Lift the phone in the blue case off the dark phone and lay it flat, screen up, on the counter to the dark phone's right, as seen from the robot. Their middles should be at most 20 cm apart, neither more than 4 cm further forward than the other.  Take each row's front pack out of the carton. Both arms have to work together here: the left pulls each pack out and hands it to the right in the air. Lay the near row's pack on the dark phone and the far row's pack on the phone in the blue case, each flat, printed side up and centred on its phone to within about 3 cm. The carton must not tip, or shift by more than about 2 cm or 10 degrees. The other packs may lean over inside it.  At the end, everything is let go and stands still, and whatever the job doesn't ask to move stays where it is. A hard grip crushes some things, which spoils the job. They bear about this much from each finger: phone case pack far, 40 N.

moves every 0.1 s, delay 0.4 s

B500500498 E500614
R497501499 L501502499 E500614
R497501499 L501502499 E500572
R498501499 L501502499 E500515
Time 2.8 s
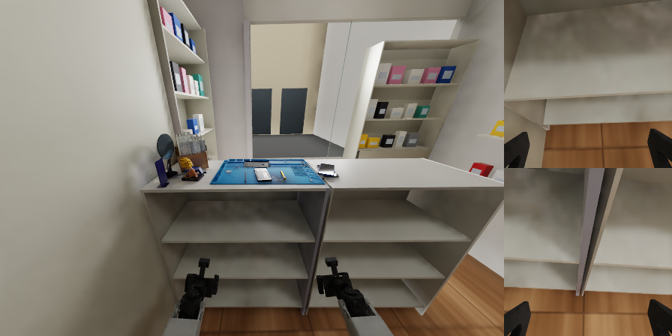C522 R580688370506560580599490501089e573661218 L438686371494557582599514498089e446661218 E500525

L501501499
R499493499e500493500 L500494499e500493499
R499486500e500486500 L500487499e500486499
R500480500e500480500 L500481499e500480499
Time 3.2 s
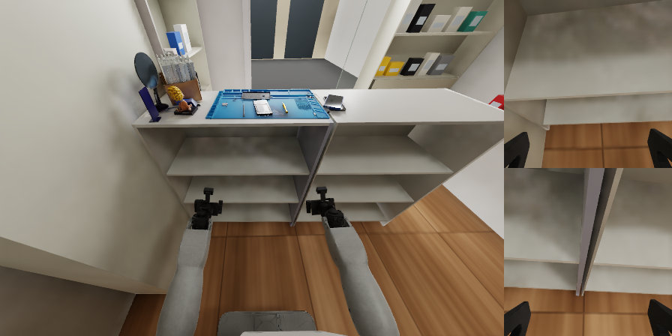C546 R582682363505560580599490501089e575655211 L440681364494557582599514498089e448655211 E500545

R500477500e500477500 L501479499e500477499
R500477500e500477500 L501478499e500477499
R500477500e500477500 L500478499e500477499
R500477500e500477500 L500478499e500477499
R500477500e500477500 L500478499e500477499
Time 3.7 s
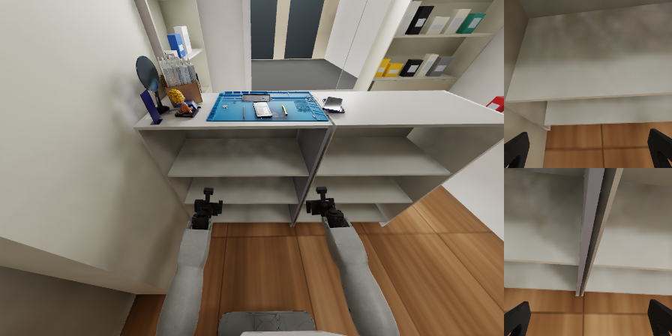C546 R587683365504560580599490503089e583657213 L445682363492557582599514500089e456656210 E500545

R500477500e500476500 L500478499e500476499
R500477500e500476500 L500478499e500476499
R500476500e500477500 L501478499e500477499
R500476500e500477500 L500478499e500477499
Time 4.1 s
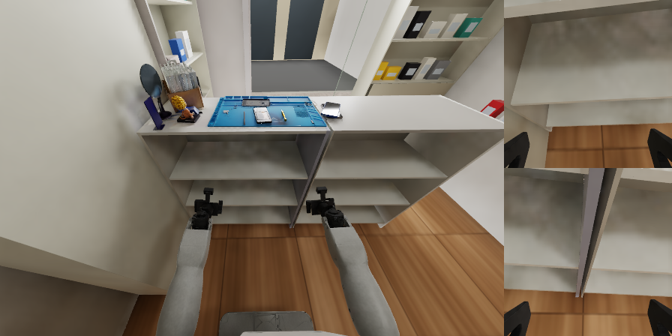C545 R583681365505560580599490502089e577654213 L441680365493557582599514499089e450654212 E500545

R500477500e500477500 L500478499e500477500
R499477500e500477500 L500478499e500477499
R500477500e500477500 L500478499e500477500
R500477500e500477500 L501477500e500477500
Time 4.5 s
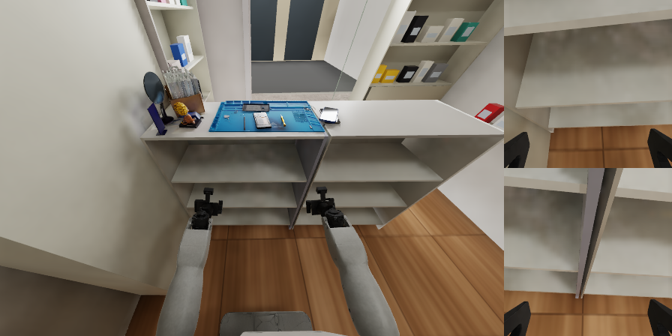C545 R583679365506560580599490501089e576652213 L441677366494557582599514498089e449652213 E500545

R500477500e500477500 L501477500e500477500
R500477500e500477500 L500477500e500476500
R500477500e500476500 L500477499e500476499
R500477499e500477499 L500477499e500476499
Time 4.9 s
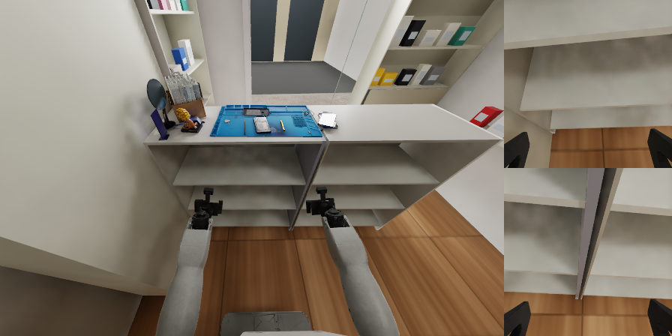C545 R585680366505560580599490502089e579653213 L443678365493557582599514499089e452653212 E500545

R500476500e500477500 L500478499e500477500
R500477500e500477500 L500477500e500477500
R500477500e500477500 L501477500e500477500
R500477500e500477500 L500477500e500477500
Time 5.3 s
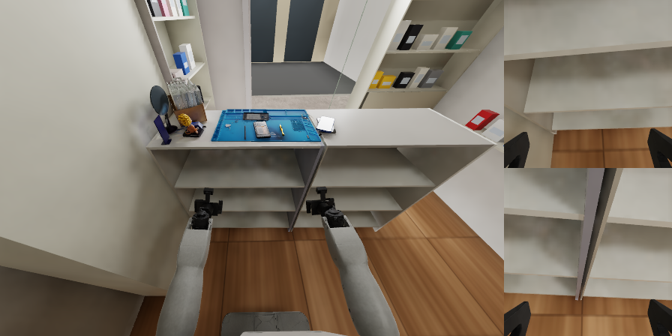C545 R581680362505560580599490501089e574653210 L439678363493557582599514499089e447653210 E500545

R500477500e500477500 L500477500e500477500
R500477500e500477500 L500477500e500477500
R500477500e500477500 L500477500e500476500
R500477500e500476500 L501477500e500476500
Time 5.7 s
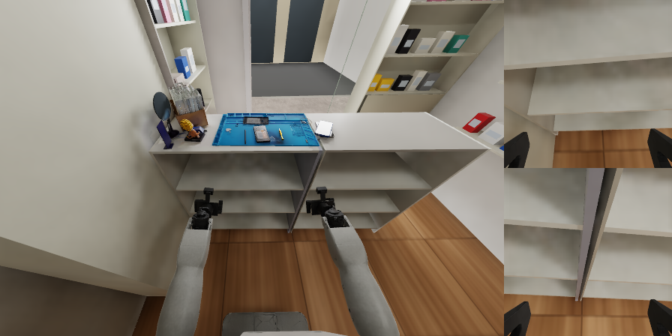C546 R584680364506560580599490501089e576653212 L441678365494557582599514498089e449653212 E500545

R500477500e500477500 L500477500e500476500
R500476500e500477500 L500477500e500477500
R500477500e500477500 L500477500e500477500
R500477500e500477500 L500477500e500477500
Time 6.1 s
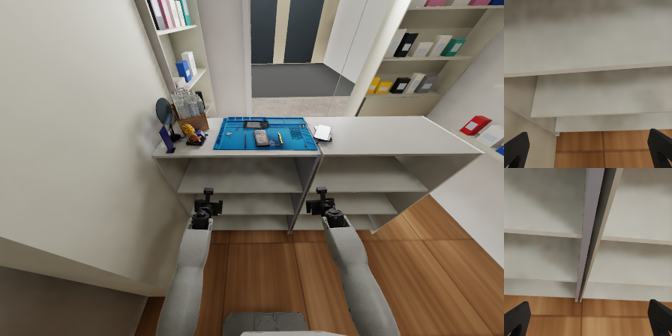C546 R586680364504560580599490503089e582653212 L444678362492557582599514500089e455653210 E500545

R500477500e500477500 L500477500e500477500
R500477500e500477500 L500477499e500477499
R500477500e500477500 L500477500e500477500
R500477500e500477500 L500477500e500476500
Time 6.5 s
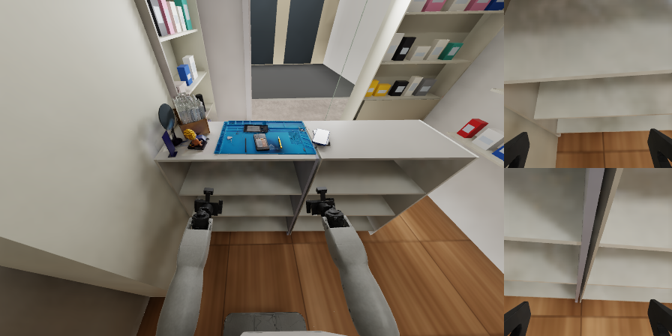C545 R581682367504560580599490502089e576655215 L439680366493557582599514499089e449655214 E500545

R500477500e500477500 L500477500e500476500
R500476500e500477500 L500477499e500476499
R499476500e500477500 L499477500e500477500
R500477500e500477500 L500477500e500477500
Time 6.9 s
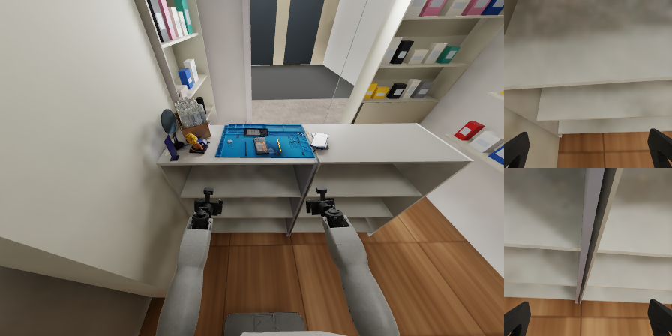C545 R584677366505560580599490502089e578651214 L442676366493557582599514499089e451650213 E500545

R500477500e500477500 L500477500e500477500
R500477500e500477500 L500477500e500477500
R500476500e500477500 L500477500e500476500
R500476500e500477500 L500477500e500476500
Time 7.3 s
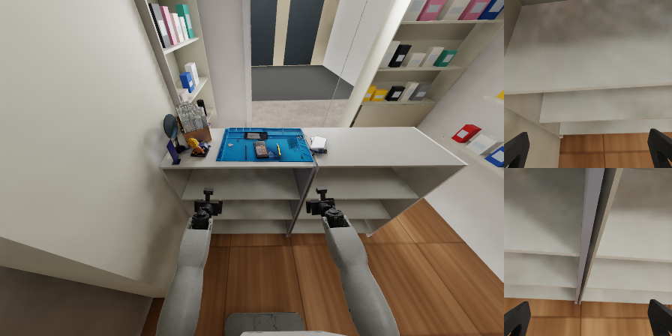C546 R585684361506560580599490500089e577657209 L443682363494557582599514497089e450657210 E500545

R500477500e500477500 L500477500e500476500
R500477499e500477500 L500477500e500477500
R500477500e500477500 L500477500e500477500
R500477500e500477500 L500476500e500477500
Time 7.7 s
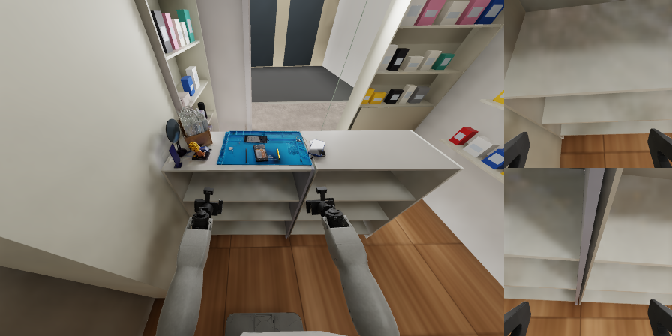C545 R585680365504560580599490502089e579653212 L443678364493557582599514499089e453653211 E500545

R500476500e500477500 L500476500e500477500
R500477500e500477500 L500477500e500477500
R500476500e500476500 L500477500e500476500
R500476500e500476500 L500477500e500476500
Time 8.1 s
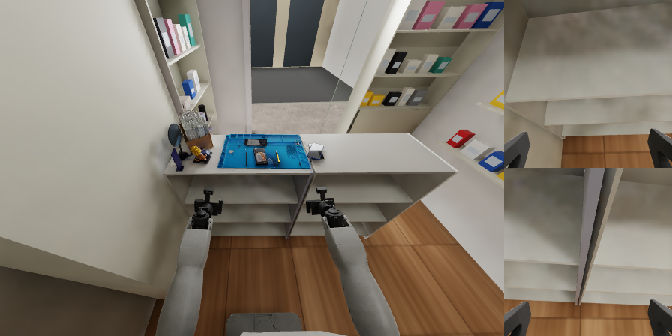C545 R585677365505560580599490502089e579650213 L443675365493557582599514499089e452650212 E500545

R500477500e500477500 L500476500e500477500
R500477500e500477500 L500476500e500477500
R500484500e500484500 L500484500e500484500
R500491500e500491500 L500491500e500491500
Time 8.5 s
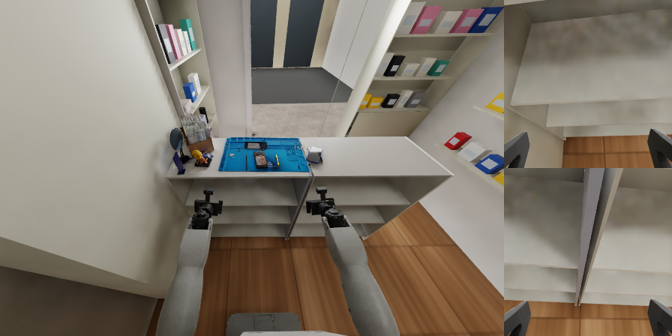C546 R585680365504560580599490502089e580653213 L443678364493557582599514499089e453653211 E500545

R500496500e500496500 L500496500e500496500
R500498500e500498500 Le500498500
Re500498500 Le500498500
hold
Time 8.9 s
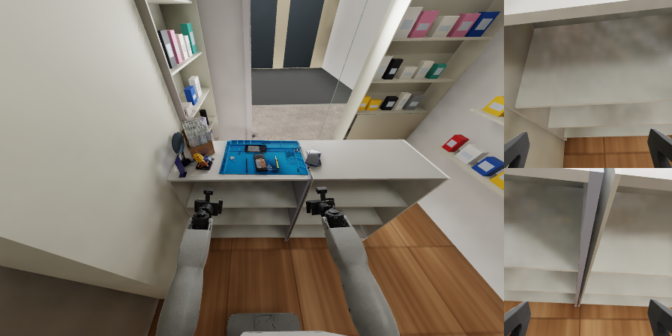C546 R582681362505560580599490501089e575655209 L440680362493557582599514498089e448655209 E500545

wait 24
R498493497 L499489499501500500500
R495487494502500501500 L499479497503500499500
R490474487504501501500 L498455494506500498500
R486467479505502502500 L496441490507500497500
R481459474507501503500 L496429488509500497500
R479456472507501503500 L497426488510500497500
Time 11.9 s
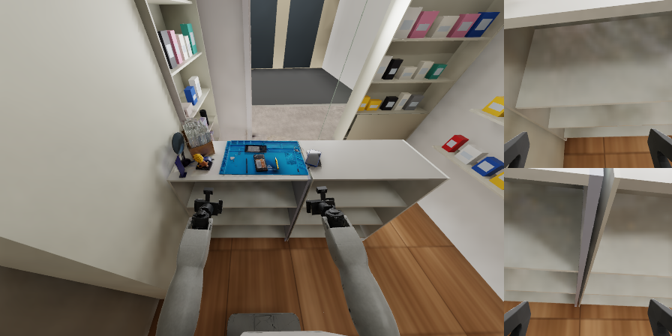C546 R582680361505560580599490501089e575655208 L440678362494556582599514498089e448655209 E500545

R480454471507502503500 L496425487510500496500
R478453471507502503500 L497425488510500496500
R476454471507501504500 L496425488510500497500
R478454471507501503500e491494473 L498424489510500497500
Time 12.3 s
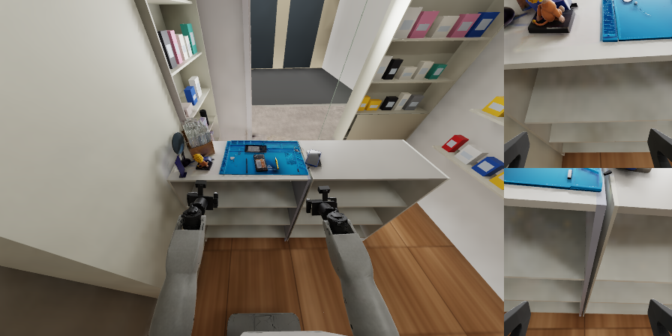C546 R577666354505553585600492499089e571655201 L439655359495548588600510500089e448655206 E500545

R482457473506502502500e496494476 L498426490510500496500
R481460475506501503500 L497426491510500496500
R490472482504501502500 L499445493507500497500e495498516
R493482488503501501500 L500462496505500499500e493497512
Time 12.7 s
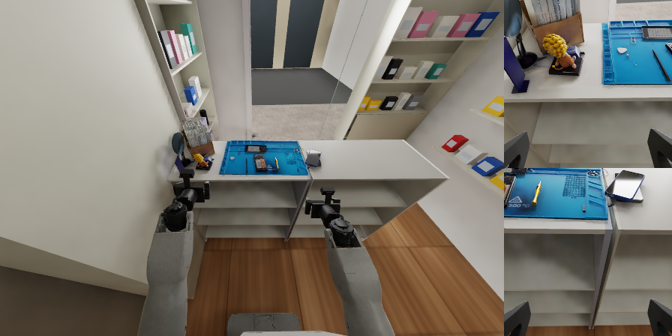C546 R568646342506543590600497495089e564654189 L436624352497535594600505501089e447655206 E500545

R495492495e505498496 L500481498
R498496498e507498499 L499493499
R500497500 L500498500
R500497500
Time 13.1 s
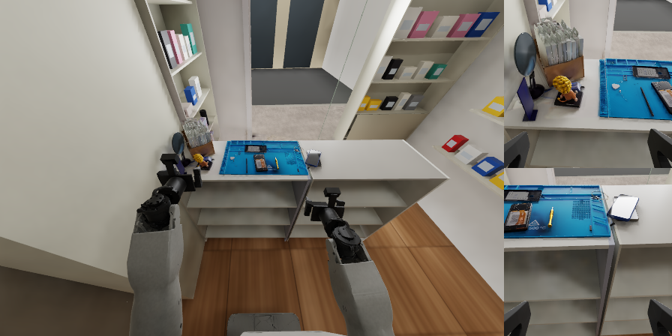C546 R563635335506537593600500494089e562653183 L436602349498525597600500502089e448655211 E500545

R500497500
R500498500
R500498500
hold
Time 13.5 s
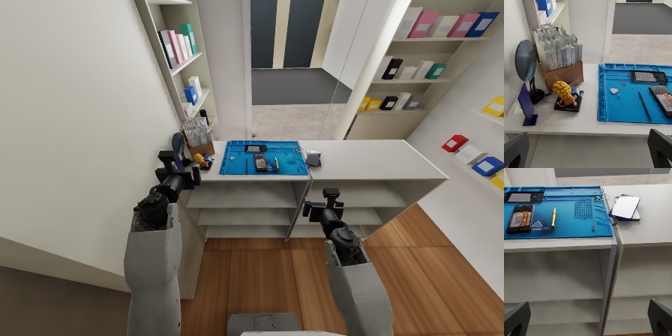C546 R562634334506537593600501493089e563652182 L436600349498524597600501502089e447655213 E500545

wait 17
B504499500
B509497500
R500498500 B514496500
B517494500
R500498500 B519493500
B519493500
B519493500
B519493500
B518493500
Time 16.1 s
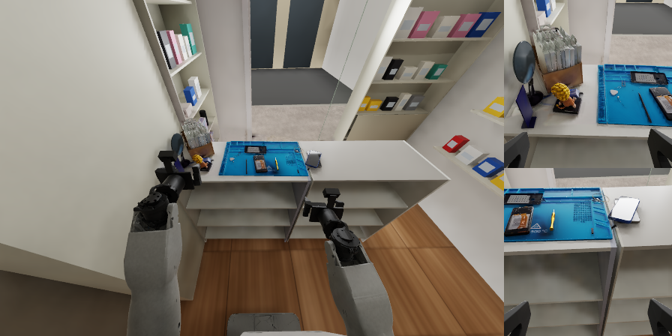C545 R567631340505537593600501494089e569649188 L441597355498524597600501502089e452652218 E500545

B518493500
B518494500
B519494500
B519494500
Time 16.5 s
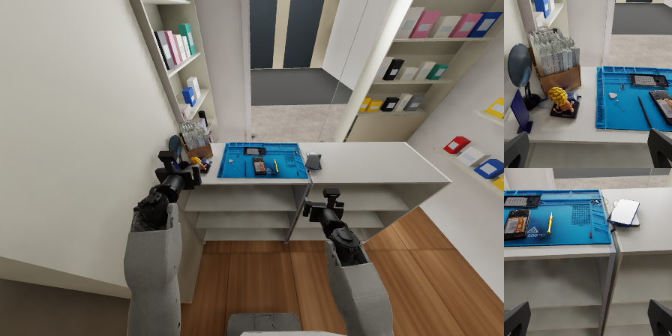C545 R563632337506537593600501493089e563650185 L437598353499524597600501501089e447653216 E500545

B519493500
B519493500
B519493500
B519493500
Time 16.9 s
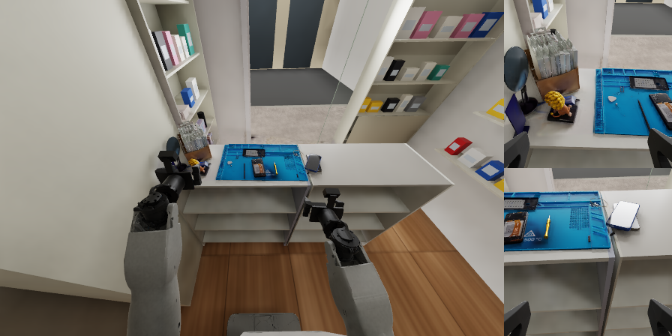C545 R563632338505537593600501494089e566651186 L437598352498524597600501502089e449653216 E500545

B519493500
B518493500
B518493500
B518494500
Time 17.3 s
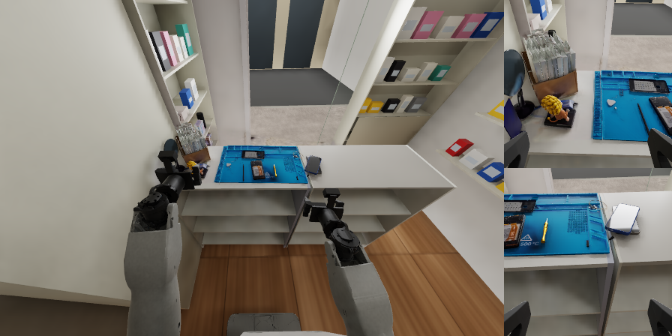C545 R565633336505537593600501494089e568652183 L439599350497524597600501503089e451654213 E500545

B519494500
B519494500
B519493500
B519493500
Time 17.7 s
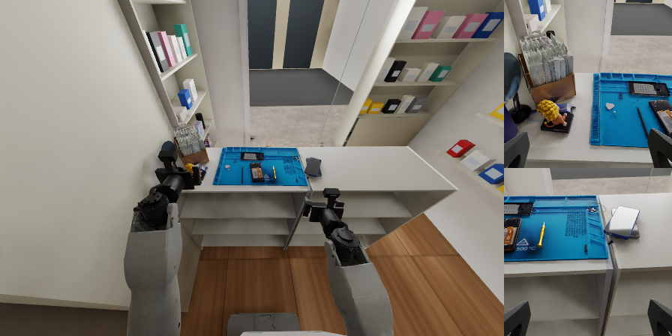C545 R566633338506537593600501494089e567652185 L440599352498524597600501502089e451654216 E500545

B519493500
B519493500
B518493500
B518493500
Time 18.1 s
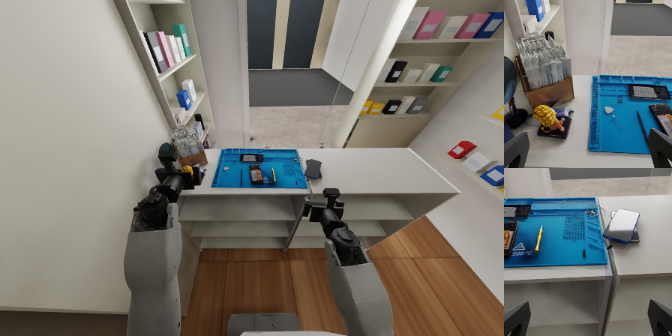C545 R563632339505537593600501494089e566650187 L437598353497524597600501503089e449653216 E500545

B518493500
B519493500
B519494500
B519494500
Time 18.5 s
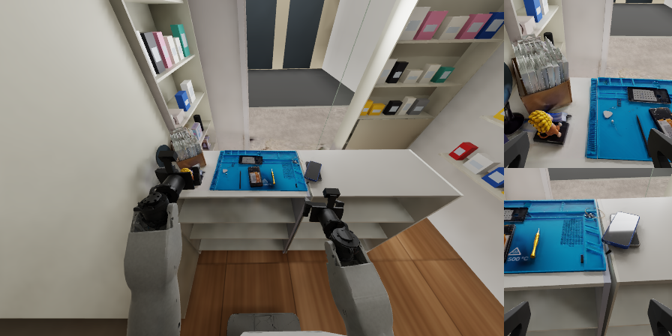C545 R564632339505537593600501494089e566651187 L438598353498524597600501502089e450653217 E500545

B519494500
B519493500
B518493500
B518493500
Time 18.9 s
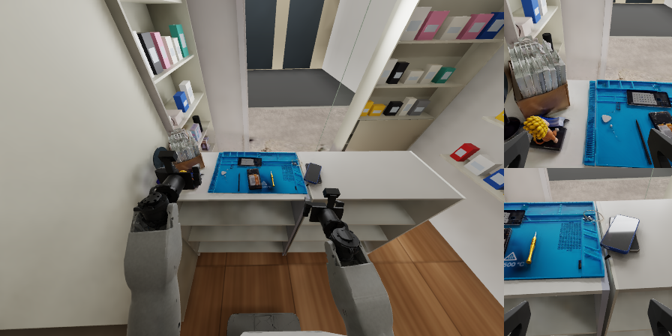C546 R563634337506537593600501493089e564653184 L437600352498524597600501502089e448655215 E500545

B518493500
B519493500
B519493500
B519493500
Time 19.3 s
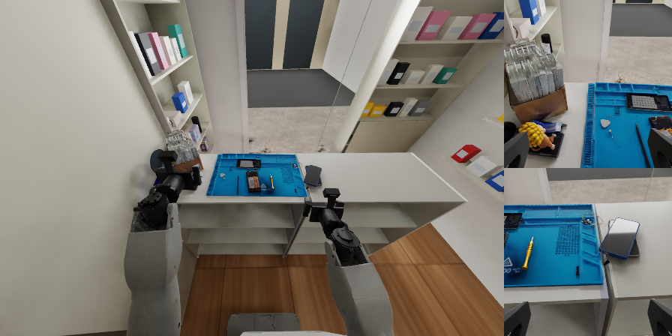C545 R562633336506537593600501493089e563651184 L436599352499524597600501501089e446654215 E500545

B519493500
B519494500
B519494500
B519494500
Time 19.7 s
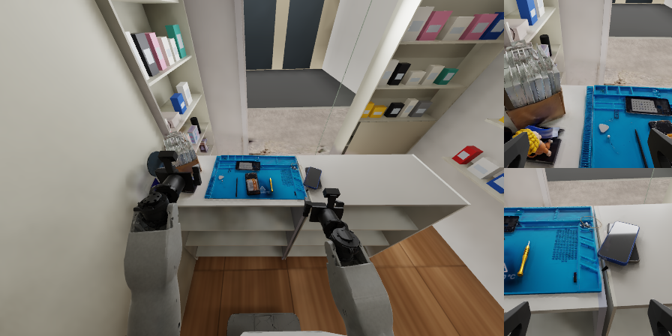C545 R565632339505537593600501495089e568651187 L439598353497524597600501503089e451653216 E500545

B518493500
B518493500
B518493500
B519493500
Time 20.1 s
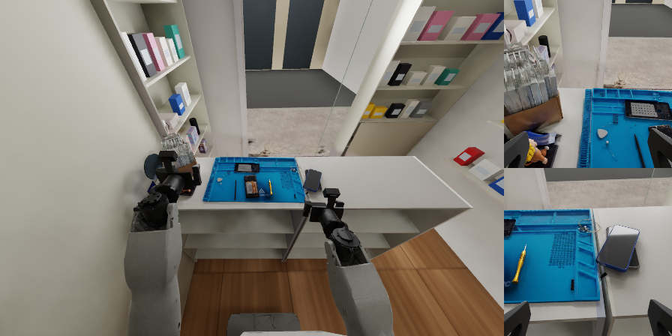C546 R564633337505537593600501494089e566651184 L438599351498524597600501502089e449654214 E500545

B519493500
B519493500
B519493500
B519493500
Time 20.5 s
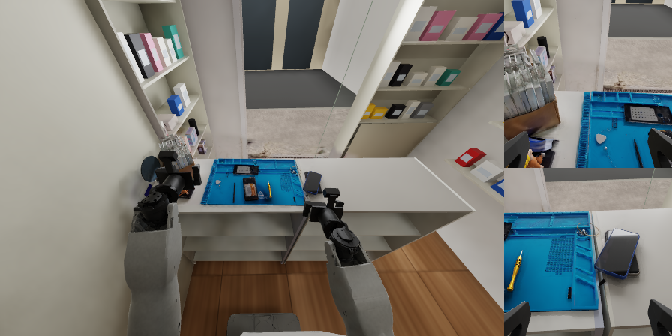C546 R559632335506537593600501493089e560651183 L434599351499524597600501501089e443654214 E500545

L500498500 B518494500
B518494500
B518494500
B519493500
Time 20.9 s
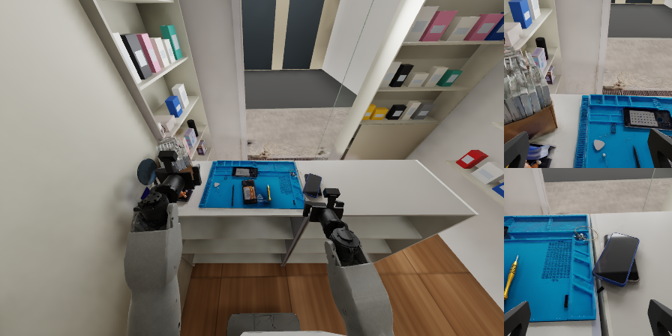C545 R563634337505537593600501494089e565653185 L437600352498524597600501502089e448655215 E500545

B519493500
B519493500
B519493500
B519493500
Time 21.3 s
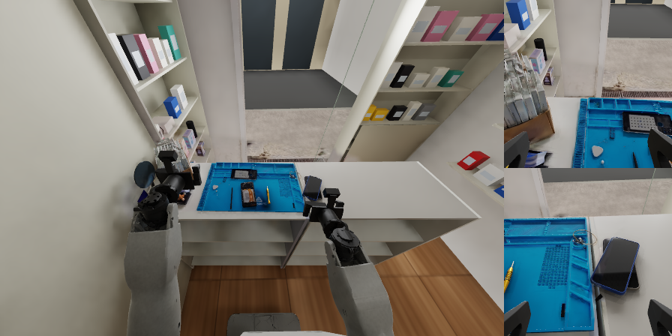C546 R565633337506537593600501494089e567652185 L439600352498524597600501502089e450654215 E500545

B519493500
B519493500
B518493500
B518493500
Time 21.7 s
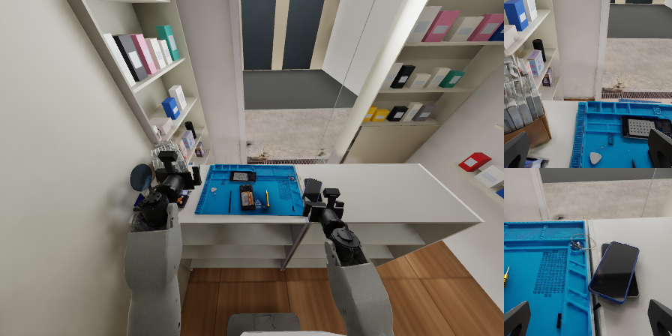C545 R564634340505537593600501494089e566653188 L438600354498524597600501502089e449655218 E500545

B518494500
B518494500
B519494500
B519493500
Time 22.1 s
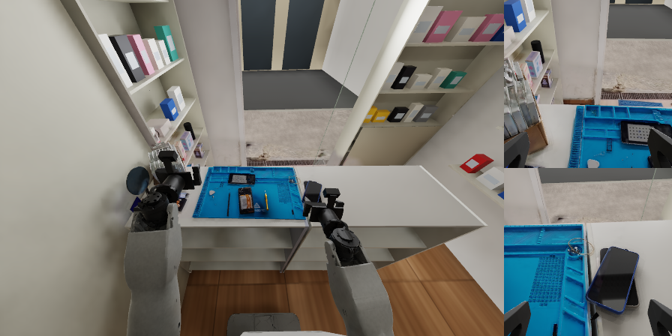C545 R565634337505537593600501495089e568653185 L439600350497524597600501503089e451655214 E500545

B519493500
B519493500
B519493500
B519493500
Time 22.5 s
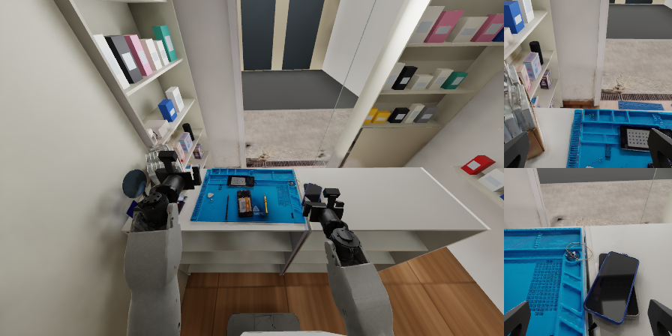C545 R562633339505537593600501494089e564652187 L436599353498524597600501502089e448654217 E500545

B518493500
B518493500
B518494500
B514495500
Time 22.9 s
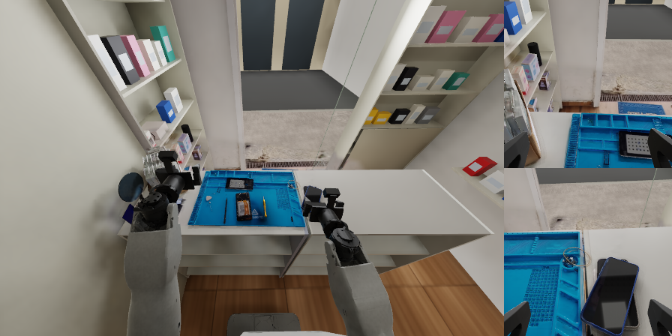C544 R563630338507537593600501493089e563649186 L438596354499524597600501501089e447651218 E500545

B509497500
B505498500
hold
hold
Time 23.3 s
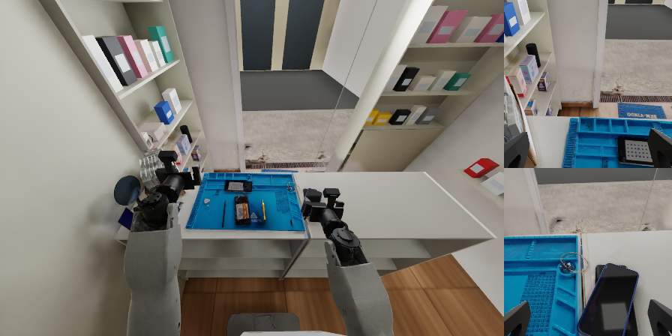C545 R565634338505537593600501495089e568653185 L439600352497524597600501503089e452655215 E500545

hold
hold
R501500501 L506496503500504501500
R501502502499501501500 L512493506500507502500
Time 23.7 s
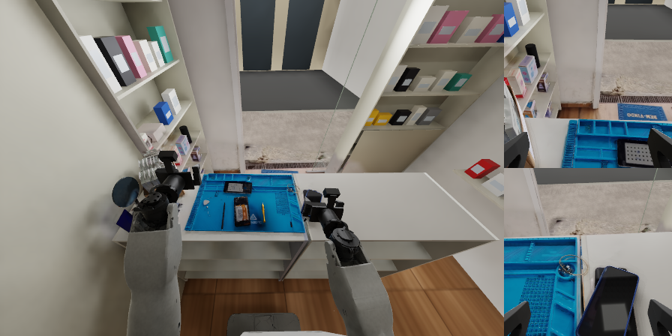C546 R563633337506537593600501494089e564652185 L437599352498524597600501502089e446654216 E500545

R503506505498502501500 L523487513500514505500
R503509507497503501500e502501508 L533482518501520507500
R505514509496505501500e501501511 L538478522501524510500e432477534
R506515511496506501500 L537476524501524511500e428469541
R507520513495507501500 L542476525501527512500e427461548
R507523515494508502500 L547474527501530513500e428453557
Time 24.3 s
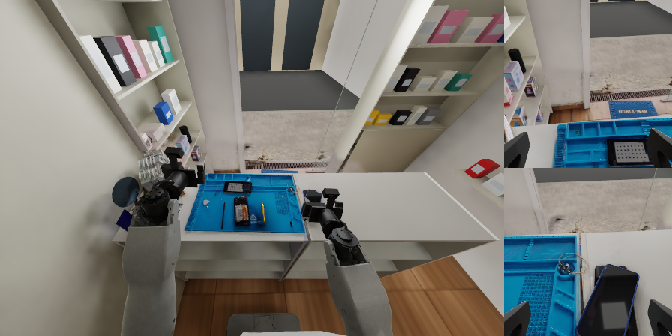C546 R563635338507538592600501492089e564652186 L445598355511525596599504487089e440653219 E500545

R507523516494509503500e492502521 L541480526499531516500e426443558
R509523517494509502500e498502522 L535487525498530519500e427435559
R509523517495507501500 L524500523495528523500e427427555
R509523517494508501500 L517510520493527526500e431421552
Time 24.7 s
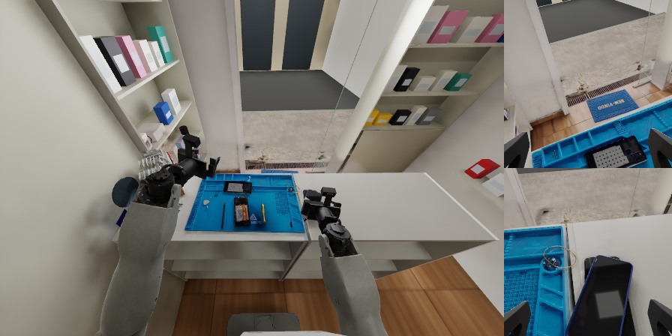C546 R566643342514544589599501483089e561653190 L459593362535528589591514460089e420645231 E500545

R508523516494509502500 L509517519492526529500e439418551
R505522517494508503500e499500524 L504522519491527531500e448416552
R505519515495507503500e509501522 L491525520489524534500e455414552
R510517514496506501500 L479529521486523536500e462413552
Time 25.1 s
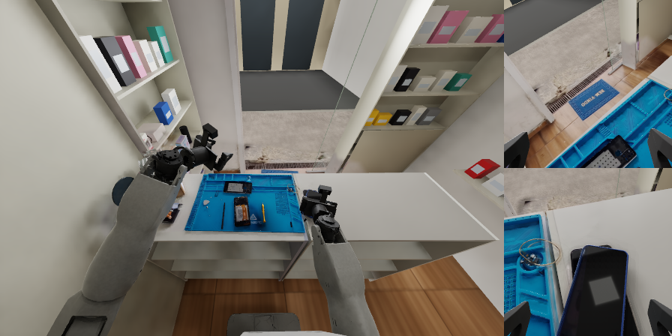C546 R570653348524551582596501471089e558654198 L472592367554537575572525436089e402631245 E500545

R510512511497506499500 L457532524482518540500e464410550
R503511509497505501500e503499514 L436534527479515543500e468407549
R500507507498503501500e509500509 L417536529476511547500e472407547
R499503506 L401537530474508550500e478407547
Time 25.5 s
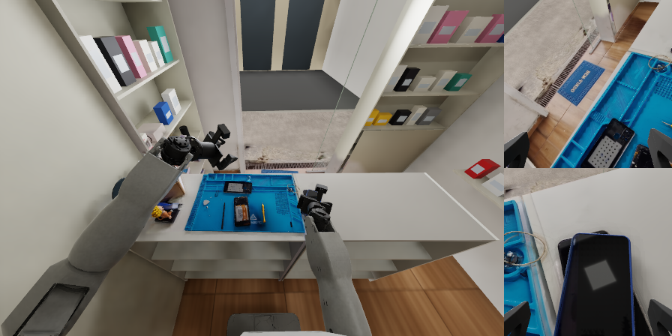C546 R573662353530559575592502461089e555654206 L477597370559554560552533421089e391616256 E500545

R504500503 L384536529472503550500e480410542
R502500501 L369534528470499551500e483413539
L354529523469492549500e483417532
R501498501e508499501 L342524519468486546500e483421526
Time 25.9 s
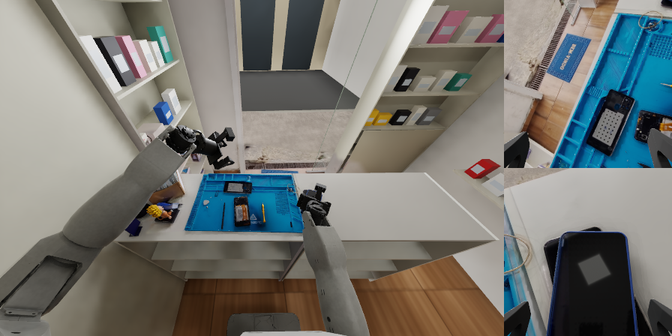C546 R574667356534562571590501456089e556654211 L474605373552571547534534412089e387603264 E500545

R501498501e509499501 L333518515468481544500e484425521
R503498501 L328513511468477541500e486430518
L329509507470475539500e489436516
L333505504472473536500e493443516
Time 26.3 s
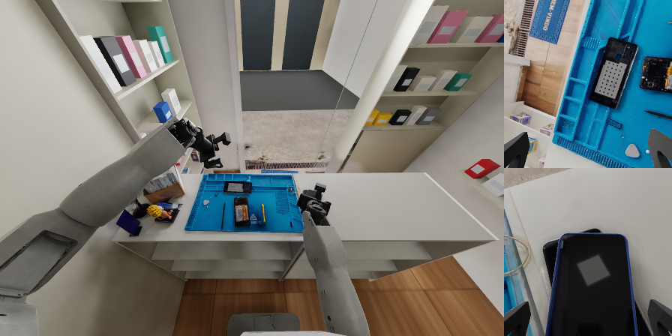C546 R575667356535562570589501455089e557655211 L457615378529590532522526406089e384590272 E500545

R498499499 L355500502477475530500e496451514
L381494500482479524500e498458512
L417489500488485516500e499469508
L452486502495491508500e499480505
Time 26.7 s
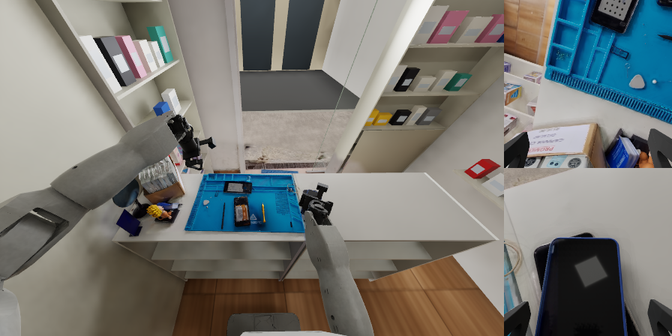C546 R577667356536562570589500455089e559655212 L428623380500599513529513405089e382578276 E500545

L485487505500497502500
L504492502
L505499500
L503499500
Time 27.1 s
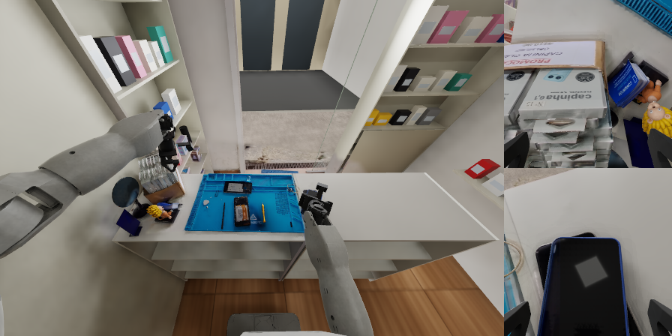C546 R576667357536562570589500455089e559655212 L396624380478597495545505411089e381570278 E500545

hold
hold
hold
hold
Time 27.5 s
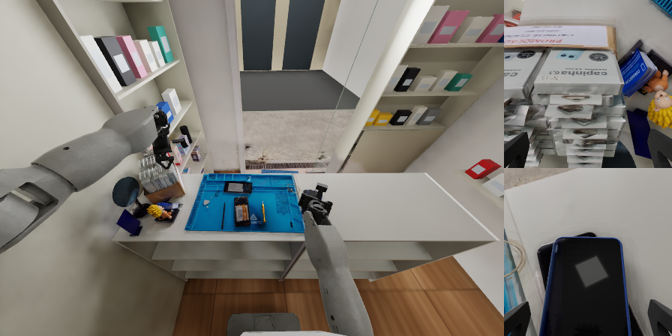C546 R576667357536562570589500455089e559655212 L397622380479598496545506411089e381568278 E500545

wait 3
R500500502
R500503503
R501505504
R501505504
R500502503
R500503503
R500504503
R500504503
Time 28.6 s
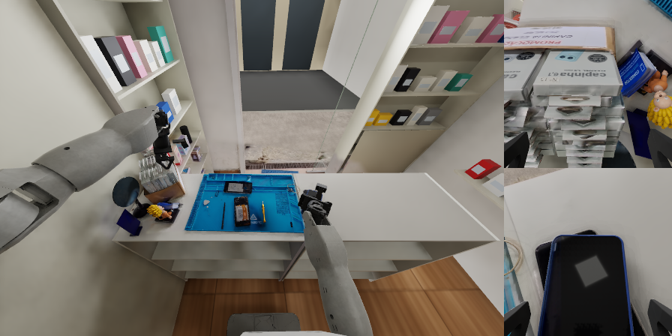C546 R576669357536562570589500454089e559655212 L397622380479598495545506411089e381568279 E500545

R501504502
R501504502
R501503502
R501503501
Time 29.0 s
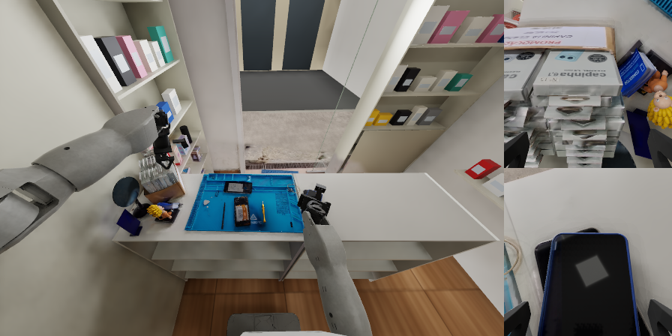C546 R576671358536562570589500454089e559655213 L397622380479598495545506411089e381568279 E500545

R500503502
R500502502e507499501
Re506499501
R501498501
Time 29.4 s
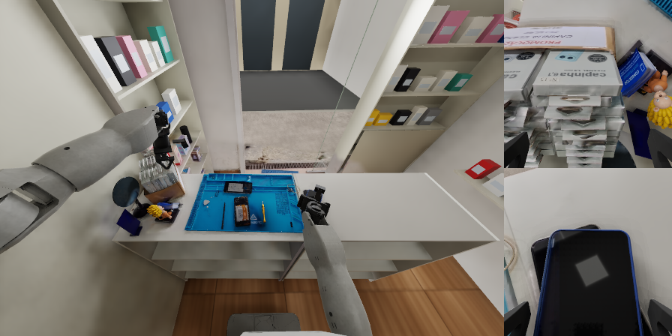C546 R576673358536562570589500454089e560655213 L397622380479598495545506411089e381568279 E500545

R502498500
R502498500
R501498500
R501498500
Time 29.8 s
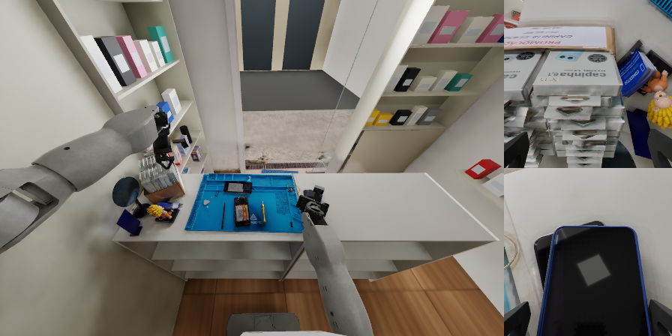C546 R575674359534562570589501455089e561655213 L397622380479598495545506411089e381568279 E500545

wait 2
R500499500500501500492
R500499500500501500492
R500499500500500500485
R500498501500500500485
R499498501500500500485
R499498500500500501492
R500498500500500500492
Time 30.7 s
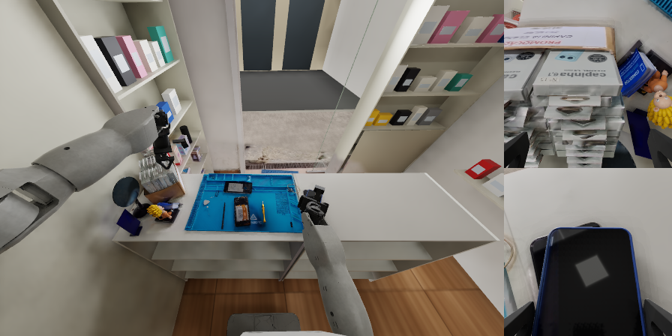C546 R576674359536562570589500454080e562655213 L397622380479598495545506411089e381568279 E500545

R500494500500500500492 L500500501
R500491500 L500501502
R508480500 L501505504
R515469501501499500490 L502507506e504493506
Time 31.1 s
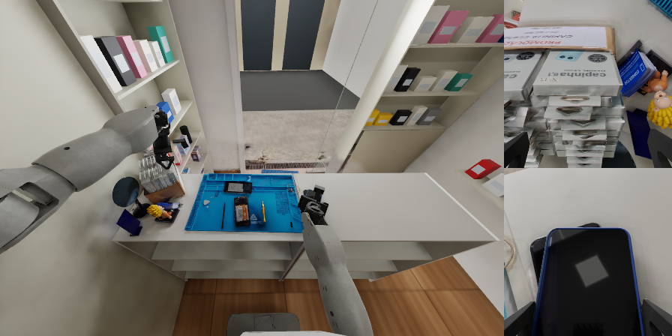C546 R576674359536562570589500454079e562655213 L397622380479598495545506411089e381568279 E500545

R535469503502495499490 L501511506500501501500e505492507
R548475504502490499490 L500507507
R566489501501486497490 L500500511
R573496500501483496490e605483488 L500503508
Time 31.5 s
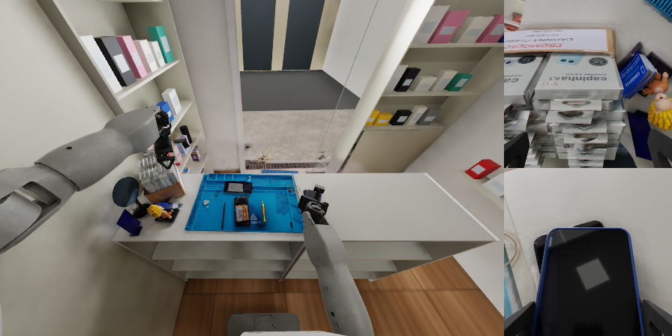C546 R577670358534564569590501456079e565655213 L398624381479598495544505410089e382568280 E500545

R563505500501482498490e606477487 L500507503
R564512501501481499490e607470486 L499508501e502494503
R560519500501485498490e591471488 L499507500e501492503
R553525500500489498490e575473490 L498501501
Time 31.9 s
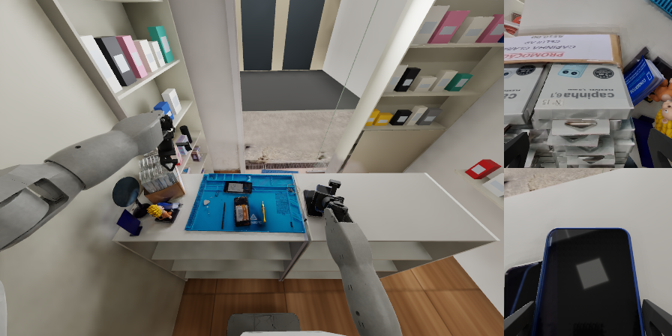C546 R594665360524562575595501468079e582654213 L398628384478597496543506410089e383567281 E500545

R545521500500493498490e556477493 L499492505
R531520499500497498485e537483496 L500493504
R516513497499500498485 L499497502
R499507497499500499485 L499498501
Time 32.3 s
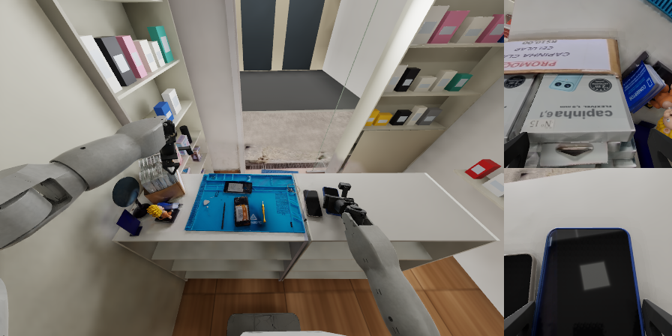C546 R602670360513562577598503481076e600650210 L398633383478597494543504410089e383567282 E500545

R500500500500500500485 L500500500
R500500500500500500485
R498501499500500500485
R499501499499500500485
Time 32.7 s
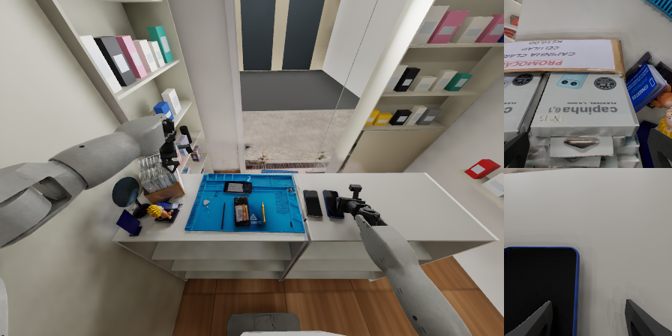C546 R614674361512560579599499485050e614645210 L398631384478597495543505410089e383567282 E500545

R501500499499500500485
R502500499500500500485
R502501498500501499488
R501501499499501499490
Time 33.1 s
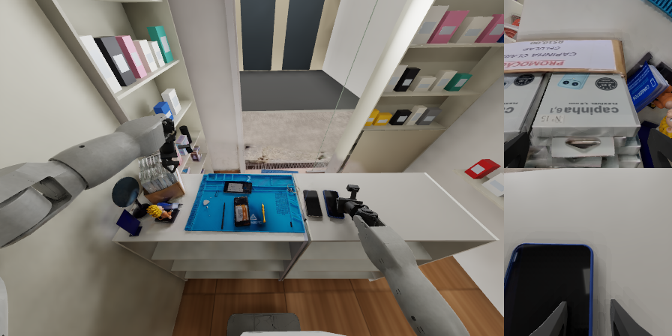C546 R613674362511560579599500486029e614645210 L398631384478597495543505410089e384567282 E500545

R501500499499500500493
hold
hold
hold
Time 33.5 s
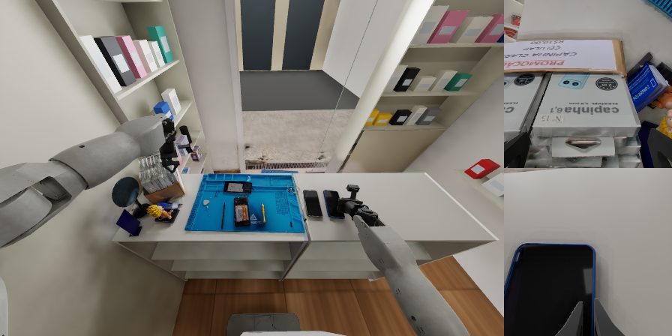C546 R613674362512560579599500486003e614645210 L398631384478597495543506410089e384567282 E500545

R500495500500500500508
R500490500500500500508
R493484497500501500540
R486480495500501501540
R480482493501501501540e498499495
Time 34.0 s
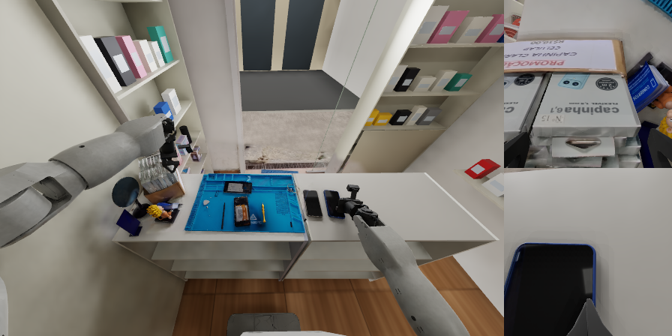C546 R613674362511560579599500486000e613645210 L398631384478597495543506410089e383567282 E500545

R476489491501501501540e498499494
R480495492500500500540
R486497495501500501527
R494497499501500501511
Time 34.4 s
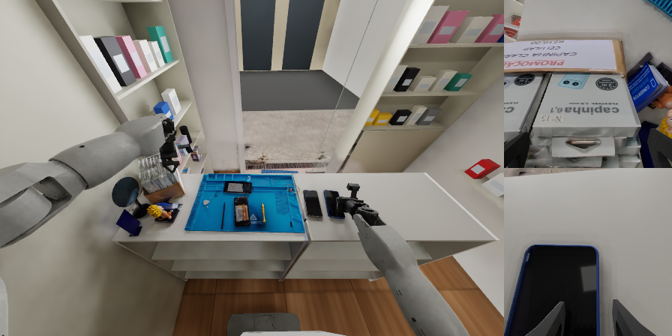C546 R611670360513561578599499484042e612646209 L398631384478597495543506410089e384567282 E500545

R497497500e504497500
R499496500e506496501
R499495501
R500495501
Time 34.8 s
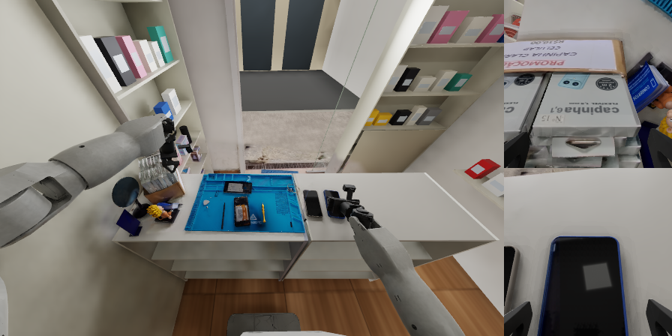C546 R605669357513561578599500483087e612646207 L398631384478597495543506410089e384567282 E500545

R499495501
R499496501
R499497501
R500497500
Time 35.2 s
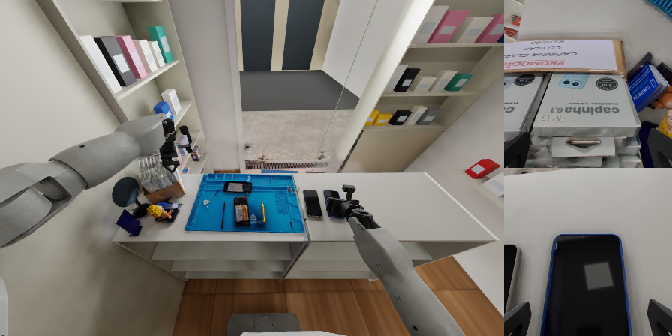C546 R605669357513562578599501483088e612646207 L398631384478597495543506410089e384567282 E500545

R499498500
hold
hold
hold
R501501501
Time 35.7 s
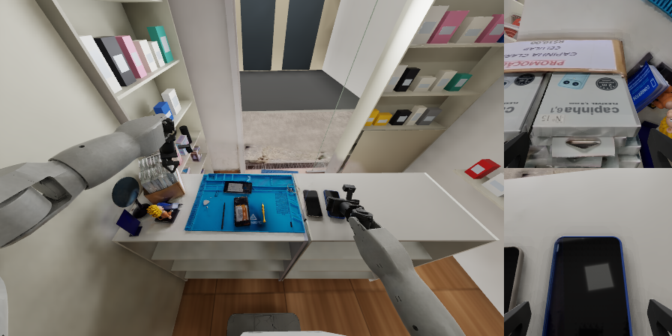C546 R604669357513561578599501483088e612646207 L398631384478597495543506410089e384567282 E500545

R501504503
R500505504
R501506504e509495506
R500503505e511494506
R503502505
R504503505
R503503504
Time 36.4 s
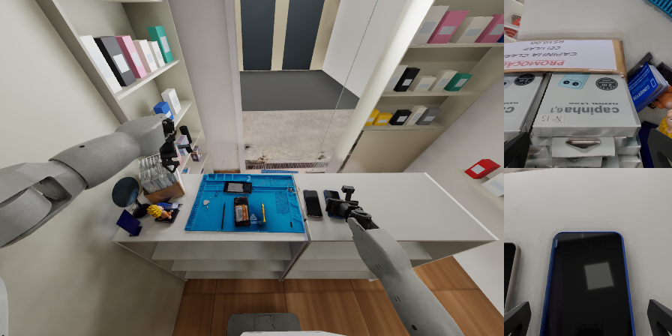C546 R604671357513561578599501483088e612646207 L398631384478597495543506410089e384567282 E500545

R501504502
R500505502e507495503
R500505502e508495503
R502505502
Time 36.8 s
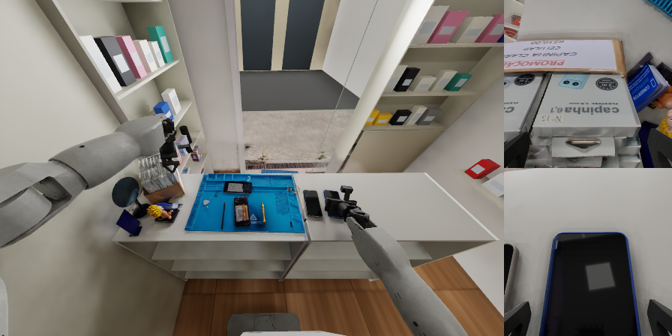C546 R604673359513561578599501483088e615644209 L398631384478597495543506410089e383567282 E500545

R503504502
R502502502
hold
R499498501
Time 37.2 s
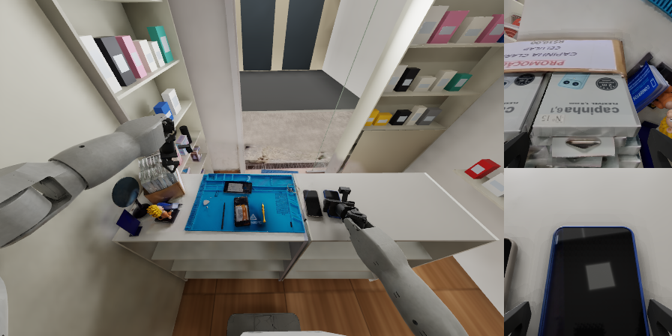C546 R604676359512561578599501484088e616644210 L398631384478597495543506410089e383567282 E500545

R499498501
hold
hold
hold
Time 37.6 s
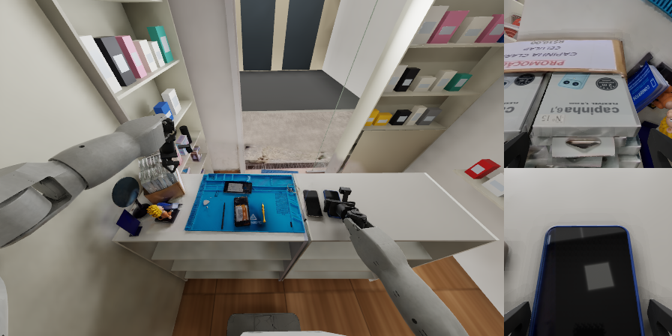C546 R605677360513561578599501483088e616644210 L398631384478597495543506410089e383567282 E500545

hold
R500499500500500499492
R500499500500500499492
R500499500500500500485
R501498500500500500485
R501498500500500500485
R500498500500500500492
R500498500500500500492
R500494500500500500492
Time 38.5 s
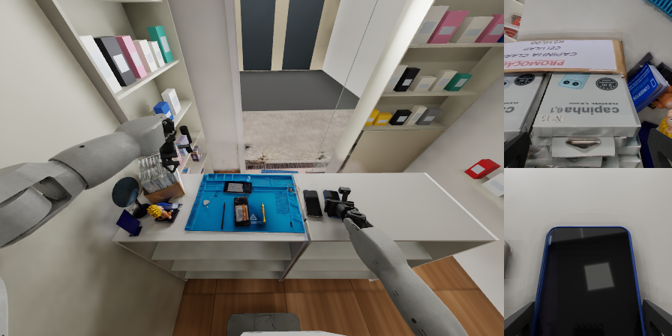C546 R604677360513561578599501483079e616644210 L398631384478597495543506410089e383567282 E500545

R501490500
R507486499
R514481499
R523487500501498499490
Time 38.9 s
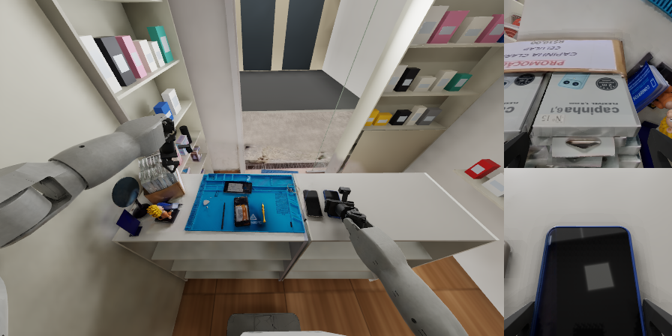C546 R604677360513561578599501483079e616644210 L398631384478597495543506410089e383567282 E500545

R526496501501496498490e529482498
R519505500501497498490e523485499
R514506500
R505504500
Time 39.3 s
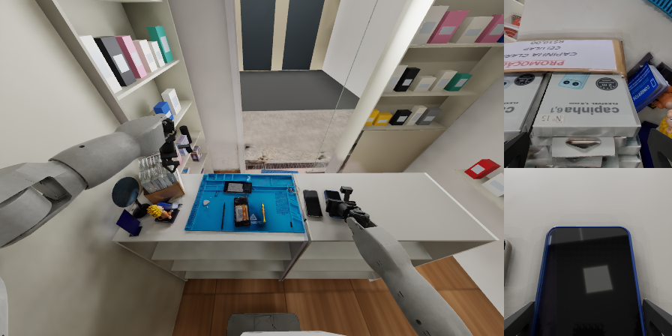C546 R606675359511563577599502485079e618642210 L398631384478597495543506410089e383567282 E500545

R498501501
R499499501500499500514
R499498501500499500511
R499498501500500500510
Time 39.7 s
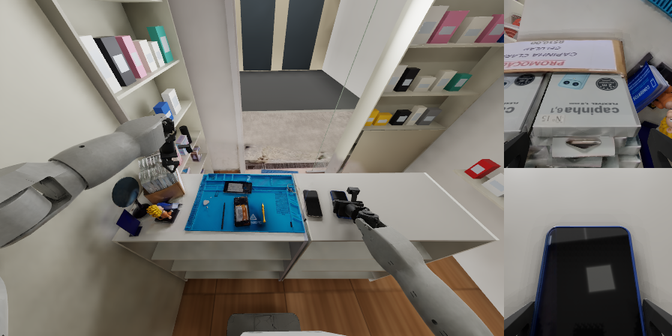C546 R614677359511562578599499487079e626638209 L398631384478597495543506410089e383567282 E500545

hold
hold
hold
hold
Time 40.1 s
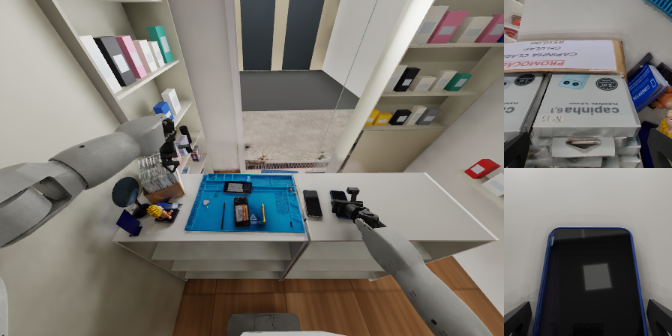C546 R614677359510561578599500488088e626638209 L398631384478597495543506410089e384567282 E500545

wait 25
L498501501
L496503501499499500500
L496505501
L498507500
L501507500
L501507500
L501507500
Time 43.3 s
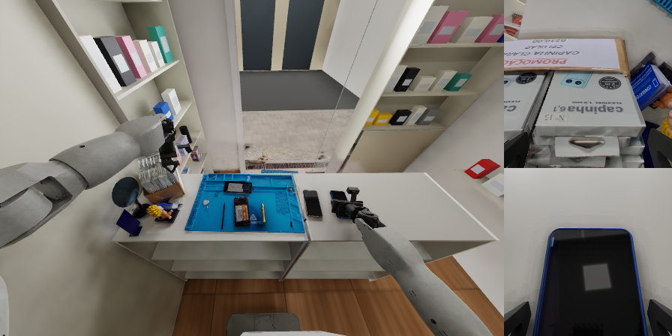C546 R614677360510561578599500488088e626638209 L397632384478597495545506411089e384567282 E500545

L501506500
L500507499
L501507500
L501506500e502497503
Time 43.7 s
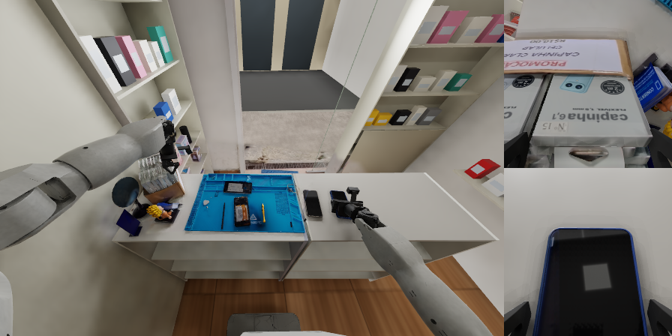C546 R614677360510561578599500488088e626638209 L396634385478597495545506411089e384568283 E500545

L501507500e502498503
L500505500
L501500502500500500494
L501500501500500500494
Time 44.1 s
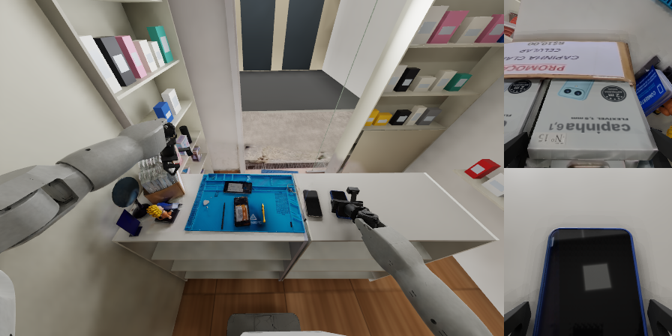C546 R614677360510561578599500488088e626638209 L396637384478597495545505411089e385569283 E500545

R500498500 L501499500500500500489
L500499500499500500489
L500499500499501500489
L501498501500501500494
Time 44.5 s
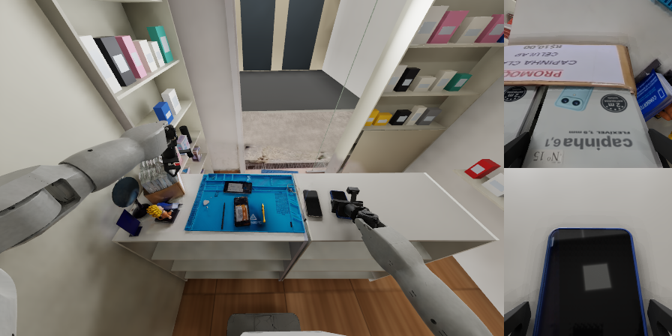C546 R614677360510561578599500488088e626638209 L396639384478597494545505411085e385569283 E500545

L501499500500501500494
L500499500500500500494
L499499500500500500504
hold
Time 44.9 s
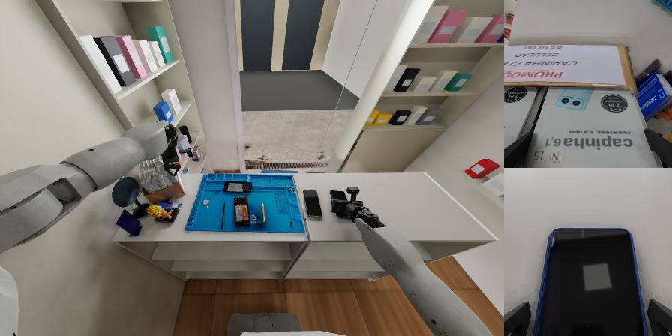C546 R614677359510561578599500488088e626638209 L396639385478597494545505411081e385569283 E500545

hold
hold
hold
L500498500
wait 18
R500493497 L500495500
R500488495 L500491500
R491477491501497500500 L501478499
R487470487502495501500 L502465500
R468470486505489501500 L502451501
R456472487507484501500 L502444501
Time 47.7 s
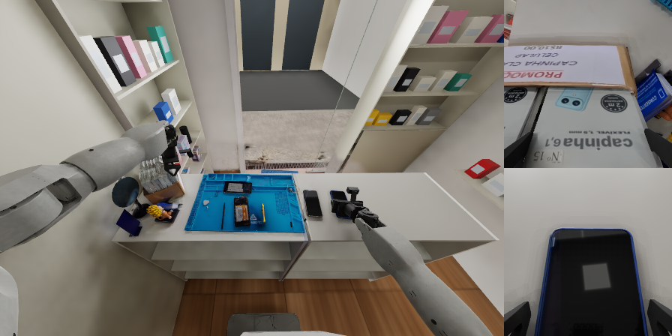C546 R613675359510561578599499488088e626638209 L396639385478597494545505411081e385569283 E500545

R445474488508480501500 L505443499501500498500
R440476487509479501500 L508445497501501497500
R442474489510479501500 L519455491503505492500
R442474490509479502500 L531464486504510486500
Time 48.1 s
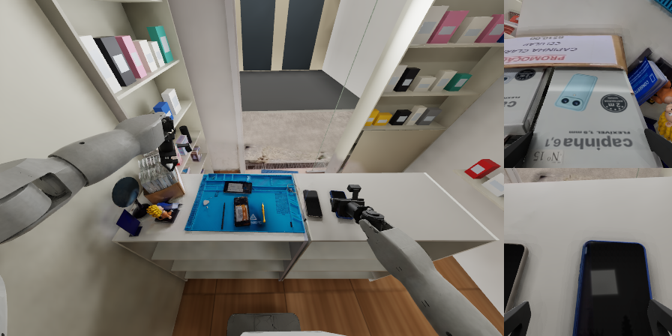C546 R602663355498556583600502501088e630635205 L397625384478597493544504410081e383563283 E500545

R442474490509479501500 L537482480504513483500
R442472491510479501500 L536498476504513482500e481501476
R442469492510479502500 L539511473503513482500e482506475
R442470492510479502500e498501518 L540514471502513482500
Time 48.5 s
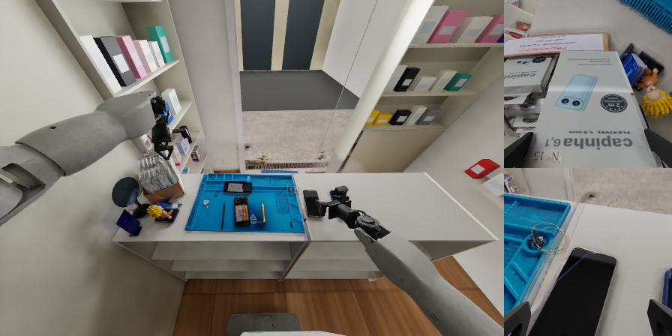C546 R580656350475547585596502527088e635631204 L403609382485599497540504408081e380557280 E500545

R442470492510479502500e494504520 L542510475504513482500
R441470492510479502500 L544512473503514481500
R439470492510479502500 L542515472503514482500
R440469493511479502500 L542515472503514482500
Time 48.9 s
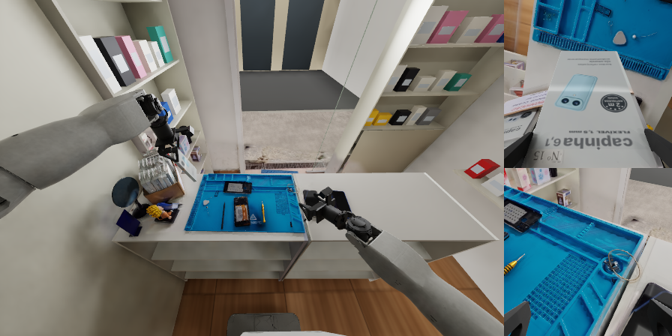C546 R556647345449536578584499555088e638629209 L420607374511599505522502403081e373558272 E500545

R442468497511479503500 L542514472503514482500
R443470499511479503500 L543513473503514482500
R446473506511480503500 L544513473503514482500
R450475510510481503500e469509545 L544512473503514481500
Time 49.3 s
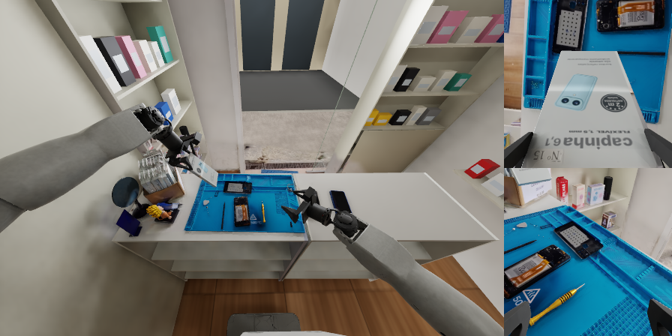C546 R529636340424525560560491579088e634631220 L441611364541591507501507400081e370565264 E500545

R468482511506488502500e476506531 L526508483501508489500
R478486509504493501500 L525508484501508490500e503515497
R481489504504492501500 L533506482503511486500e505519499
R488496502503495500500 L534506481503511485500
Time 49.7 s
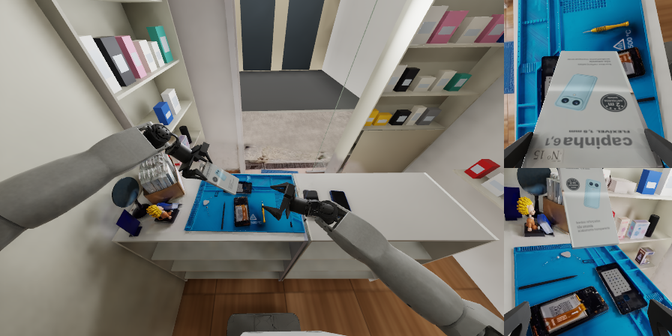C546 R509629338410517541538483591088e628634232 L456614356562579503486514402081e369569261 E500545

R496496503 L527514480499508491500
R499496499 L513507490499503497500
R499498499 L505497498
L501495501
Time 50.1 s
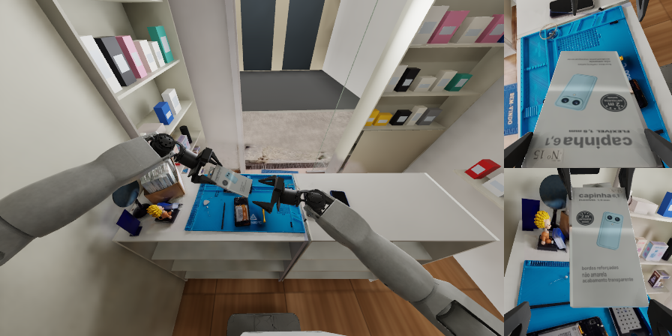C546 R500625341406513531527478594088e621636242 L467615351575566498477523405081e369574259 E500545

L500496500
L500497500
L500497500
L500497500
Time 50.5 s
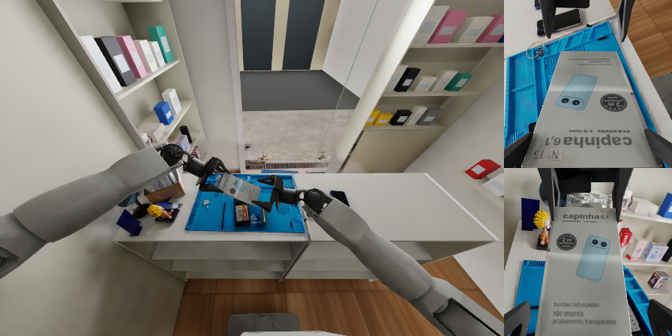C546 R500625341406513530527477593088e621636243 L472619347578562493474523406081e370578260 E500545

L500497500
L500497500
L500498500
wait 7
R494498500502501500500
R487498501504502500500
R478497501506503499500
R474496501507503499500
R477494502507503500500
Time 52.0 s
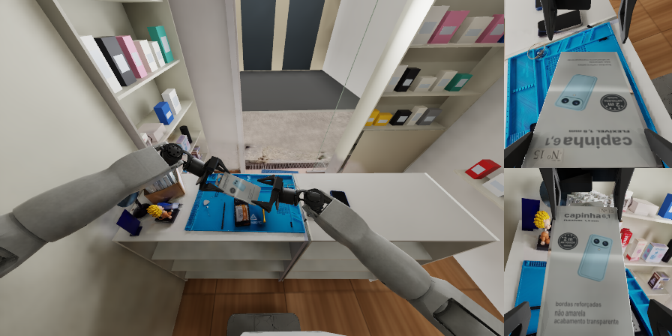C546 R500625342406513531527476593088e620636243 L472619347578562493474523406081e370578260 E500545

R481494502506503500500
R483499504503502500500
R483502505
R489501510498500500500
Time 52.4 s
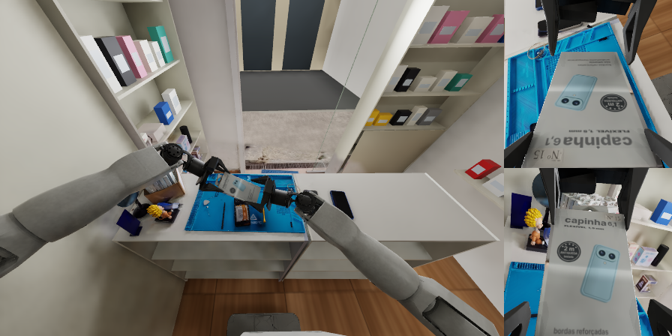C546 R492625342407512536530468590088e616638244 L472619347578562493474523406081e370578260 E500545

R495498512497499500500
R498499511493496501500
R497501507490495501500
R498503505491496501500
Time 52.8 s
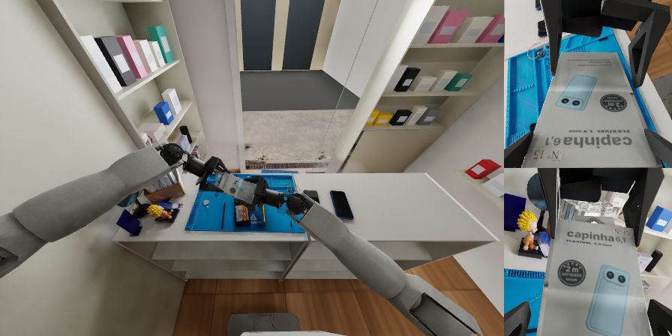C546 R485625343408510538532464588088e610640246 L472619347578562493474523406081e370578260 E500545

R497501502493497501500
R499502502495499500500 L501498499
R501502502 L501497499
R502502502 L502497499
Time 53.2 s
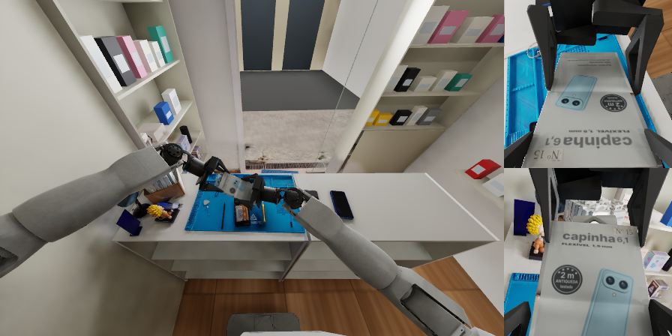C546 R482626345405512530526473593088e608640250 L472619347578563494474523406081e370578260 E500545

R502502502 L502498499
R502502502 L502498499
R502502502 L502498499
R502502502 L501498499
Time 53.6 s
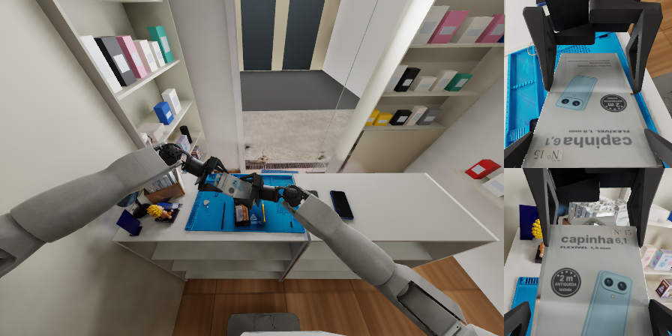C546 R481626345405512528525478594088e606639251 L471619347577563494474523406081e370578259 E500545

R502501502 L501498499
hold
R499496499 L498500503
R499496499 L497501503
R500497499 L498500502
R500497499
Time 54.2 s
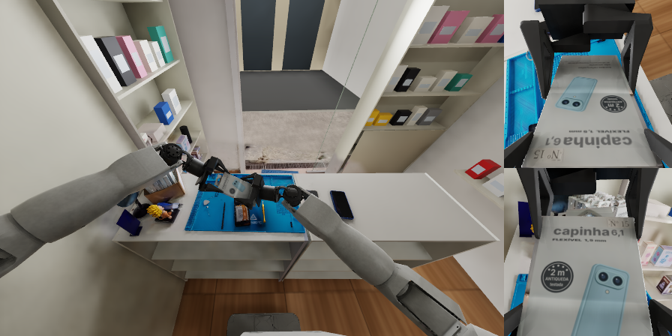C546 R482627346405514528525479595089e606639251 L472618346578562493473523406081e370578259 E500545

R500498500
R499498500
R500498500
R500498499
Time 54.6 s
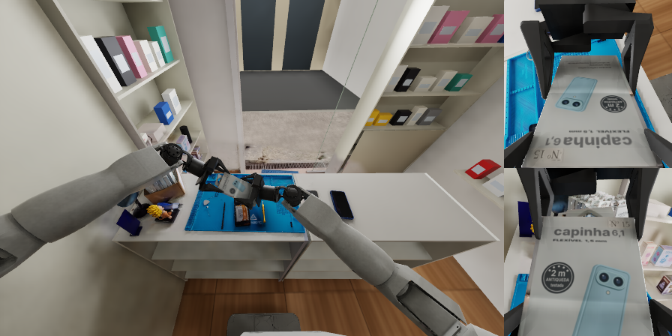C546 R482627346405514528525479595089e606639251 L472619346578562493473523406081e370578259 E500545

hold
R500498500
R500498500
hold
R500499500500500500494
R500498500500500500494
R500498500500500500489
R500498500500500500489
R500498500500499500489
R500499500500500500494
R500499500500500500494
R500499500500500500494 L500499500500500500514
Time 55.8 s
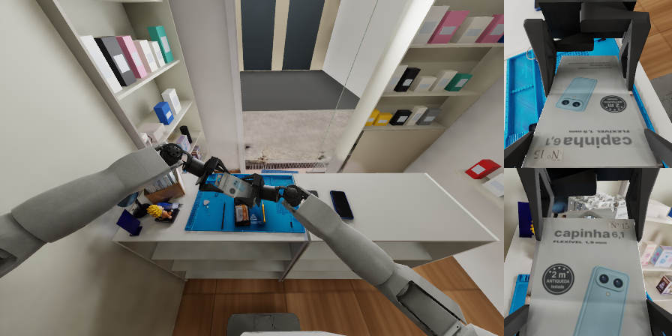C546 R482627346405514528525479595081e606639251 L472619346578562493473523406081e370578259 E500545

R500498500500500500504 L500498500500500500510
L500498500500500500508
hold
hold
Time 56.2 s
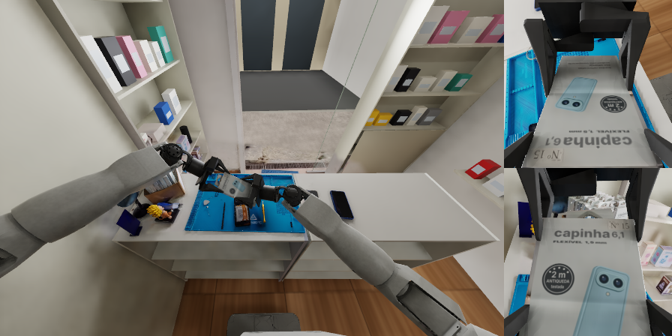C546 R482627346405514528525479595081e606639251 L472619346578562493473523406082e370578259 E500545

hold
R503501500 L496495500
R506502499 L492492501
R516507500499503500500 L481487505500499501500
R526511501498506499500 L471484509500498503500
R539518503494513498500 L459489523498492509500
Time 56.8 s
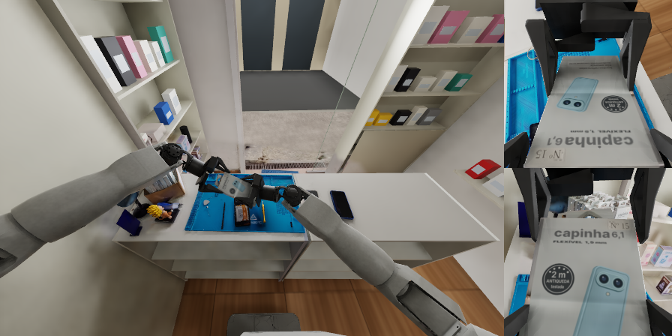C546 R482627346405513528525479595081e607640251 L472618347578562493473523406089e370577259 E500545

R547520505491519497500 L454495534496488515500
R550521504489521497500 L451499541495486518500
R548522501489521498500 L454499543495485518500
R548522502489522498500 L455500543495485519500
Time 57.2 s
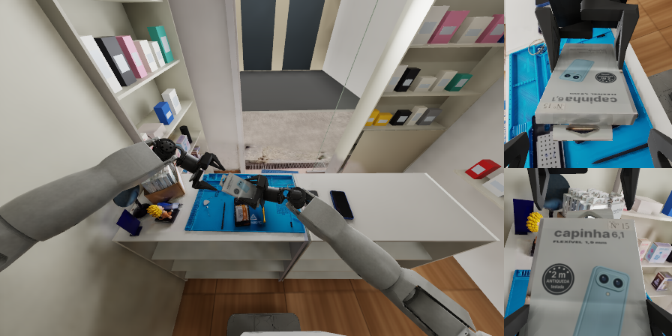C546 R488629347407514534531480593081e610640247 L465615349576565494474521406089e369575259 E500545

R548522502489522497500 L455500543495486519500e516496526
R547522501489521497500 L455499544495486519500e519496529
R548520502489521498500e490508466 L457501544494485518500
R547520503489522498500e484510469 L457503543494485519500
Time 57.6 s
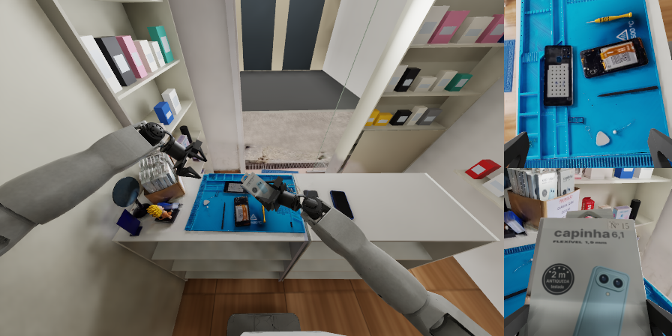C546 R508636351422523558557490581081e616641233 L444616364557582502491509401089e371571263 E500545

R545520503489522499500 L457499544495485519500
R540521500489520499500 L457497545495486518500
R543519502490521499500 L457497545495486518500
R548518505490523498500 L458499542495486518500
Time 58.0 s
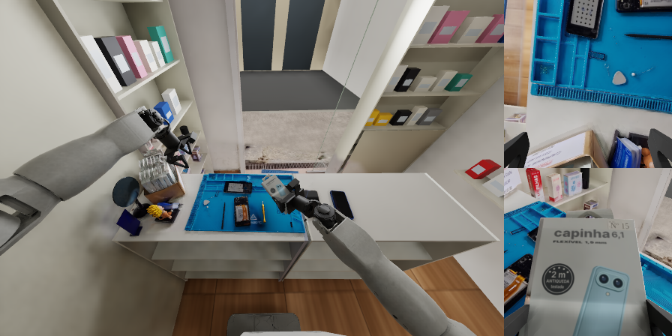C546 R531644354445535576580497560081e616643221 L424618380532595504511500401089e378569274 E500545

R545519503489522498500 L460501539495486518500
R541520503490521499500 L464507528495488515500e553493538
R542520504490521499500e475507501 L463514518495489514500e551499532
R534524503492517500500e485503503 L470517508497492511500e538506521
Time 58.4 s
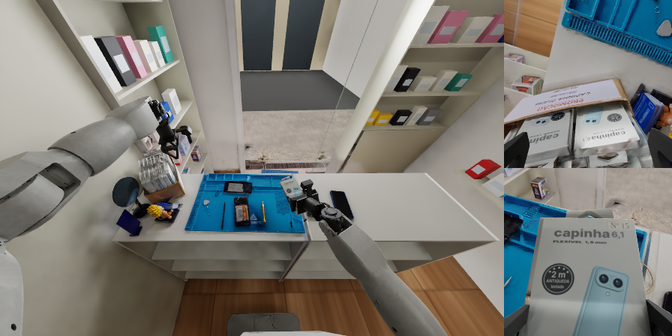C546 R553653356475549583596501528081e606648213 L402620398502600499534498406089e393565291 E500545

R526526503494511500500 L479519503498496507500
R522526503496508499500 L493518499
R517527503497506499500 L496516497
R506521501499503500500e508496501 L501508498
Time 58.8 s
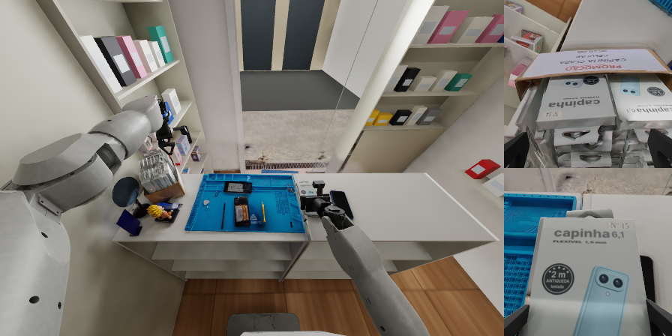C546 R568662357499561579600502500081e597651211 L387624406484598493548501412089e408564302 E500545

R502516500e513495501 L500503499
R500509500
R503504501
R502502500499500499514
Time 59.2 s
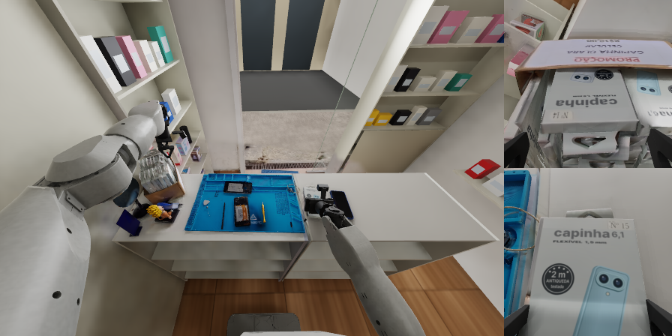C546 R577671358507564577600501491081e596652211 L385628406483598491549501413089e413566304 E500545

R501501500499500500510e506497502
R501500500499500500507e506497502
R503499500
hold
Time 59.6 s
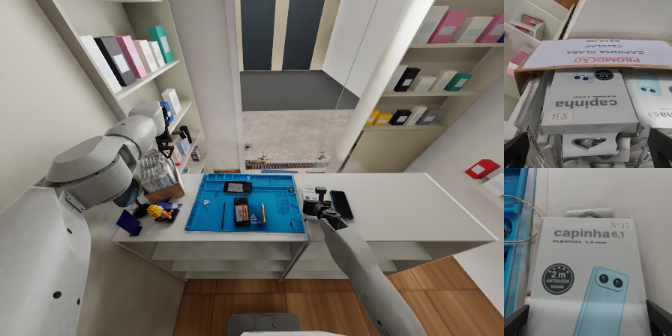C546 R575675358506563577600501491082e598651211 L385629406483598491549501413089e413566304 E500545

hold
hold
hold
hold
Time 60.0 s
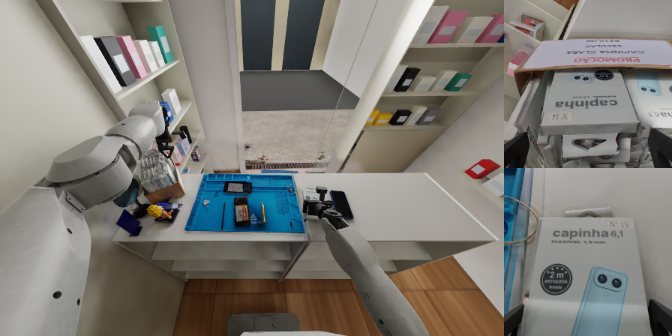C546 R576675359507564577600501490088e599651212 L385629406483598491548501412089e413567304 E500545

hold
L499501499
L498503499501499500500
L496505498
L495506497501499499500
L495504497
L496504498
L498504499
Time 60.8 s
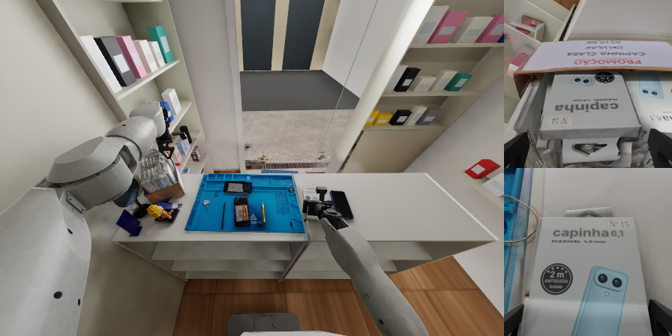C546 R576675359507564577600501490088e599651212 L386631406483598492548501412089e413567304 E500545

L499503500
L501504500
L501505500e499501499
L501504500
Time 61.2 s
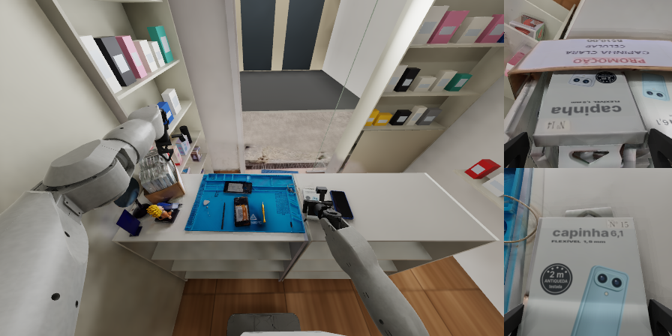C546 R576675359507564577600501490088e599651212 L384633405483598492549501413089e412568303 E500545

L500504500
L500503501
L500504501
L501505500
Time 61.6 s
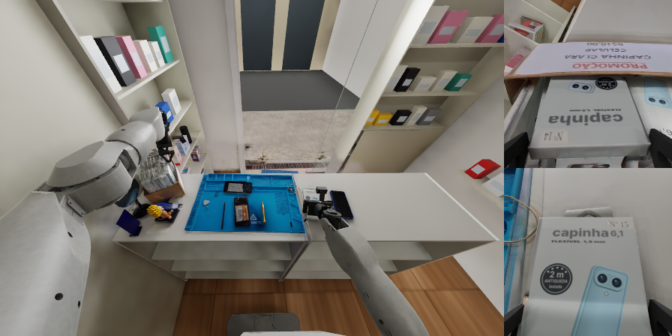C546 R577675359507564577600501490088e599651212 L384635405484598492549501413089e412569303 E500545

L501505500e501503499
L500502500501499500494
L501500500501500500494
L500498500500500500489
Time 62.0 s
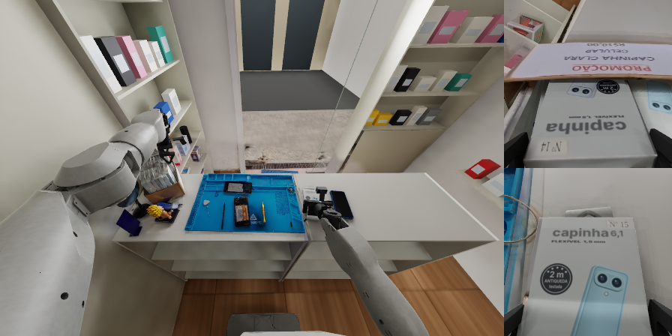C546 R577675359507564577600501490088e599651212 L383638405483598492549501413089e414570304 E500545

L498498499500499500489
L498498500500499500489
L499498500500499500489
L501498500500500500494
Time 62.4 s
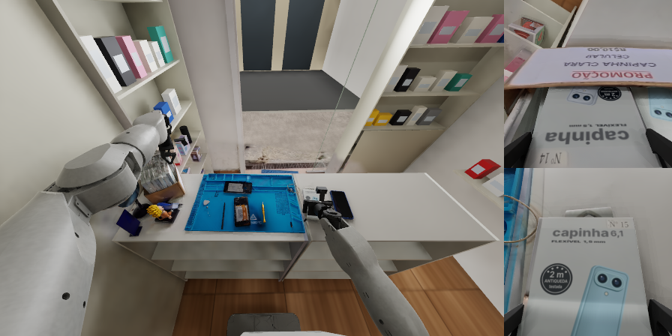C546 R577675359507564577600501490088e599651212 L384639405483598493548502412082e414571304 E500545

L500498500500500500494
L499498500500500500494
R500498501 L500498500500500500504
L500498500
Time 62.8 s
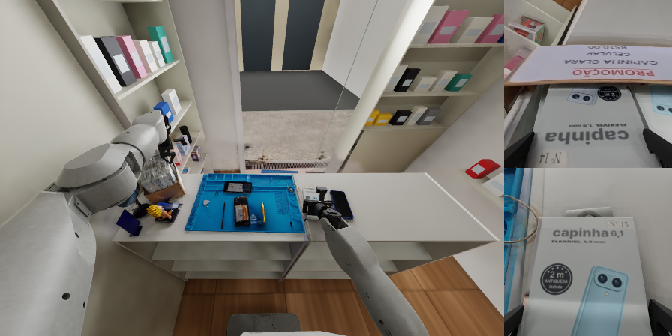C546 R577675359507564577600501490088e599651212 L384639405483598493549502413079e414571304 E500545

L500498500
hold
hold
L500498500
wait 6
R499493497 L500495500
R499487494 L500491500
R493476489502497500500 L500477499
R488467487503494501500e522491492 L498464500
R478468485506487501500e539484492 L495448501
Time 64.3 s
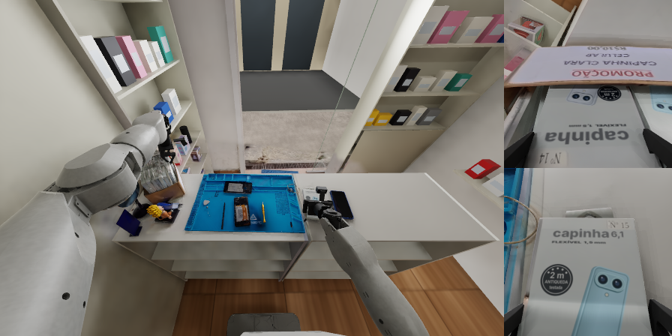C546 R577675359507564577600501490088e600650212 L384639405483598493549502413079e413571303 E500545

R471470487509482500500 L496442501
R464473488510478501500 L500442498502501499500
R462475487510477501500 L505446496502502497500
R461474488511477501500 L517458488503505493500
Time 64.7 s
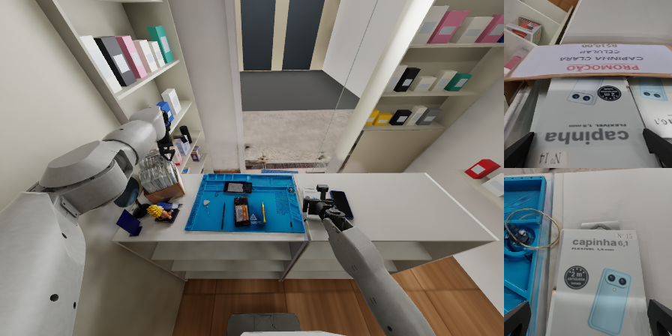C546 R572665355501561579600503496088e604649210 L386631404484598492549500413079e409567302 E500545

R463472489511478501500 L528467481505508489500
R463472490511478501500 L540483471505512485500
R462469491512477502500 L542495465505513484500
R462470491512477502500 L546507461505514482500
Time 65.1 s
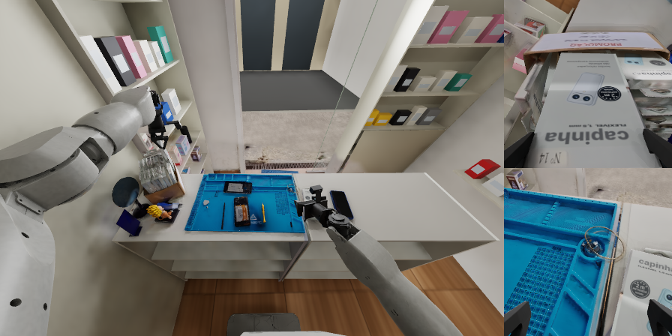C546 R556656350474550583596504527088e619642210 L387611403487599494547501412079e400558298 E500545

R462471491511478501500 L547515459504515482500
R461470491511478501500 L547518459504515483500e472513465
R461469492512477502500 L549517459504515483500e476512468
R460470494512477503500 L550513460505515483500
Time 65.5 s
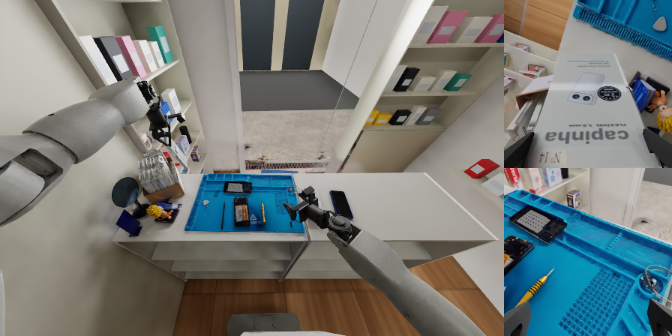C546 R537645345443534575580499560088e630635215 L408603392512599504529500404079e384558284 E500545

R459472497511478502500 L550511462506515482500
R454474504511479502500 L550515460505515482500
R451474510511480503500 L551517459504515482500
R466480510508487503500 L530511474502509490500
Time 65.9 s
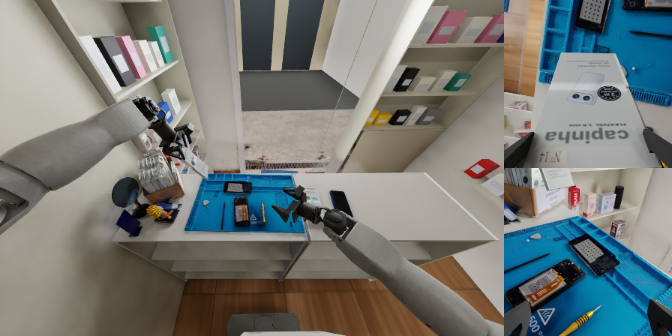C546 R520634339420522556556490583088e632633225 L429608377537593506509503400079e375564272 E500545

R476484508506492502500 L530509475502509490500
R479488504504492501500 L541507472505511486500
R487495503502495500500 L552508463505514482500e499520487
R494496502e492503503 L552516459504515483500e502524490
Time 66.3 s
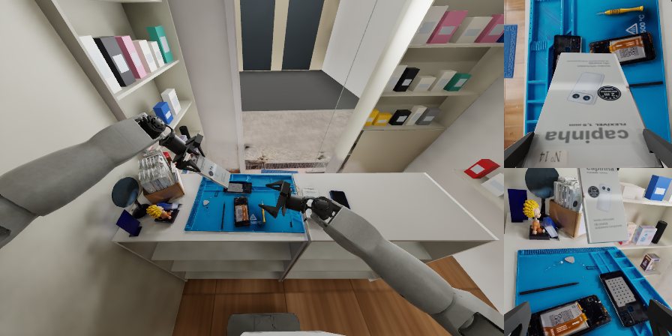C546 R505628340409515537534481592088e628633237 L447613364556583503492509401079e371569264 E500545

R498494499e495502498 L542514468503512485500
R498497498 L532511475501509489500
R499498498 L515505488500504495500
R499498499 L506498498
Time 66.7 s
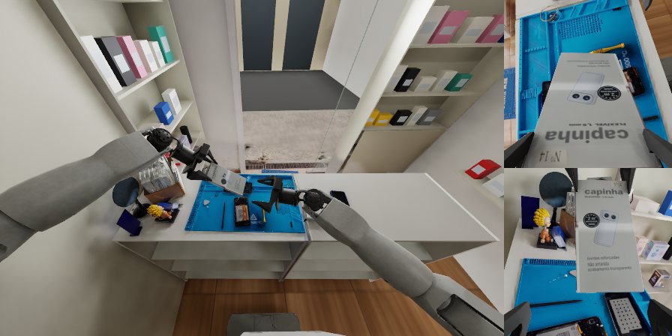C546 R500626342406514530527477594088e623634244 L462614355571571499481519404079e370574261 E500545

R499498499 L501496500
R499498499 L501497500
R500498500 L501498500
L501498500
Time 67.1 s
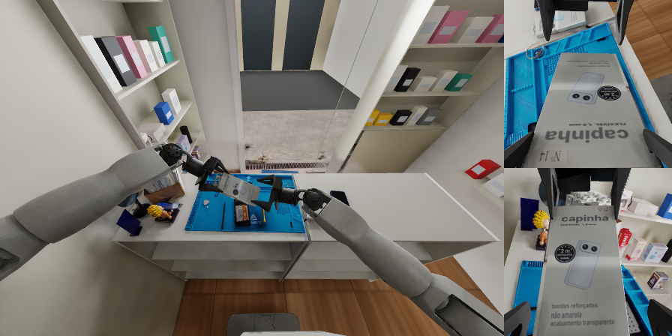C546 R499625342406513531527477593088e622634244 L472619347578562493473522406079e370579259 E500545

L501498500
L501498500
L501498500
hold
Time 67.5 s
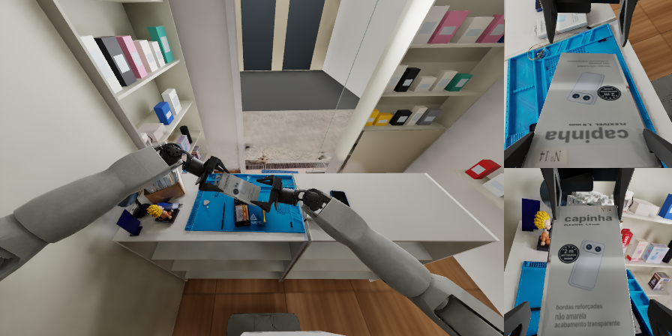C546 R499625342406513530527477594088e621635244 L472618347579562493474523406079e370579259 E500545

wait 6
R489497500505502499500
R478496501509504498500
R470493500511504499500
R467494497511502499500
R474496502507502500500
R480499506
R488500509499499501500
R494498512497498501500
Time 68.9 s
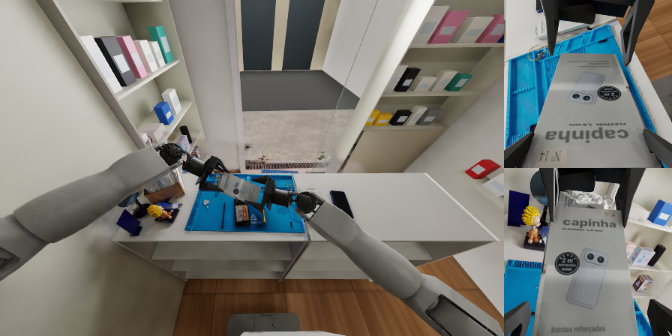C546 R490625342408511537531463588088e616637245 L472618347579561493474523406079e370579259 E500545

R496499509494496501500
R495502506490495501500
R495502502490495501500
R495501500493496501500
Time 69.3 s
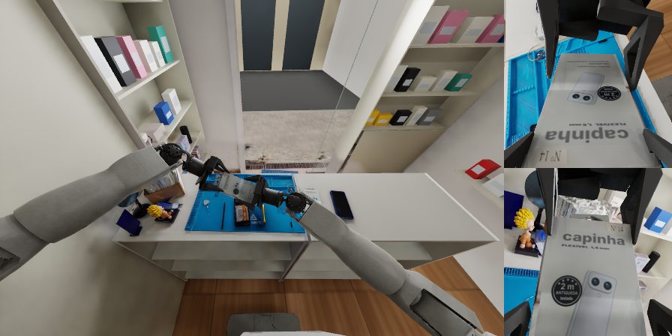C546 R485625345408510537531463588088e611639249 L472618347579561493474523406079e371579259 E500545

R497500500497498500500
hold
hold
hold
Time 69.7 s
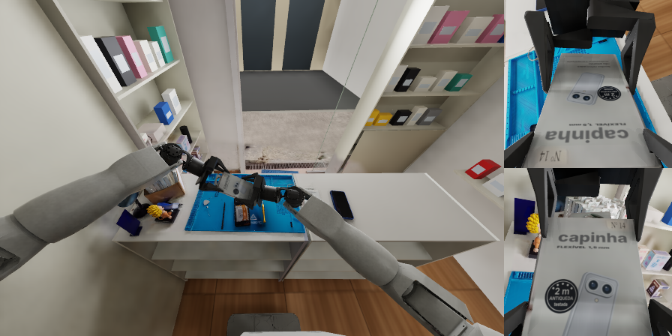C546 R483626346405513530525473593088e609638252 L472618347579561493474523406079e371579259 E500545

hold
R500499500499500500494
R500499500499500500494
R500499499500500500489
R500499499500500500489
R500498500500500500489
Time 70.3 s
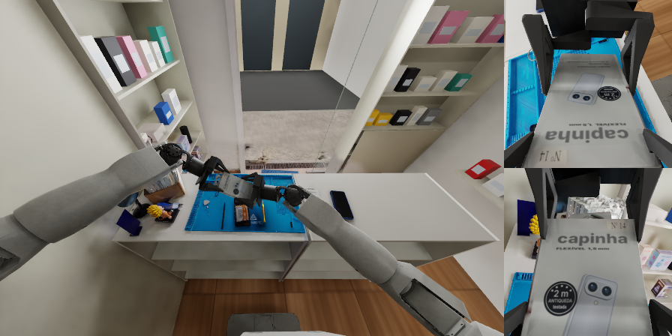C546 R483626346405513528525475594087e609638252 L472618347579561493474523406079e371579259 E500545

R500498500500500500489
R500499499500500500494
R500499499500500500494
R500499500500500500494 L500498500500500500514
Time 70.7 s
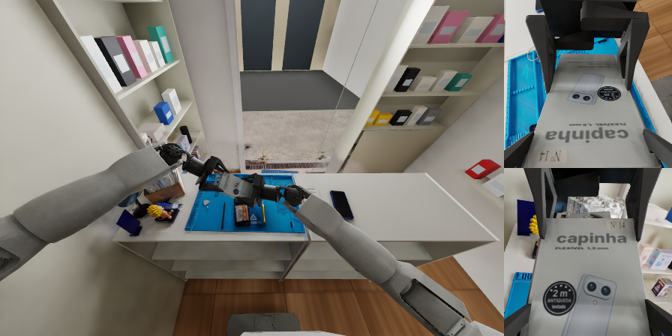C546 R483626346405513528525475594080e609638252 L472618347579561493473523406079e371579259 E500545

R500499500500500500504 L500498500500500500511
R500498500 L500499500500500501509
hold
hold
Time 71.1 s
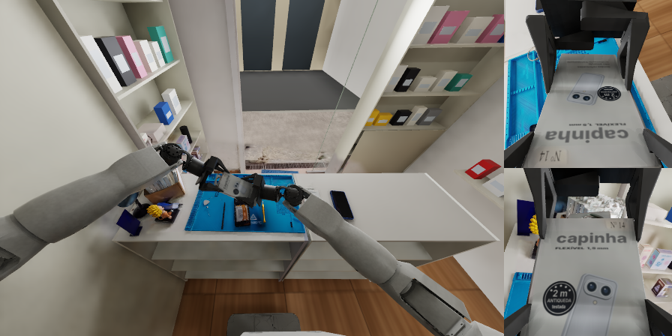C546 R483626346405513529525475594080e609638252 L472618347579561493474523406081e371579259 E500545

hold
R504501500 L496496500
R507502499 L492492501
R518506499499503500500 L484485502
R529509500498506500500 L476480503
R547515502495513499500 L472477504
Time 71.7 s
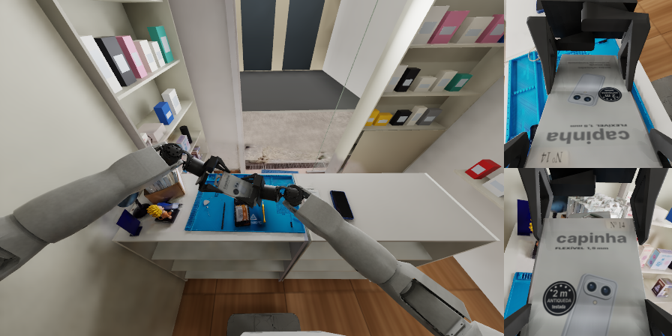C546 R483626346405513528525475594080e609638252 L472618347579561493473523406089e370579259 E500545

R559518505492518498500 L471478504
R563519502490519498500 L478483504
R563521501490519498500 L485488503
R563519500491520498500e519498456 L493494501
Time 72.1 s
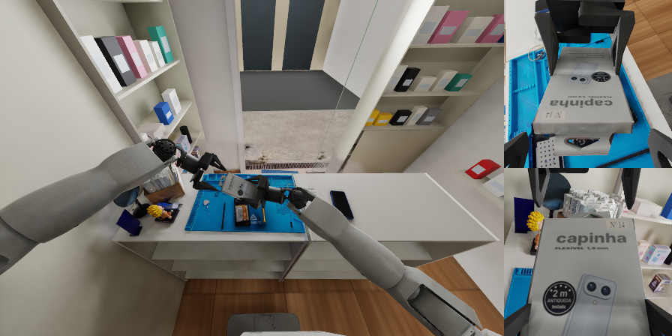C546 R492629347408514536533478592080e614638246 L466612346578562492472523407090e368576257 E500545

R563519500491520498500e514498456 L497497500
R563520500490521499500 L499498500
R562521499489521499500 L500498500
R560520499490520499500 L500498501
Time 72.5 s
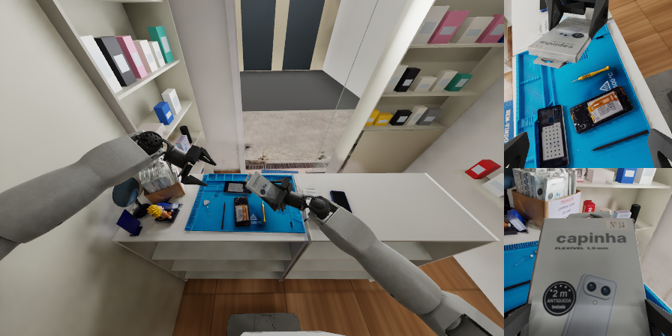C546 R518636350422522558557487581080e624637231 L459607347578562493473523406090e366573255 E500545

R562519501491520499500
R561518502491520499500
R560518501490520499500
R560517501490520499500
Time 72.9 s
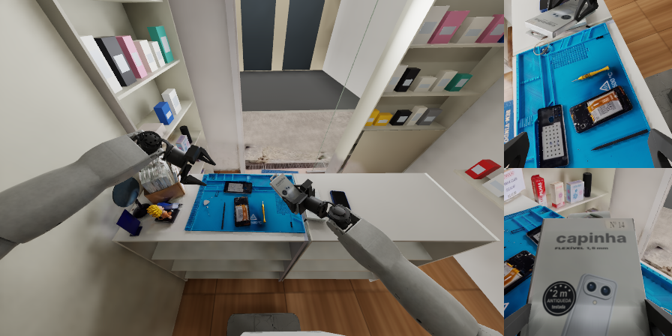C546 R544643352443532576579497561080e628636217 L459607347578562493473523406090e366573255 E500545

R560517502491520499500e485508483
R558518502491520499500e481510487
R559519503491521500500
R556518503491520500500
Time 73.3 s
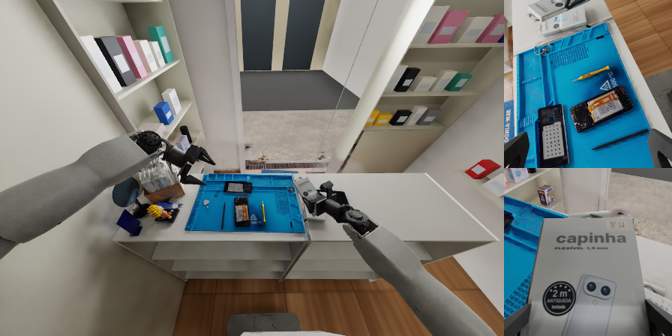C546 R567650354464542583592500539080e629636209 L459607348578562493473523406090e366573255 E500545

R557518503491519499500
R544521503493515500500
R534525503496511500500
R521525503498507500500e505496503
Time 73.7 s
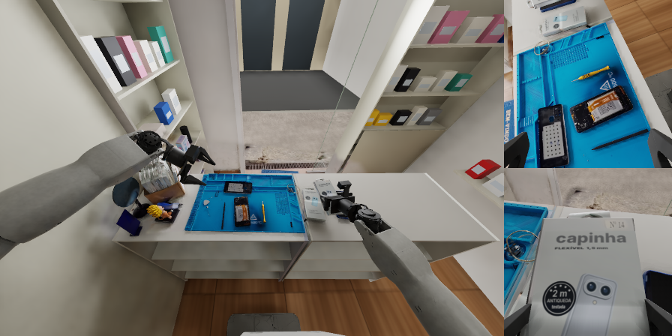C546 R592656356490552585599501511080e623640205 L459607348578562493473523406090e366573255 E500545

R516525502498505500500e509494502
R511518501
R508511502
R503505502
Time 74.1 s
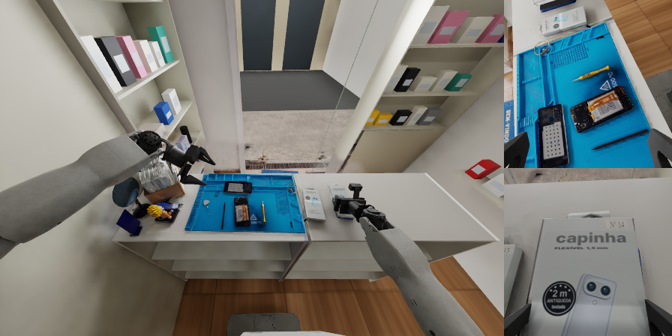C546 R610667356508560579599501489080e619642205 L459607348578562493473523406090e366573255 E500545

R501502501
R500499501501500500514
R499499501501500500511
R499499501500500500508e504496501
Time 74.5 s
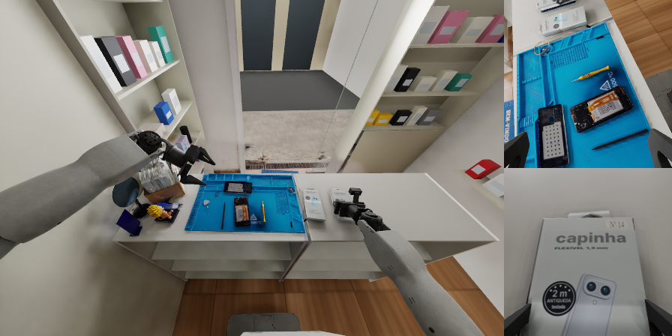C546 R613674356509562578599501488080e620641205 L459607348578562493473523406090e366573255 E500545

Re504496502
hold
R502497501
R501498501
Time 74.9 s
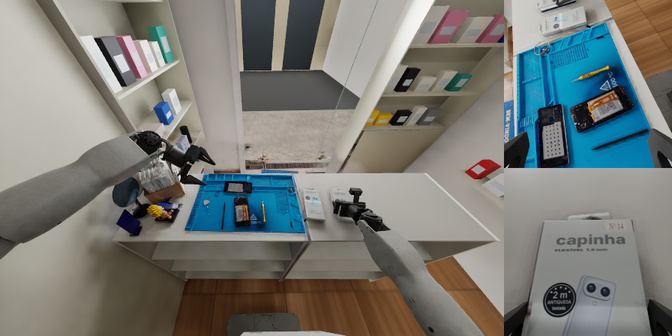C546 R613674357510561579599501487088e620641205 L459607348578562493473523406090e366573255 E500545

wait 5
R500494498
R499490496
R496479489
R495469484
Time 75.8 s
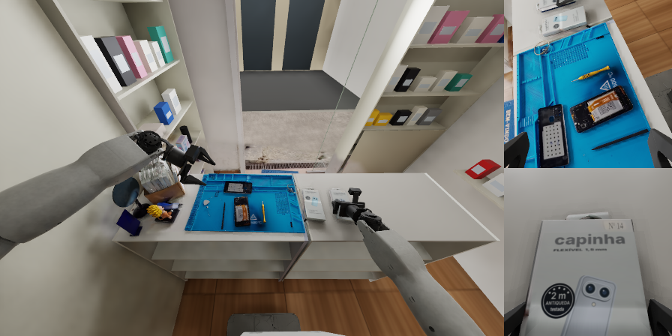C546 R613674357509561579599500488088e621641206 L459607348578562493473523406090e366573255 E500545

R487462475502500500500
R479460469504499500500e508490472
R473460464504499500500e508489468
R473460463504499499500
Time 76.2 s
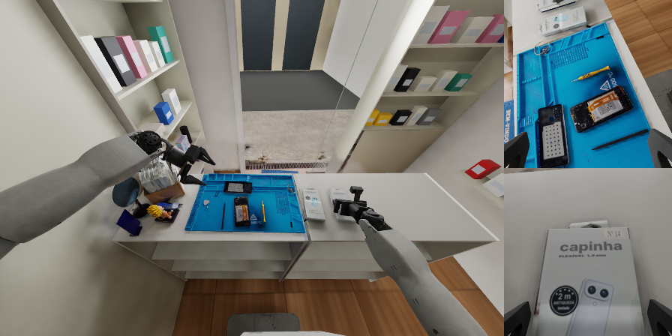C546 R612666354510560579599501487088e622640203 L459607348578562493473523406090e366573255 E500545

R479469472503499499500
R485479480
R494494490e507492493
R499497496e509492498
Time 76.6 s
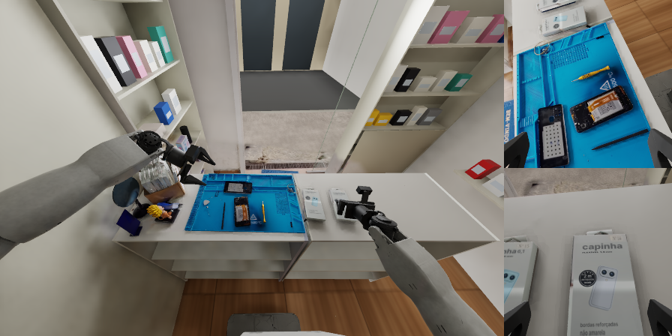C546 R604650342510555583599500488088e624638194 L459607348578562493473523406090e366573255 E500545

R501498499
R501498499
hold
hold
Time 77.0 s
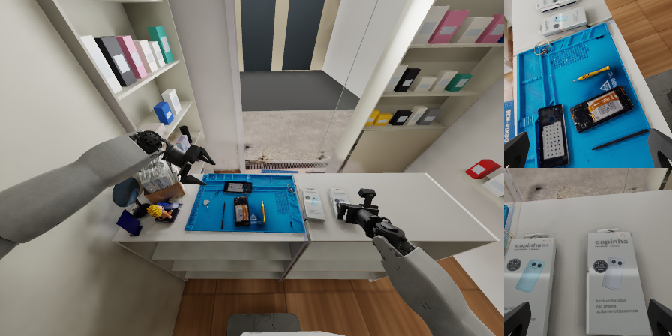C546 R600645337509555583599502488088e624637189 L459607348578562493473523406090e366573255 E500545

hold
hold
hold
hold
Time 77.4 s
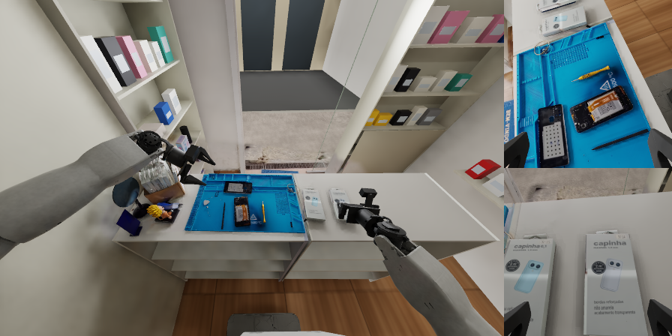C546 R601645337510555583599501488088e626636189 L459607348578562493473523406090e366573255 E500545

hold
hold
hold
hold
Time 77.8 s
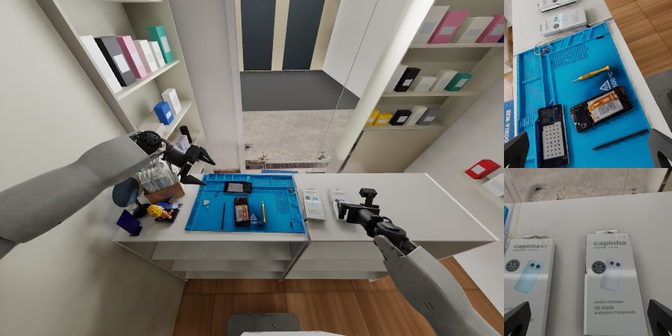C546 R601645337510555583599501488088e626636189 L459607348578562493473523406090e366573255 E500545

hold
hold
hold
hold
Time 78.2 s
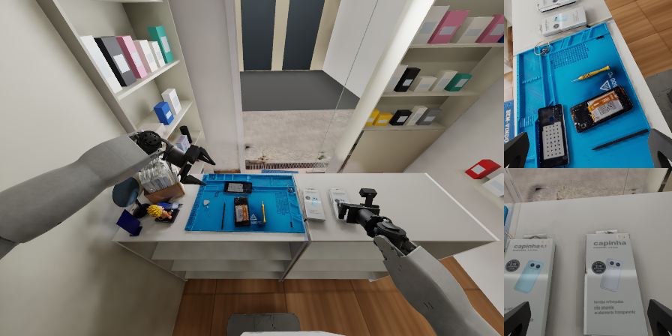C546 R601645337510555583599501488088e626636189 L459607348578562493473523406090e366573255 E500545

done
